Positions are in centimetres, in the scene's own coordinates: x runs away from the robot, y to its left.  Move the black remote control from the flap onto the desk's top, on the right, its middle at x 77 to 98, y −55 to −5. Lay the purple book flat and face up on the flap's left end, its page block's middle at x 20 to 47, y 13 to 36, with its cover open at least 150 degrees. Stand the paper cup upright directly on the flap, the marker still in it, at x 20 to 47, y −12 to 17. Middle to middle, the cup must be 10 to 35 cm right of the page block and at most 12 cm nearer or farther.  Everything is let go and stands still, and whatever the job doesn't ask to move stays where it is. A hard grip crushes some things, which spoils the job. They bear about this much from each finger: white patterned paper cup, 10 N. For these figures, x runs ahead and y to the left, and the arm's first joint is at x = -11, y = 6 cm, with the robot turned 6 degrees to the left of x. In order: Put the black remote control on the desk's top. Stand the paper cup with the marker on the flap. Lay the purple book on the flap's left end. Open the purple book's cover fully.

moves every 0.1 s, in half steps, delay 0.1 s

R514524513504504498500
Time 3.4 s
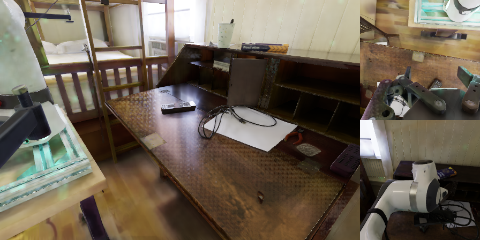C528 R451487395498597476430516570085e349423355

R527548526506508495500
R538570539508512494500
R530560532509512495500
R532564535509514495500
R535564538511516494500
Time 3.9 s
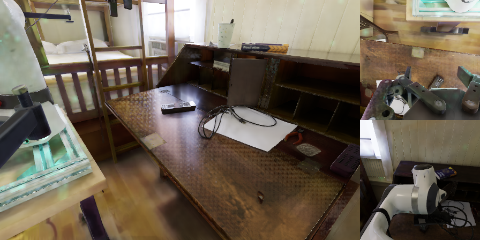C528 R456495399500598478433516572085e351421356

R540572542512518494500
R531558533511514494500
R533560533511514494500
R537564537512516494500
R542572541512518494500
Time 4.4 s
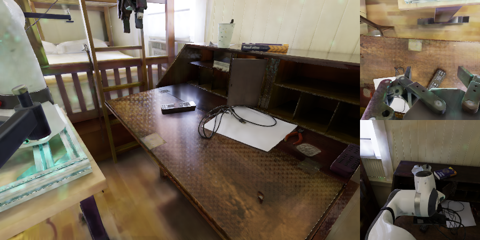C528 R463508406503599484439515578085e358418360

R532558531509514495500
R534560532509514495500
R538564534511516494500
R544572540512518494500
R534558530509514495500
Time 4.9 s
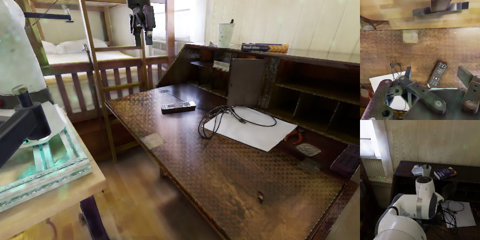C528 R469520413506599489446513583085e366414365

R536560531509514495500
R539564536511516494500
R544572540511518492500
R534558530509514495500
R534562532509514495500
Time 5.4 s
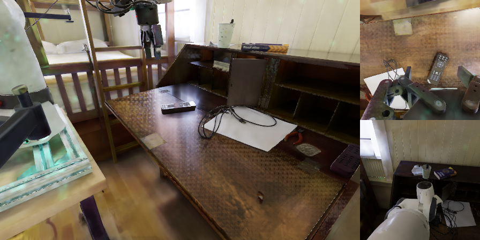C528 R475531419509599493452511587085e376412371

R539564536511516494500
R546572541511516492500
R537558533508514494500
R538562534509514495500
R543564539508516494500
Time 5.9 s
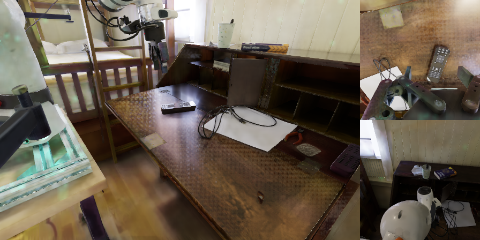C528 R481544425513599498459507591085e389412380

R550570544510516493500
R542556537506514495500
R545560535506514495500
R550564539508514494500
R555568541510514493500
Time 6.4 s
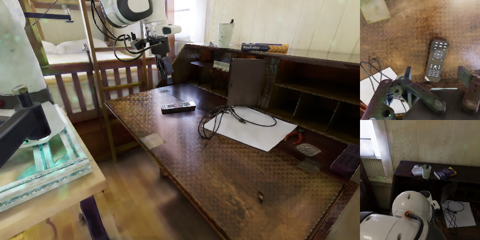C528 R487555432517599502467504594085e401414387

R547558534506512495500
R543554530506510495500
R540546529505510493500
R537540528503508494500
R533534524503506494500
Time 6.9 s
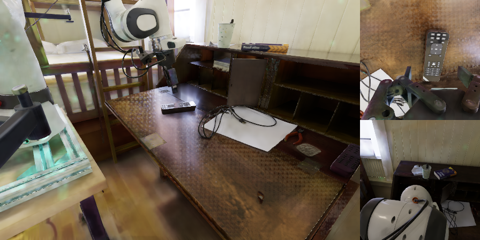C528 R492565437520598505474500596085e412419394

R531528520502506495500
R527522517502504495500
R523518515503504496500
R523514513
R523514513503504496500
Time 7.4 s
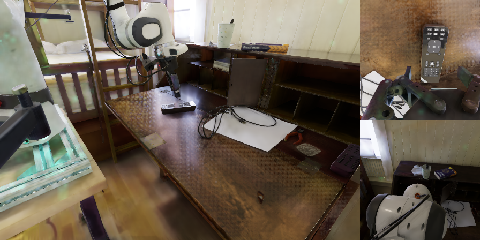C528 R495570439521598506476499597085e418422398

R521514514503504496500
R519510510
R515506508
R513502507
R512498505
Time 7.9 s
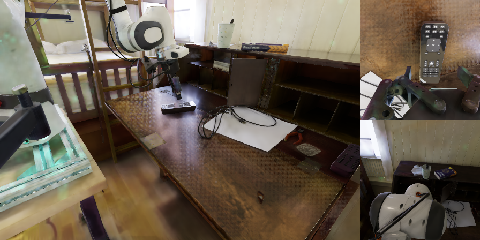C528 R496572440522597507477499597085e420423399

R511498503
R508498503
R505500502
hold
hold
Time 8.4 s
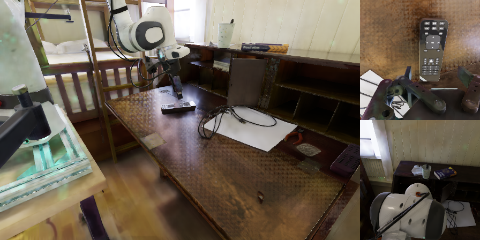C528 R498571441523597507478498597085e420424400

hold
hold
hold
R490524498
R478548498
R471566497
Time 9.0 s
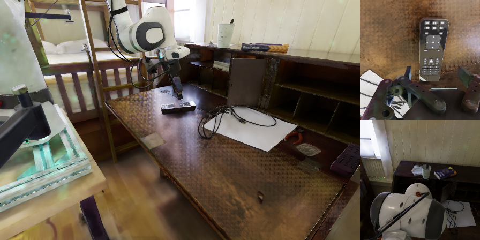C528 R498573441523597507478499597085e422425402

R466576495500502500500
R473566496
R482554496
R490538498
R496530497
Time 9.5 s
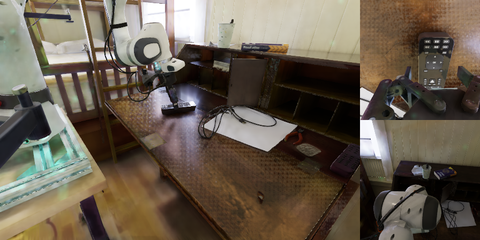C528 R493585441523597506478499598085e426430408

R501516497500500500460
R504508498500500500460
R504502498500500500460
R502500499500502500460
R502500499500502500460
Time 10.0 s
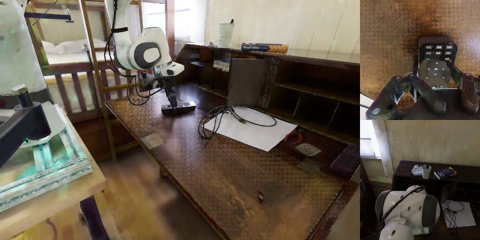C528 R493587441523597506478499598057e428433410

R500500500500500500460
R500500500500500500460
R500500500500500500460
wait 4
R502474499
R502448499
R514416509
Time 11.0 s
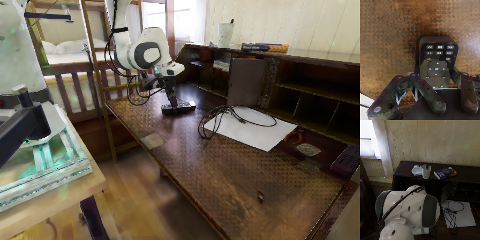C528 R493587441524597507478499598057e427432409

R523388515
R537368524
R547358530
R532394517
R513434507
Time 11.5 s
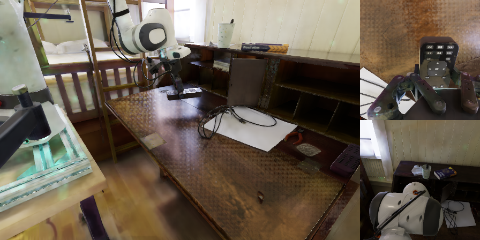C528 R502567447525596507479499598053e421425403

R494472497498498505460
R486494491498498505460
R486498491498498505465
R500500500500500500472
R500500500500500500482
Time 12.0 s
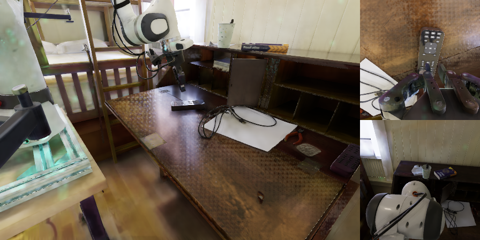C528 R502565447524597506479499598013e418423400

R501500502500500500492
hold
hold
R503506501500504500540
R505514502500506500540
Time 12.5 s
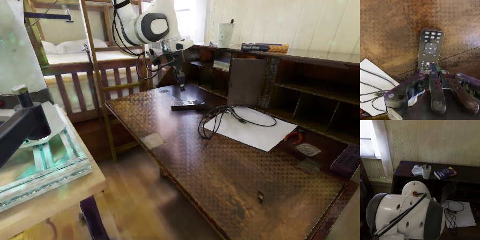C528 R502565447524597506479499598004e418423400

R506522503500508500540
R509528504500512500540
R513530507500512500540
R518532509502514499540
R519532510502514499540
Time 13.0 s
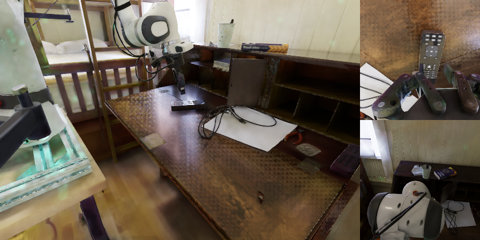C528 R502568446523597505483499599050e420424402

R519532510502514499535
R517544511501510497526
R517556511503508496516
R515566512503506496507
R514570511502504495500
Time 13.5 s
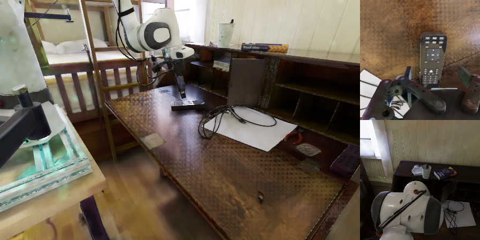C528 R502575446522598504487499599085e424428405

R516564510502504495500
R517554511502504495500
R517540511
R517532511
R516526510
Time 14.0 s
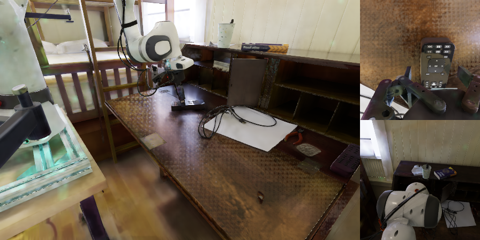C528 R503584446522598504487499599085e429433409

R514524509
R514518509502502495460
R514514509502502495460
R514510509502502495460
R513506507502502495460
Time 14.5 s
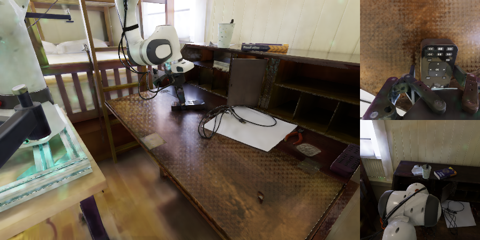C528 R503586447522598504487499599062e430435410

R511506508502502495460
R510506506500504496460
R508506507501502497460
R507506505501502497460
R506506503
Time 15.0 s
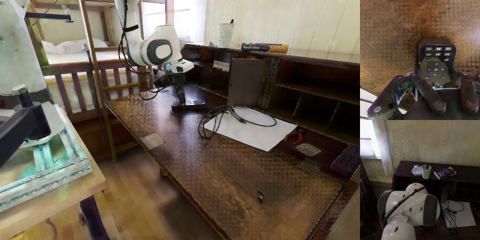C528 R504586447523597504488498599057e430435411

R504506503
R504506503
R504506503
R501486502
R501464502
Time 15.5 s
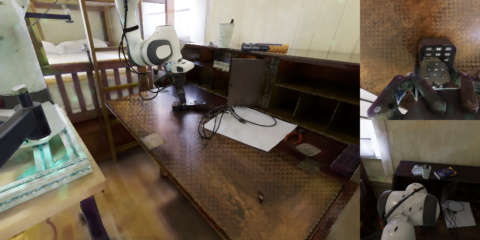C528 R504586447524597504489498599057e429435411

R504432498
R504402495
R505368488
R505346479
R498374479
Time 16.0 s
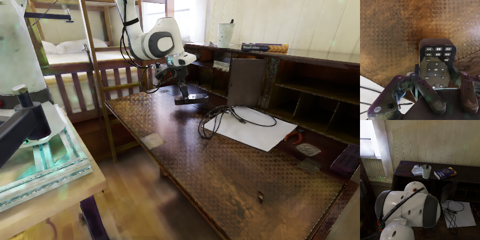C528 R508574449526597505490498599057e426431408

R487414480
R476454481498496505490
R471480483499496507490
R472488485499496507490
R475484486498496505490
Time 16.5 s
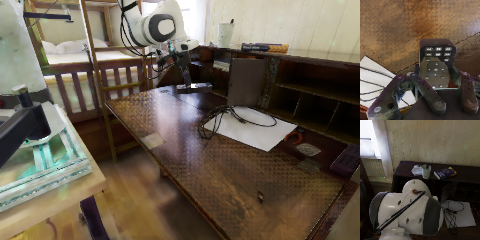C528 R510565448526596504490498599057e421425403

R480482488
R486480491
R491486496
R496492497
hold
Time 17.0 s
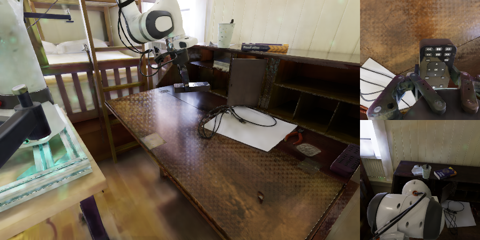C528 R507563446524597504488498599057e419423401

R503504501
R504506503
R504506503
R504506503
R504506503
R504506503
R504506503
R504504503
R505504504
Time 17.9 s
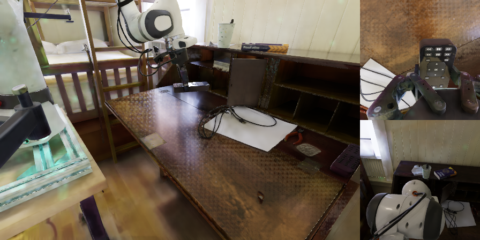C528 R506563446524597504488499599057e418423400

R506502503
R507500505
R507498505
R505498504
hold
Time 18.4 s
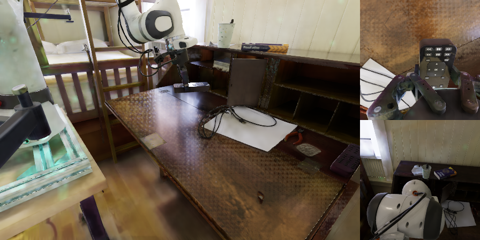C528 R507563446524597504488499599057e419423401

hold
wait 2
R525466483503496492490
R551434464503494485490
R574402443504490478490
R583380430505488475490
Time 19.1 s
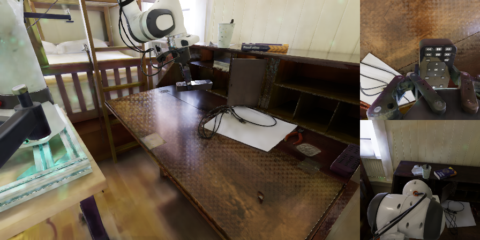C528 R513558444529595507487497599057e418422399

R582372424504486473490
R577372426504484473490
R571376429504484473490
R570378432504484473490
R571380436504484473490
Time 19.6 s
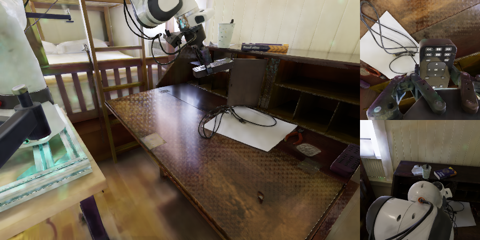C528 R531536431545589513480496598057e413418391

R571380438504484473490
R575382441502484474490
R578382442502484474490
R587386446502484474490
R596390450502484474490
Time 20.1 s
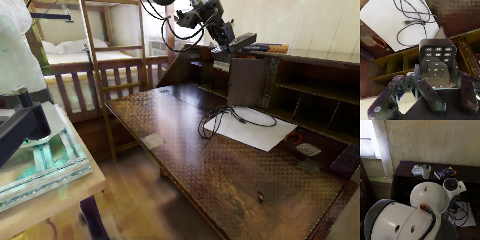C528 R546515420557579520472496596057e410417387

R596412464500486478490
R594432478500488482490
R596452489500490487490
R572474496498492492490
R577484501499492494490
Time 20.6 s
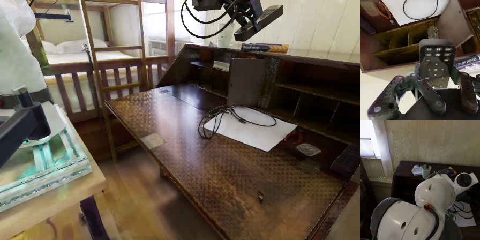C528 R562501415566571524467499594057e415418386

R585486503500492496490
R598482506500492496490
R580486501500494496490
R584492506
R589498510
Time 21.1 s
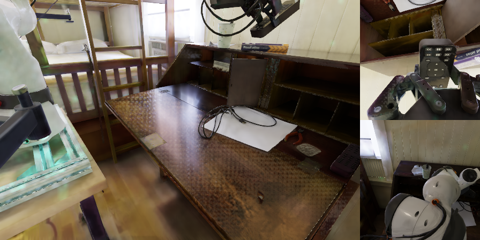C528 R575498416567569526465499594057e424423387

R599498516
R582498509
R586502509
R591506514
R600506518
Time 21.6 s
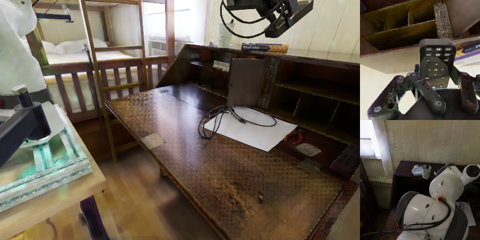C528 R588499419567569527464498593057e434431389

R582506514
R586508514
R591508516
R604506518
R585504512
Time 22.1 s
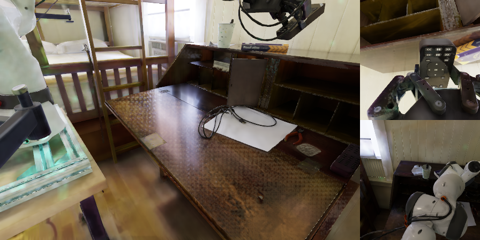C528 R602500424567569528463498593057e445442392

R588514513
R590524516
R582524514495500498490
R572540512494500497490
R559552510494502497490
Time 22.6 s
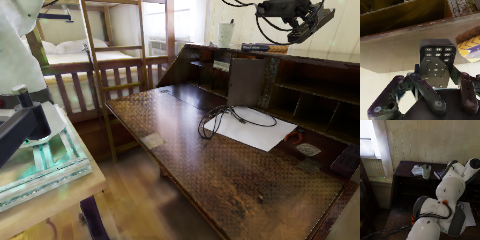C528 R614505428566569529463497593057e455458394

R544554502494502497490
R529550496494502497490
R520540492495502498490
R515532490494502497490
R511534487495502498490
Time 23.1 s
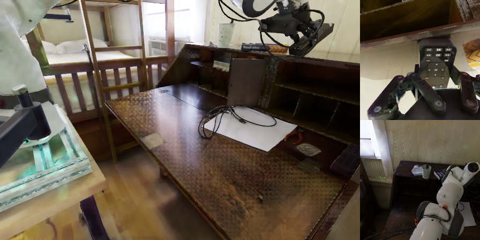C528 R619514430567569529462498593057e460470395

R509546486
R506552486
R506558486
R503562485
R501568484495502503490
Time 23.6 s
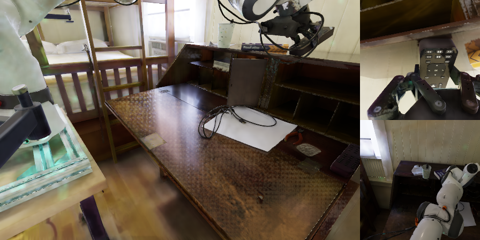C528 R620515431568567529463498593057e460472395

R498566483493502504490
R497564481494500505490
R494550480493500508528
R493536481493500508528
R493536481493500508528
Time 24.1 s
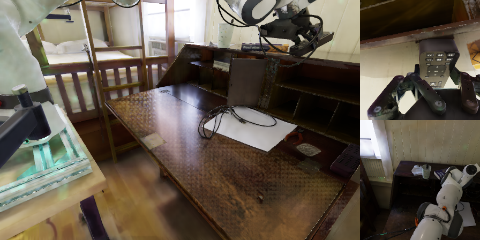C528 R620518431569566528463499593064e460473396

R494524480494500505521
R483484473494500505512
R471450466495500503500
R458424459495500503500
R447408455494498505500
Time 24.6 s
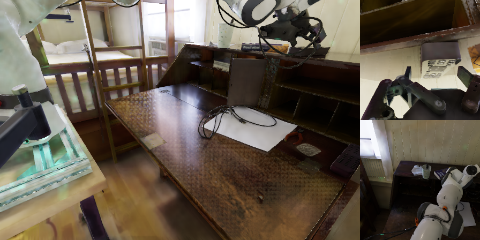C528 R620515429569567528464499593085e459470395

R437404456494498505500
R430410457495498507500
R438444467495496507500
R447478476493496508500
R458504484493496508500
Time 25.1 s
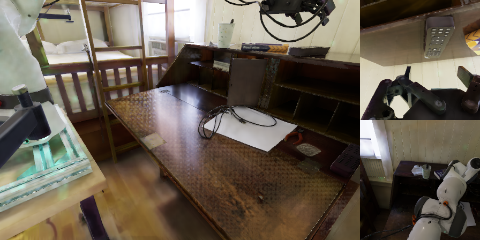C528 R614497424570566527465499594085e454455393

R468516487495496507500
R474516489495496507500
R478510489496496505500
R481504490496498505500
R486502489
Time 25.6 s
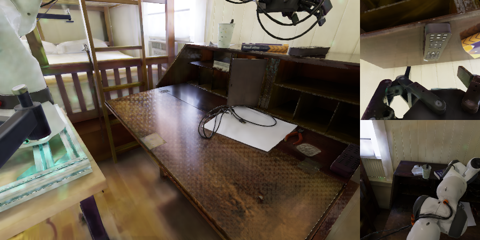C528 R612499423569568527464500593085e452452393

R490502494
R495504496
R499504498
R502504499
R504502500
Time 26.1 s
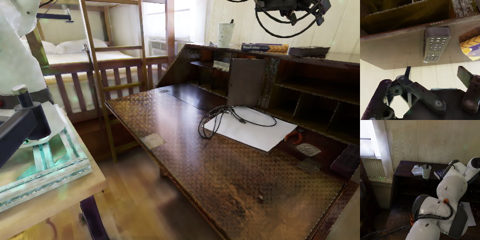C528 R610499422567569526463500593085e451449392

R504500500
R505500502
R505500502
R505500504e503504501
R498500513502496499500e499500503
R489502526503492501500e496494505
R477502542504486500500e489486510
R462504558505480502500e481478515
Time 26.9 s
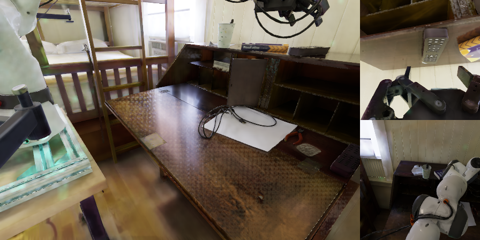C528 R609500425566569528461500592085e450449393

R447504571507476501500e472466519
R432502582507472501500e464456521
R420500589509470500500e456450523
R409500590508468498500e448444522
R400500590509466495500e443440521
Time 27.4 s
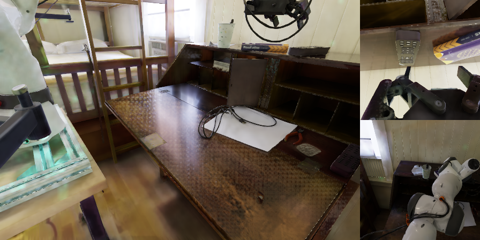C528 R599501441560568543445495583085e446444396

R391500586510466493500e438438519
R387500581511468492500e434438516
R382498577511470490500e432438513
R380496573511472487500e430438509
R379496567513474486500e429440506
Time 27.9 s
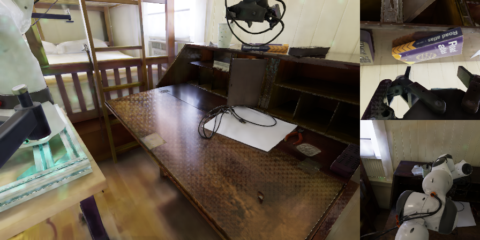C528 R580501461551561561427493568085e437436399

R380494560512476485500e429444503
R385494551511480483500e430448500
R389492542511484483500e433450497
R395492537511486483500e435454493
R404492527511488483500e439460491
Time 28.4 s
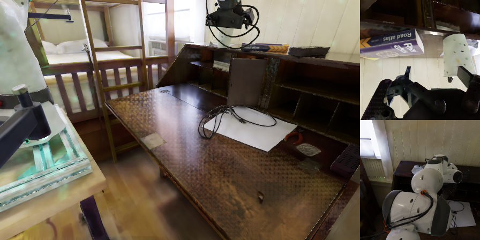C528 R560501475546550573417495556085e427428400

R415492519510492484500e445464490
R429494510508496485500e452470489
R442494505507498487500e459474490
R454494499506500490500e466480491
R471494492504502491500e476486492
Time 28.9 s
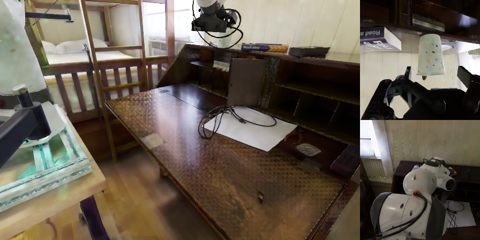C528 R546500481545543578414499550085e420423399

R486496489503502494500e484490495
R495496487503504496500
R502498486
R502498487
R503496489
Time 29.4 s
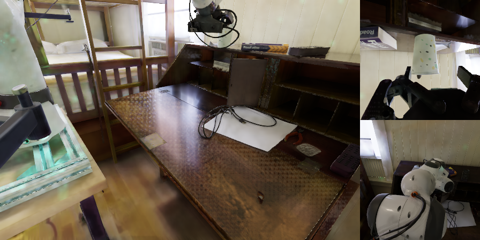C528 R544500481545542579413500550085e418422398

R503498492
R502498495
hold
hold
hold
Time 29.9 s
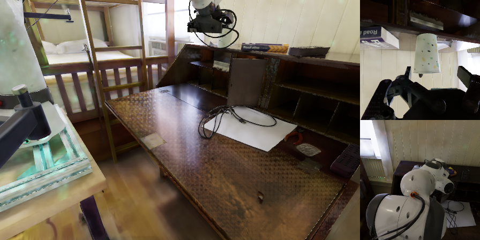C528 R544499480547541578414500551085e417422398

hold
R515520519
R527538540
R534544543
R547556556
R560564563
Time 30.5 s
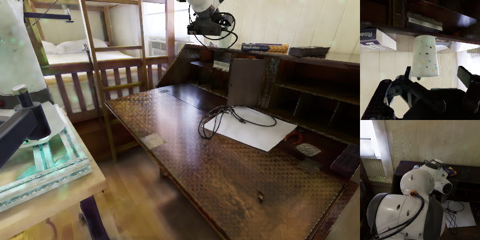C528 R545502483546540579414499551085e419423400

R559556557
R562552563
R564546566
R564534566
R563528564
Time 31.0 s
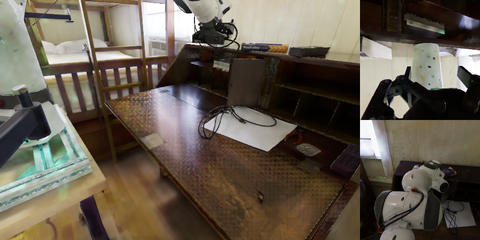C528 R551511494545541579413500549085e427431408

R560520559
R556516556498506501500
R546514541499506503495
R537516528499504503495
R529516517
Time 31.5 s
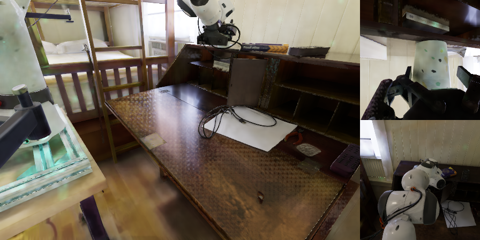C528 R556511502546539579414501550080e431437413

R524516508
R522514507
R521514505
R518514504
R513512502
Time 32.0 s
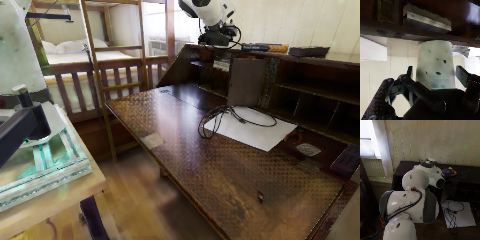C528 R558512502547540579414501551080e432439414

R507506501
hold
R499484498
R496470497
R494458497
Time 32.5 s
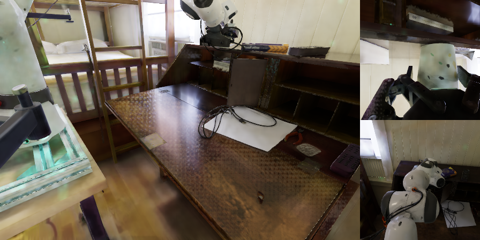C528 R560513503547541578414500551080e434440414

R490450494
R486442491
R484438490
R475430486
R467424484
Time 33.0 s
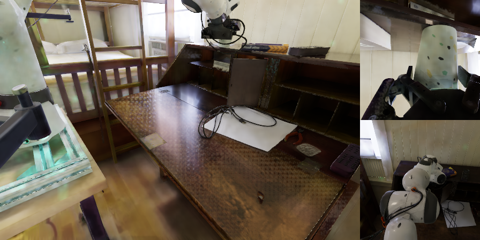C528 R561504503547540578414501552080e432438413

R457438477
R449458475
R443478473
R444490475
R445492477
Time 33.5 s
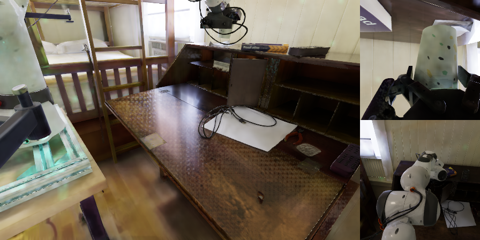C528 R559495501548540578415500552080e429433410

R449492479
R450490478
R451490480
R457492482
R460494485
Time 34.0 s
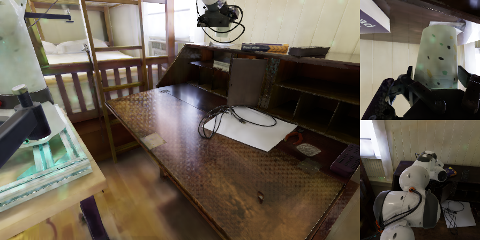C528 R556494499548540578415500552080e426431408

R464496487
R467496488
R469498489
R470498491
R473498491
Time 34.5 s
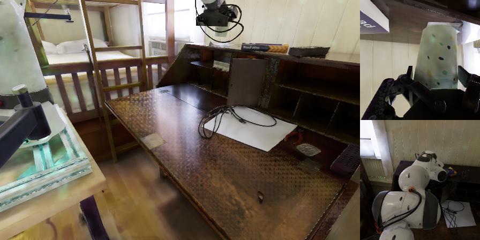C528 R554493498547541578414500552080e424429407

R479500490
R489502492
R497502495
hold
R505502502
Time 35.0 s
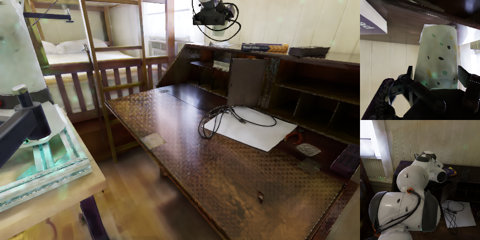C528 R550493497547541578414500551080e422427406

R505500504
R505500504
R505500504
R487504480
R472506454
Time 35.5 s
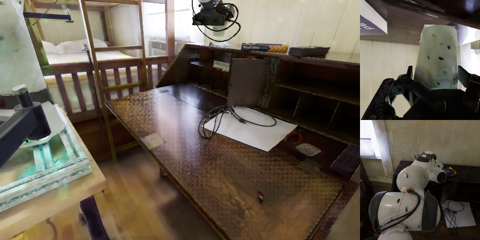C528 R551493496547541578414500552080e421426405

R455508431
R454502438
R445498434503494501500
R440500428503494501500
R433504420503494501500
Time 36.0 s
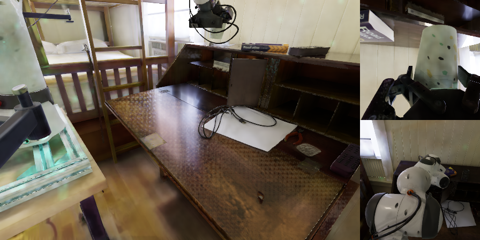C528 R546496487548541578415501552080e418423401

R443502435
R442508436
R441514434502494499500
R437522427
R450516438
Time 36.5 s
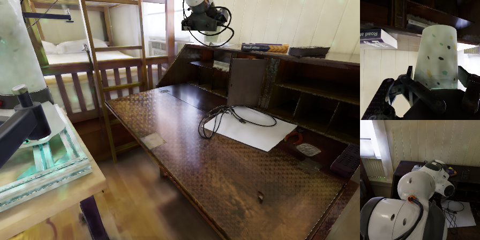C528 R537499475546541578414501551080e411418394

R451524440
R452532442502496499500
R450544438
R461534451
R463538451503496501500
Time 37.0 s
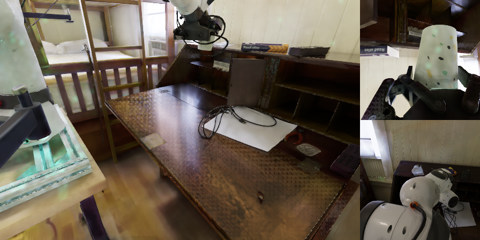C528 R529508462545542579413501550080e407416389

R466544452
R464554449502494499500
R473544460
R475548461
R478556462
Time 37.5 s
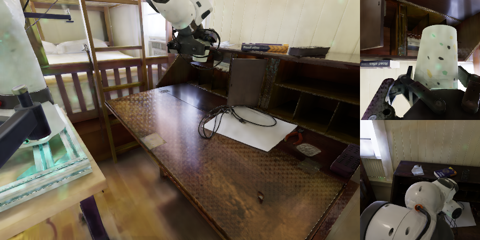C528 R524517454544542580412501548080e408416387

R478568457
R484558465
R486564464503496501500
R485568463
R484576456
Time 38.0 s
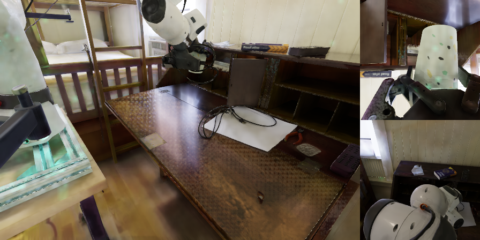C528 R519529447543541581412500547080e411417387

R489564465
R489566465
R487570466502496499500
R485578463
R486588460
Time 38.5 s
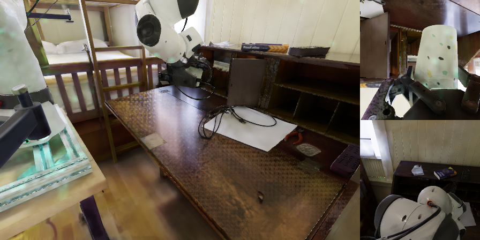C528 R515541440542541581411501545080e417420389

R489594461
R491582471
R496586479
R499590485
R504568491
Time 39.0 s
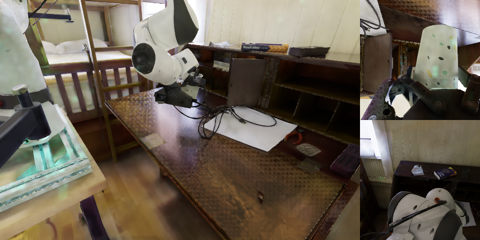C528 R512555434542541581411501545080e426425391

R507570492
R509568495e556550530
R510554497e544544529
R507550501
R505546506
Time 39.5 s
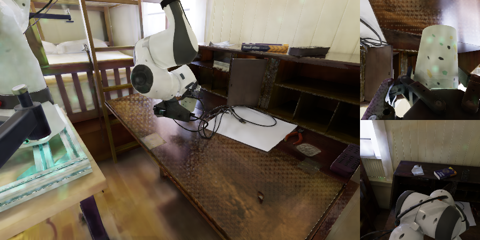C528 R511566432542541581411501546080e434432394

R505542509
R503542510
R505532509e521530532
R503532510e518530535
R503532510
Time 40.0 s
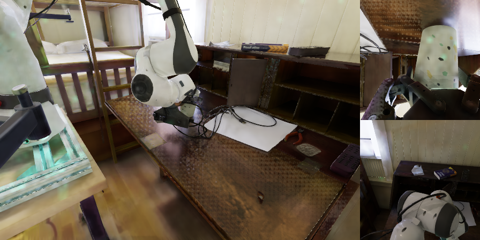C528 R511571432542540581411501546080e438436398

R501532511
R502534508
R503532505e516532535
R502532504e516534539
R501530506
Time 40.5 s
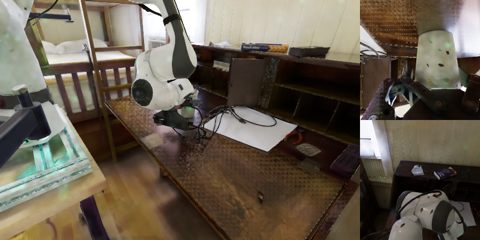C528 R510574433542540581411501546080e439438402

R499526507499496503505
R501520506500498504505
R504514503
R504512503
R504512503
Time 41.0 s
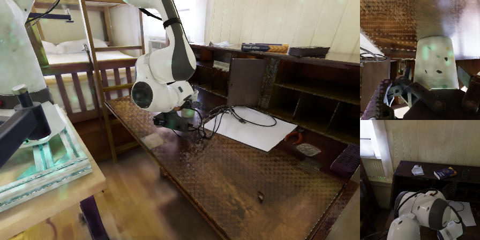C528 R510576433542541581411502545085e439440405

R502512504
R502510504
R502506504
hold
hold
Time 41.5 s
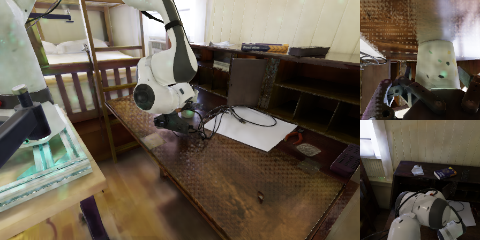C528 R510578434541541581411500545085e440442406

hold
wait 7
R491498487
R483498473
R476498458
R471496448e500500500
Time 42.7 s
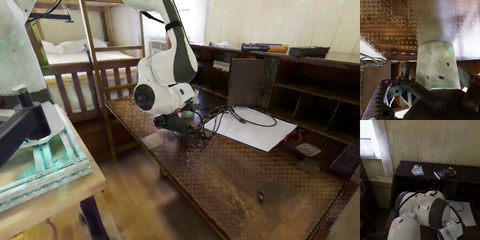C528 R510578432541541581411499545085e440442405

R461490430e499498498
R455486418
R458490436
R465452450
R470414464498496496500e442434476
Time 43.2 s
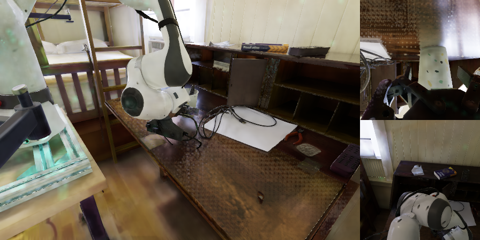C528 R505577420542541581411498546085e438439403

R475370474500496496500e405400457
R477340482
R485328497504506503500
R494326505505512509500
R508336525509522518500
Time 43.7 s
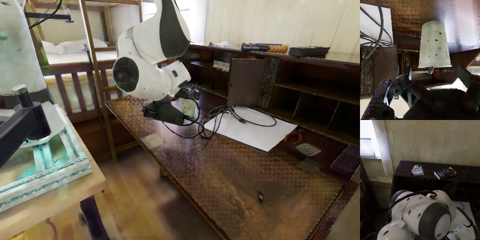C528 R505554416541543580411499546085e424426395

R522344538512530523500
R531368547513534529500
R536388551514536531500
R543404552512536532500
R554412551510538533500
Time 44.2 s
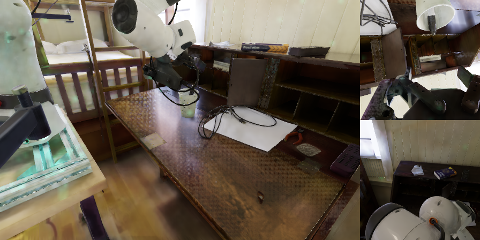C528 R513531425549545574424480562085e404414380

R563418551510540533500
R566420549510542533500
R570424547510542533500
R571428546509542534500
R573436545509542534500
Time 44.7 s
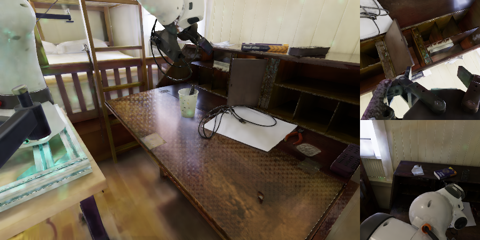C528 R524515435556551565448460576085e400413379

R575444544507540535500
R579456544504540534500
R583468543502540535500
R586478543502542535500
R587484542502542535500
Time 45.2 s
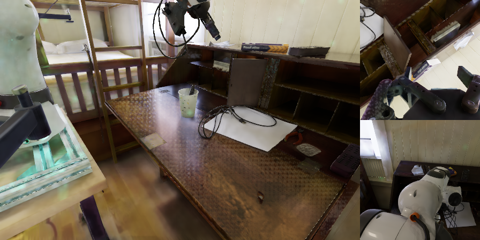C528 R536504444557560556478445581085e403414386

R589492542504542534500
R591496541503542532500
R595504539503542532500
R595510539504542534500
R596518538504542534500
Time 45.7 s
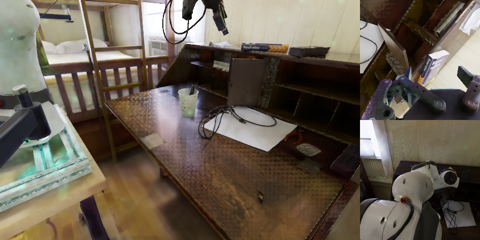C528 R549501453555570546512439579085e409419399

R598524537504540534500
R598528537503540532500
R599530539503540532500
R595532536500536531500
R590530530500532527500
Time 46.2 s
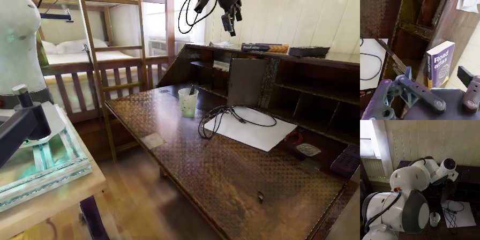C528 R561503460549578539541440568085e418428412

R581528521499528523500
R560522512497520515500
R550518510496516513500
R541516510498512513500e547548512
R538512507498512513500e546544506
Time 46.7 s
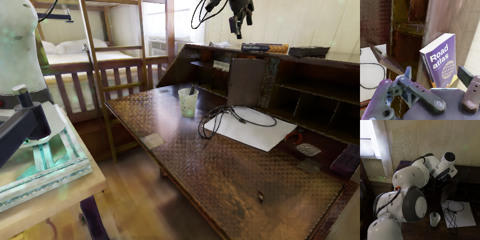C528 R572507464544583534559445559085e427440421

R534512505498510513500
R532512506498510510500
R529512508498508510500
R527514509498508510500
R524514508498506510500
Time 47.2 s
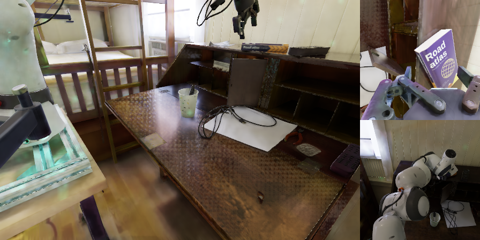C528 R576508466541585532566447554085e432444422

R521512505497504506500
R514512502496502505500
R511510499
R506510499
R505508497
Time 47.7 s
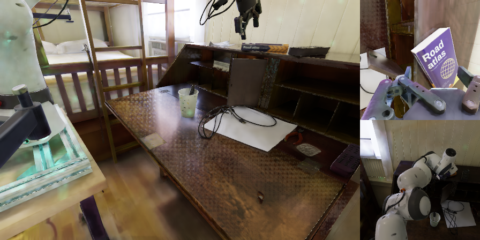C528 R578508467541586532567448553085e435448422

R505508497
R505506497
R504504500
hold
hold
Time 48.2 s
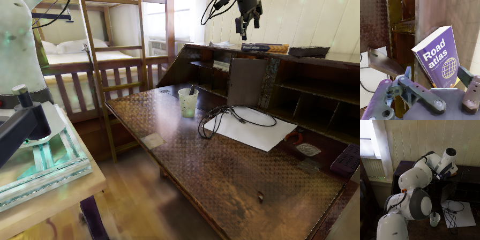C528 R579509466539587530568450554085e436449421

hold
hold
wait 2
R503524501
R506548503
R512568505
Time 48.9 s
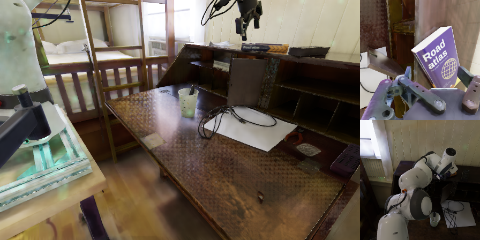C528 R579510467539587530568451554085e437450422

R517578507
R519566506
R517554507503500494500
R515536508506500495500
R511524508506498495500
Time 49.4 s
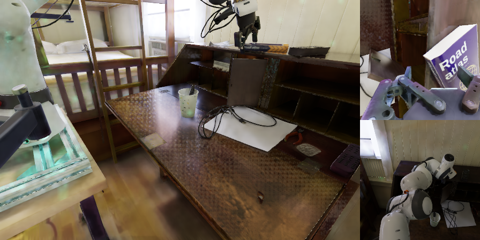C528 R579524467538588528570453554085e439454423

R507524505504498495500
R506532503504498495500
R505538502504498495500
R503544501504498495500
R502552499
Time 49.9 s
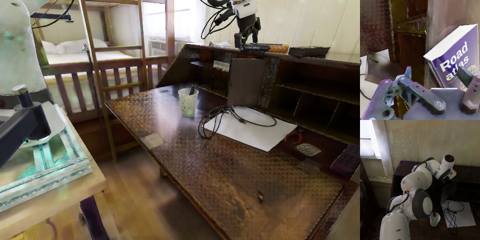C528 R580524467538588530570452553085e439455423

R499558498
R496558497
R495556496
R485556497
R475556500
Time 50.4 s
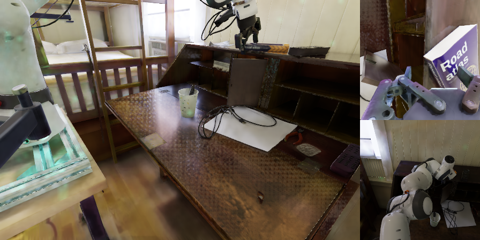C528 R581524468539587531569450553085e439454423

R466556500
R455556501
R445556504
R435556505
R426556505499494507500
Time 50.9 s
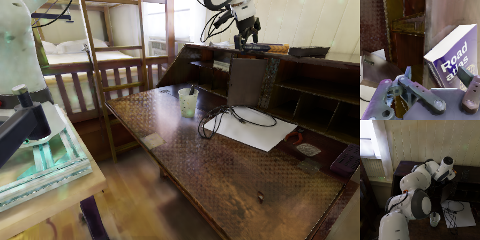C528 R581524468544585530568447551085e437453424

R416554508498494510500
R413554507498492510500
R413554507498492510500
R416554503498492510500
R420554501498494510500
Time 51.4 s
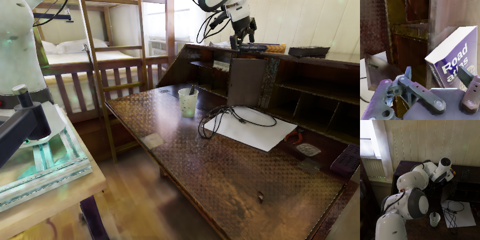C528 R576524469544584530567446551085e434450425

R421554500497494511500
R421554500498494513500
R427554498498494513500
R433554497498494513500
R436554495497494511500
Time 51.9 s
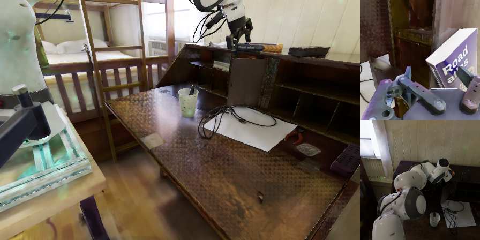C528 R573524470544584530568447551085e431448426

R441554495497494511500
R443554494497494511500
R444554493498494510500
R444554493498494510500
R444554493498494510500
R444554493498494510500
R438554489498494510500
R434554485498494510500
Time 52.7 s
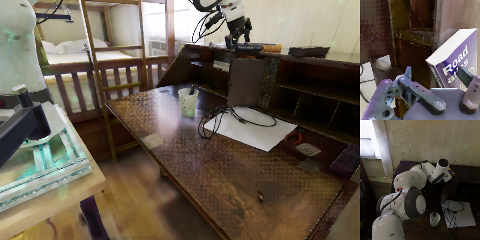C528 R572524470544585530568447551085e431447426

R430554482497494511500
R429554481497494511500
R427554477497494511500
R428554474497494511500
R430554473497494511500
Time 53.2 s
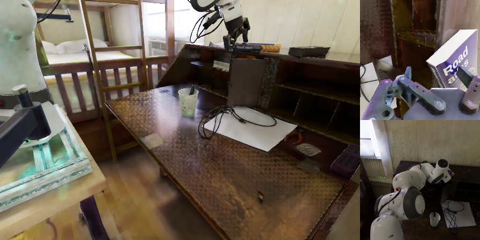C528 R570524470544584531567446551085e429445426

R435554475497494511500
R441554477497494511500
R445554477497496511500
R446554478497496511500
R448554478497496511500
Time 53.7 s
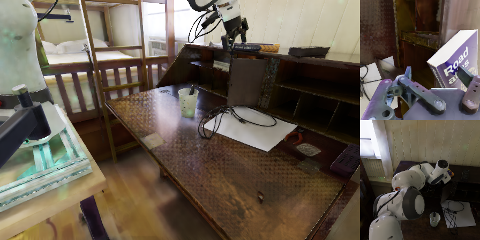C528 R568524470544585531567447551085e428444425

R448554478497496511500
R448554478496496509500
R448554478496496509500
R462532484502494504500
R477512491507492496500
R490496498515490490500
R500478504520490483500
R505478509527488475500
R504480507532490466500
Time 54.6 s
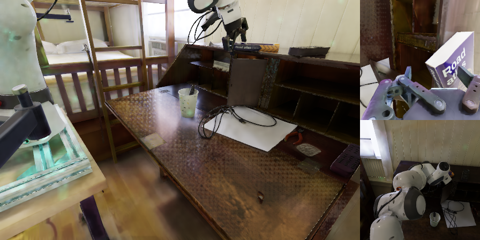C528 R569524471546580538562440551085e429443424

R499488503533490463500
R494496497533490463500
R491498496530492462477
R493498495528492463477
R494500497525494462481
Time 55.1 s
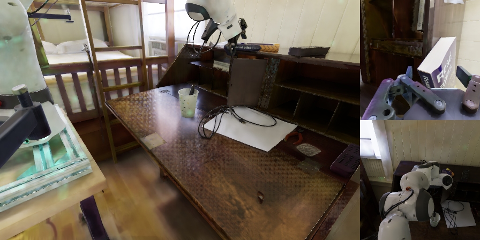C528 R573522476559554560540416536072e433442418

R494504501526494464491
R491506496517496473500
R489510488508500485500
R487504484499502494500
R485496488
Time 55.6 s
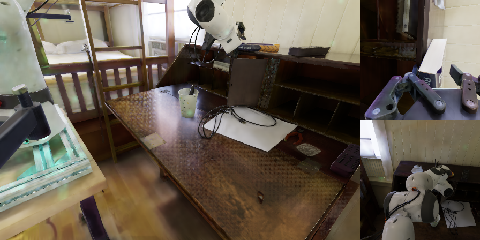C528 R574520478563536569525407526062e435442415

R485488488
R485482488
R484484486497504499460
R484486486497504499460
R486486489497502499460
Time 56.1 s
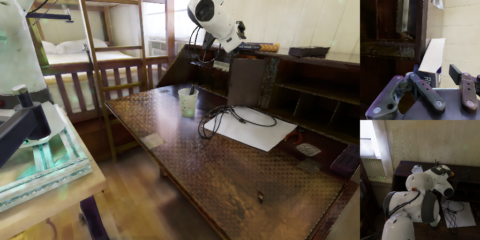C528 R573521477563537568526407526049e435442415

R490478494498502496460
R493478495498502496460
R493482495498502496460
R493484495498504496460
R493484495498504496460
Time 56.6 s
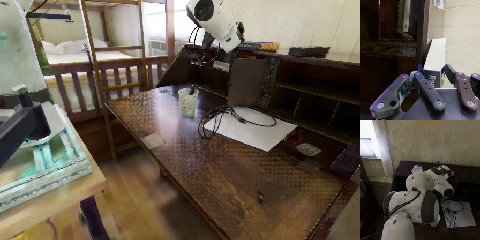C528 R573520477563536569525407526044e434441414

R494486497
R495490496499504498460
R495492496500504500460
R497498495500504500460
R496512488498504501463
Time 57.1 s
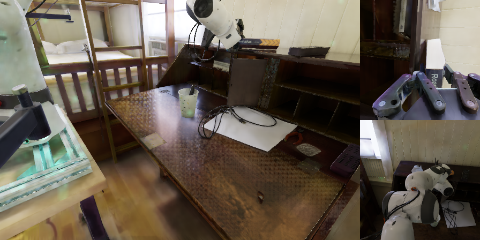C528 R573515478563534569523406526035e434440414

R495524482497506504465
R495528482496504505466
R495526482496504505466
R495526482496504505490
R495526482496504505490
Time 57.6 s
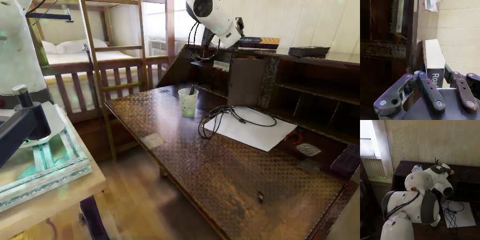C528 R573515478564534569522406526034e433440414

R495524482497504506490
R496524484497504506490
R496500484497504506490
R499478485497504506490
R500456487497504506490
R500436491498502505490
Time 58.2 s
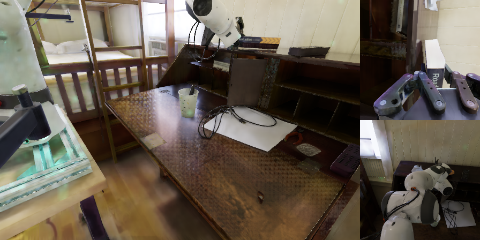C528 R573513477565535568523406526033e432438413

R491420491
R480410492499498503468
R460406487500496500468
R440404479501494497468
R445424486501494497490
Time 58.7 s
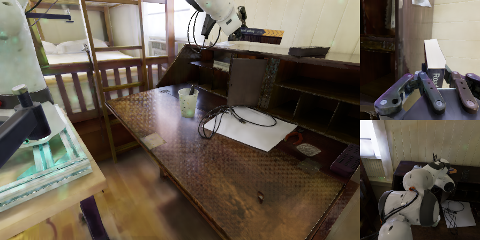C528 R571503473566537565526407526032e429434411

R456444494501492497490
R472460503499492498490
R482470509498492496490
R489472513498492496490
R491470514498492496490
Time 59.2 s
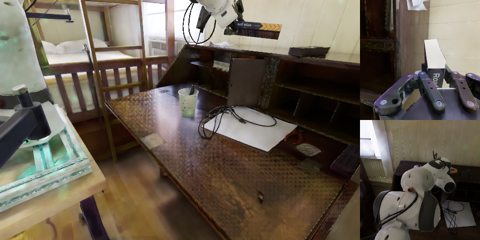C528 R567500470566538565527407526032e424429407

R493470513500494496490
R496476509
R497486504
hold
hold
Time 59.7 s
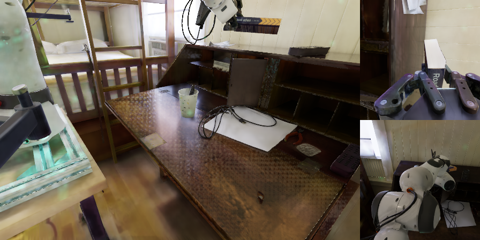C528 R566495472565536567525407527032e423428407

R501506502
R501504502
hold
hold
hold
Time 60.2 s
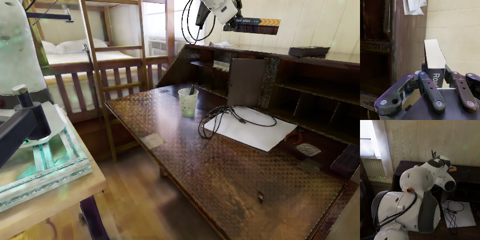C528 R565496472565536567525407527032e423428406

R504500500
R504500500
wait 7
R474500498500492500490
R444502496500486500490
R414504491500480500490
R418500486499484498490
R405494482499482498490
R394490483500480496490
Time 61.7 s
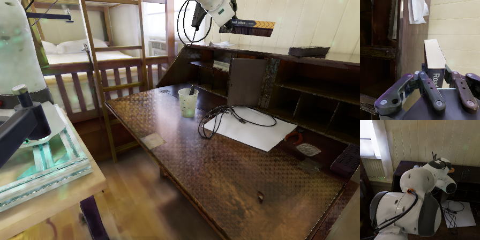C528 R558498472559536572524407528032e419425403

R381492483500476496490
R400492485500480496490
R395492485498480496490
R391492485498478496490
R379494484500476496490
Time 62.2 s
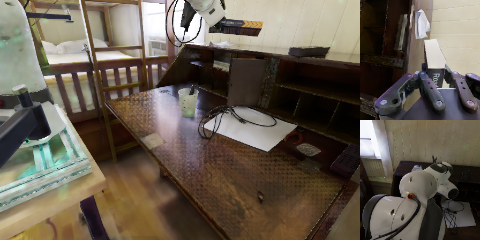C528 R543498470551536578520407530032e412419396

R400494486500482496490
R398496486500482496490
R392500488500480496490
R382504489500476496490
R404502489500480496490
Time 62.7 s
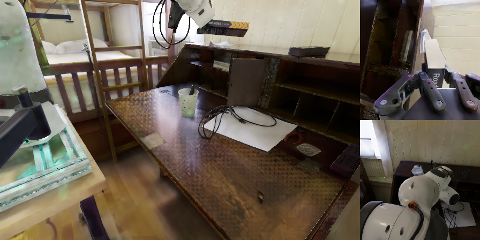C528 R530499469542536583517407532032e406416390

R402506490502482495490
R401512493502482495490
R392520495502478495490
R411514494502482495490
R412520496501484493490
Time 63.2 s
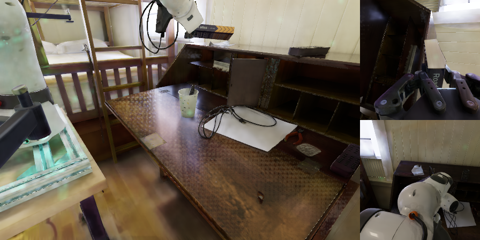C528 R515503468533535588513406533032e401414384

R411526499501484493490
R403536503501482493490
R422526502502486495490
R425532503502486495490
R426536505502488495490
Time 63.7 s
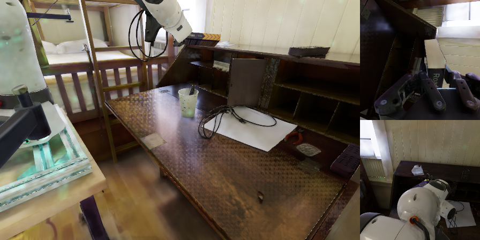C528 R502510469525535590510406534032e399413382

R421546508503486494490
R437534505503490494490
R440538506503492494490
R442546510503492494490
R435556514503490494490
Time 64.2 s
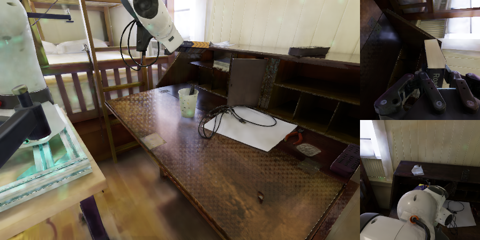C528 R490519470517535592506406535032e399413383

R449546511503492494490
R449550511502492495490
R447552512503492494490
R439560513503492494490
R452548512502494495490
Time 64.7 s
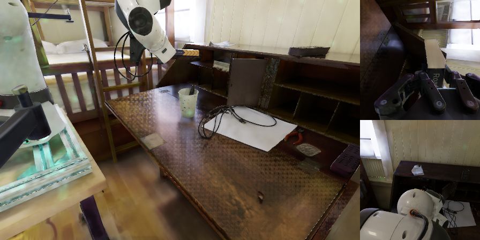C528 R480528472511534593503406534032e402414386

R449552511502494495490
R447552514502492495490
R438560514503490494490
R450548512502494495490
R448554513502494495490
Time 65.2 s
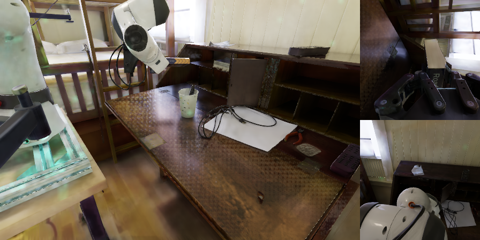C528 R468540475504534594500406534032e406416393

R445556515502492495490
R436562515503490494490
R450550512502494495490
R449556511502494495490
R446558512502494495490
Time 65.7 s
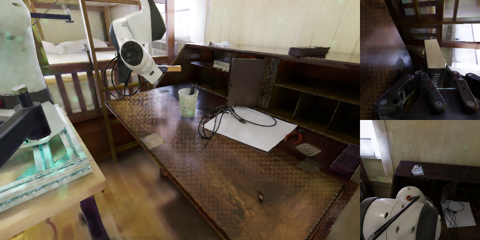C528 R459549477498534594498406533032e411420400

R439564513502492495490
R439576513502492495490e545540551
R444586513502492495490e552548556
R460572510502496495490
R482576505502498495490
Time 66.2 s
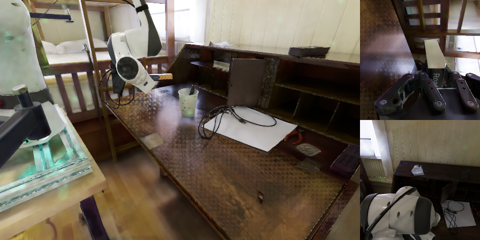C528 R447562479491533594496406533032e418426409

R497580504502500495490
R505574504502502495490
R506570503502504495490
R505558504502504495524
R505548504502502495524
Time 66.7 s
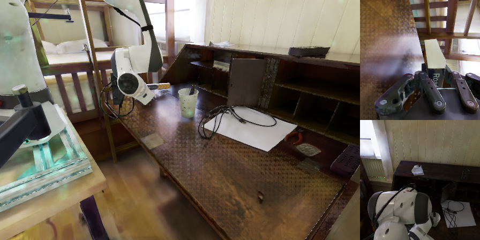C528 R446574479490534594495406533032e425434416

R504532495499502494524
R507524487495504494516
R508514467495504494507
R507510449495504494500
R505508453495504496500
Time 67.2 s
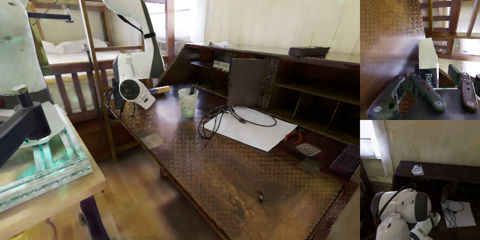C528 R448578478491534594495406534056e428438418

R498506445
R490504446
R488500447
R487500457
R487498462
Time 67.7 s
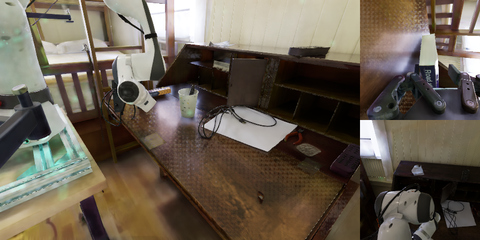C528 R450578471493535593495406535056e429438416

R485498467
R485498467
R484498465
R486498464
R486498464
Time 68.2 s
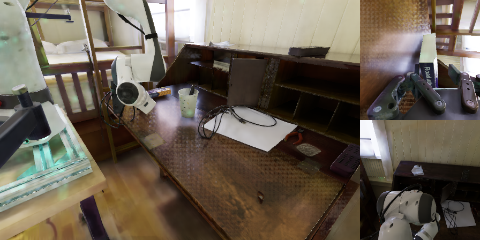C528 R450578467493535593495406535056e430438415

R487498471
R485498476
R484498481
R483498484
R484498486
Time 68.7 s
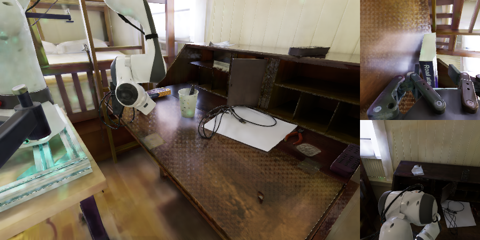C528 R450578465493535593495406535056e431438414

R484498486
R486498487
R493496490
R500496496
R502494499
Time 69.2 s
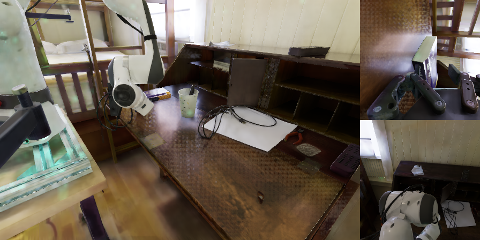C528 R448579463492535593494407535056e431438414

R503496501
R501498502
hold
hold
hold
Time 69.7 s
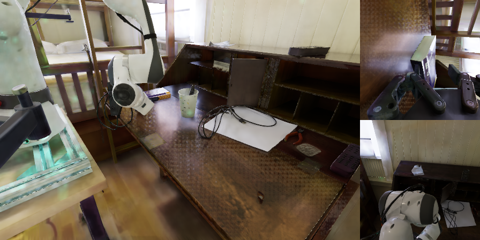C528 R448578463493535593493406535056e430436413

hold
R500484500493488490500
R500466500488476481500
R501448502486468473500
R503434505484464470500
R500432509483462468500
R497434508483462468500
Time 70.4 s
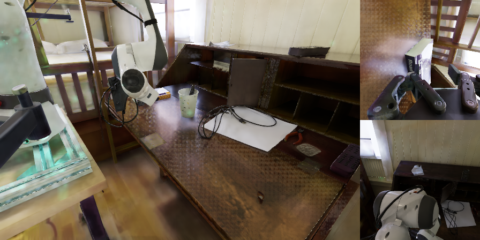C528 R448570462481544588473412538056e423429408

R495444512483462468500
R494452514483464471500
R493464522483464473500
R496474527483464473500
R500484534483464471500
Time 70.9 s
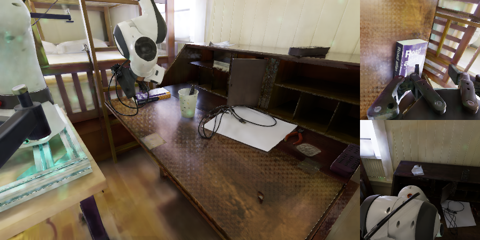C528 R448562464470557577446424535056e412420401

R503492541481462472500
R503500548481462472500
R503504553481462472500
R501510554481464472500
R501512554481464472500
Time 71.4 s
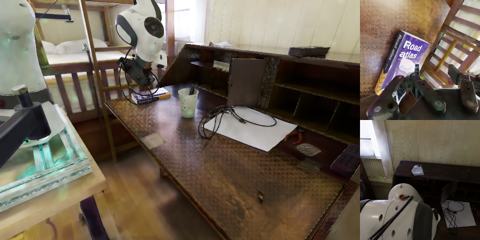C528 R448560470466571562424440526056e407418400

R501512554481464472500
R502512555483464471500
R502514555483464471500
R502516555483464471500
R502518555481464472500
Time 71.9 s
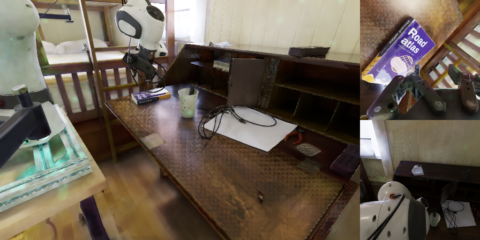C528 R448560477468583546409460510056e404418403

R502522555481464472500
R503524557481464472500
R503528557481464472500
R503528557481464472500
R501528558481464472500
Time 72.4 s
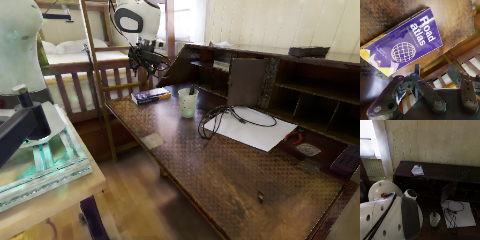C528 R449560484476592530403478489056e402419407

R501528558481464472500
R501528558481464472500
R502528555483466471500
R503528550484472474500
R504526543486476478500
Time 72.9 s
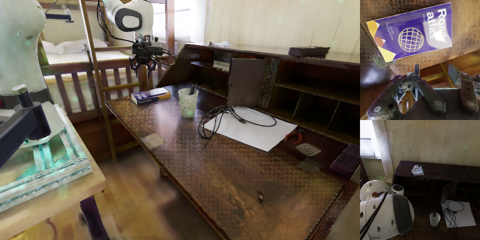C528 R449561492488598516406494466056e400421413

R504524534490486485500
R505524531491488487500
R504522529491488487500
R503522532491486487500
R501522536490486485500
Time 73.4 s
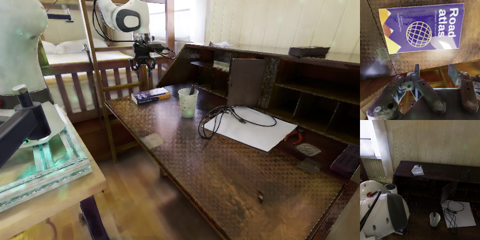C528 R449562495496599511410501456056e398423416

R499522532492490489500
R500522527494494492500
R499522521495498496500
R502520517
R501518515
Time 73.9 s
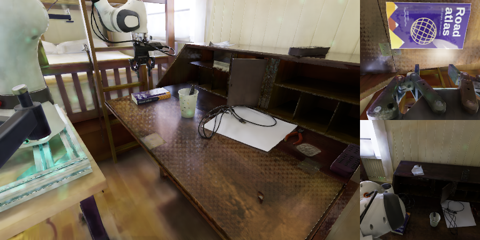C528 R449563497499600508413503451056e397424418

R499518516
R498516514
R498514510
R500508504
hold
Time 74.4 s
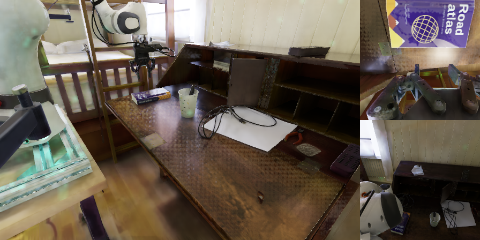C528 R449565499500600507413504451056e397425421

hold
R499494498
R499496498
R496496497
R496496497
R496496497
R496496497
R496496497
R496496497
R496496497
R496498497
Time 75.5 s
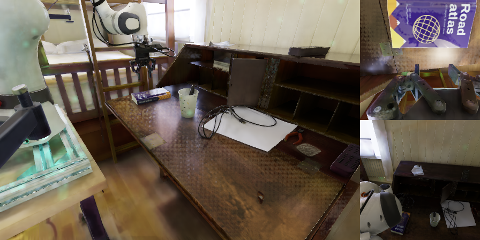C528 R450565499501600507413504451056e397425421

R496498497
R495500496
R495500496
R496500497
hold
hold
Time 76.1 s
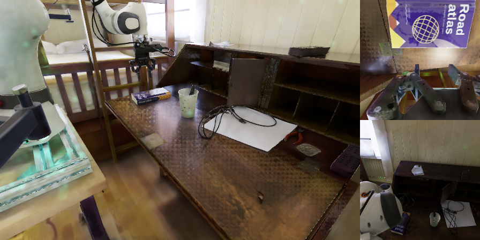C528 R449565499501600507413504451056e397425421

hold
R500530504
R499560507
R503570510
R509592513
R513604516
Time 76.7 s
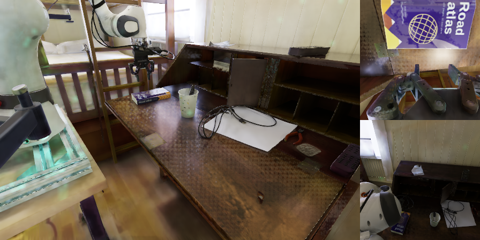C528 R448571498500600506413503451056e398428424

R515582517
R520578517502502499500
R523574518
R525564509
R529556499
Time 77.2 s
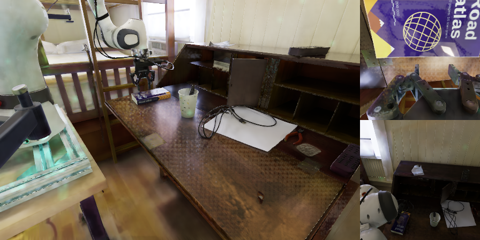C528 R448583498501600506412503452056e400433431

R531540491
R533526485
R530510484
R525498483
R521486480
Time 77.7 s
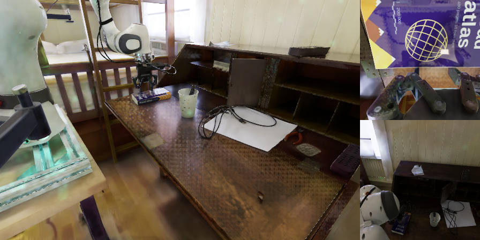C528 R452586495501600506412504452056e402435432

R519474476
R519462472
R519452467
R520446460
R519444454
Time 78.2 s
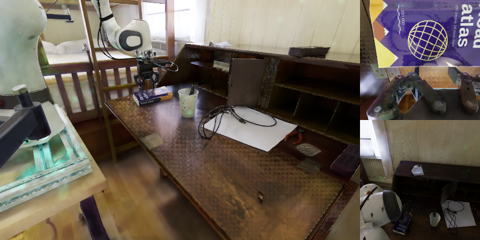C528 R455581492502600507412505453056e402432428

R521442444
R521440437
R527438423
R532436414
R537444406
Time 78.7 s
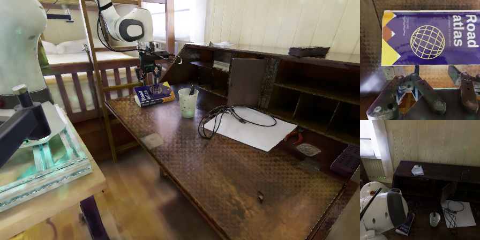C528 R460569483502600508412505453056e401424418

R538454404
R533468413
R534482414
R537492415
R536498422
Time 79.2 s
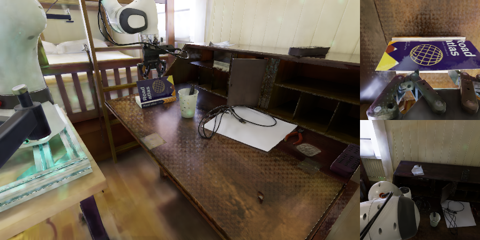C528 R467563467502600507412505454056e402419408

R539514423
R541526427
R538528442
R536538456
R533546469
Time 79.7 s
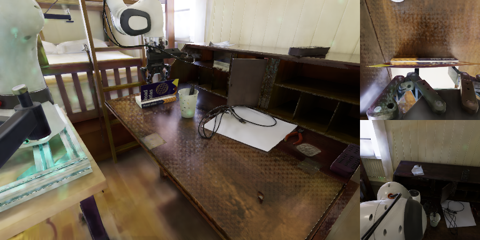C528 R472566454500600506412503453056e404419405

R529552478
R527546486
R524544490
R524538494
R526534498
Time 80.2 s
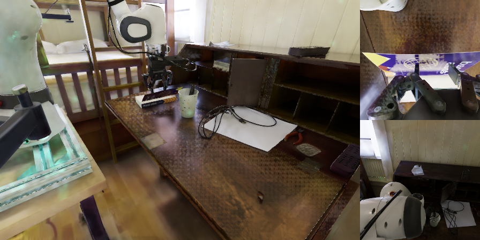C528 R474572450500600506412503452056e407421408

R526532498
R527530500
R530530500
R530530500
R529526503
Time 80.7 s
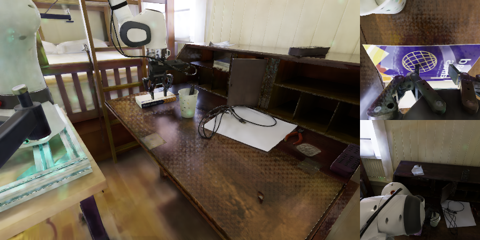C528 R474576448500600506412503452056e409423411

R527522504
R523516506
R523514506
R523512506
R523512506
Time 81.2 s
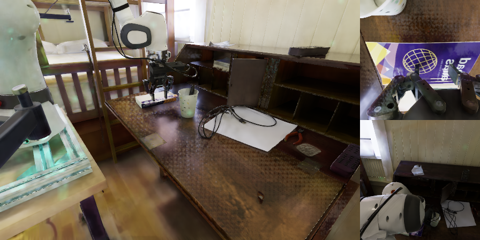C528 R475577448500600507412503452056e410424412

R521512505
R513510504
R508506503
hold
hold
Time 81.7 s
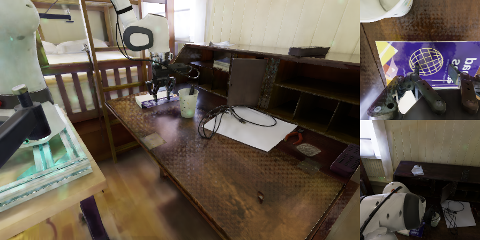C528 R478579449501600507412504452056e412426414

R497496499
R497496499
R497496499
R497496499
R497496499
R497496499
R497496499
R497496499
R497496499
R497496499
R497496499
R496498497
R496498497
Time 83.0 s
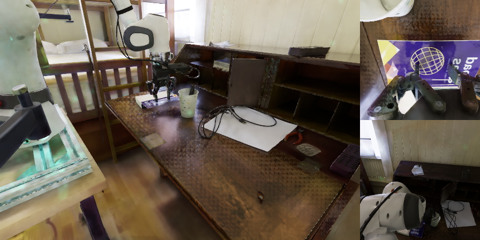C528 R478579449501600507412504452056e412426414

R496500497
hold
hold
hold
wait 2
R489460522500500500529
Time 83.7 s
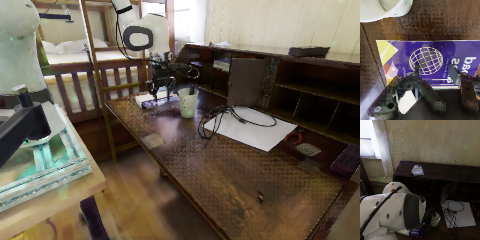C528 R478579449501600507412504452056e410424412

R477420542500500500529
R465384559498500501525
R454364567499500503516
R448358565499502503507
R449360558
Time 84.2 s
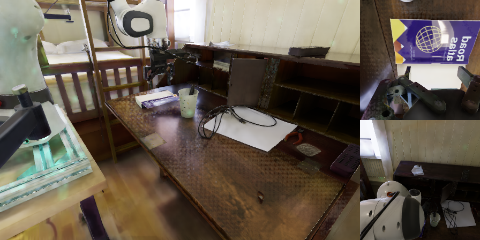C528 R474561460502600508413505451085e404419405

R465402532
R481444512
R495480496494504501500
R502500490491504500500
R503506489491504500500
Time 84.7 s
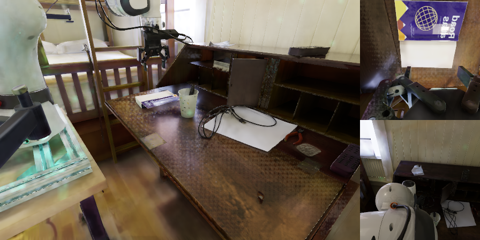C528 R469548465500599510413505451085e399414393

R503506492493502499500
R504504495495502498500
R504504500
R504502500
R505502502
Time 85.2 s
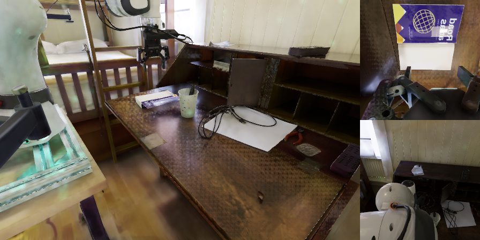C528 R469548464500600508412504452085e399415393

R505502502
R505500502
R505500504
R504498503
hold
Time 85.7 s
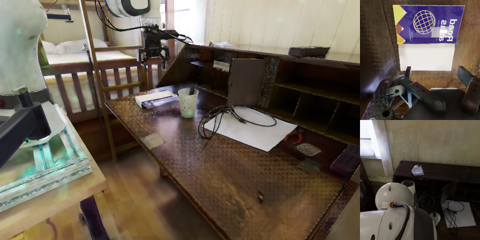C528 R469549464501600507412504452085e399415394

hold
hold
hold
hold
hold
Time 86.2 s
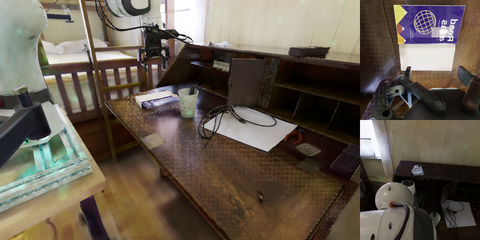C528 R469549464501600507412504452085e399415394

hold
hold
hold
hold
hold
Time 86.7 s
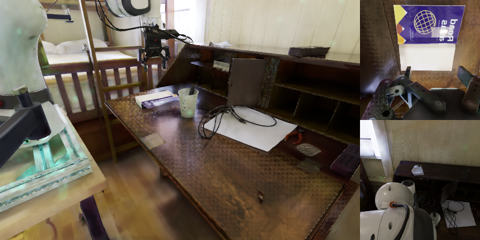C528 R469549464501600507412504452085e399415394

hold
hold
hold
hold
hold
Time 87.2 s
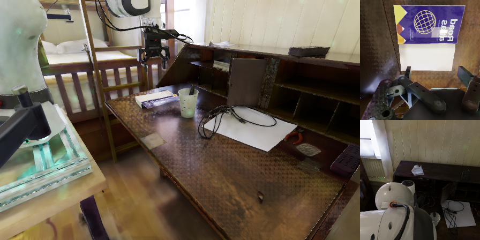C528 R469549464501600507412504452085e399415394

done
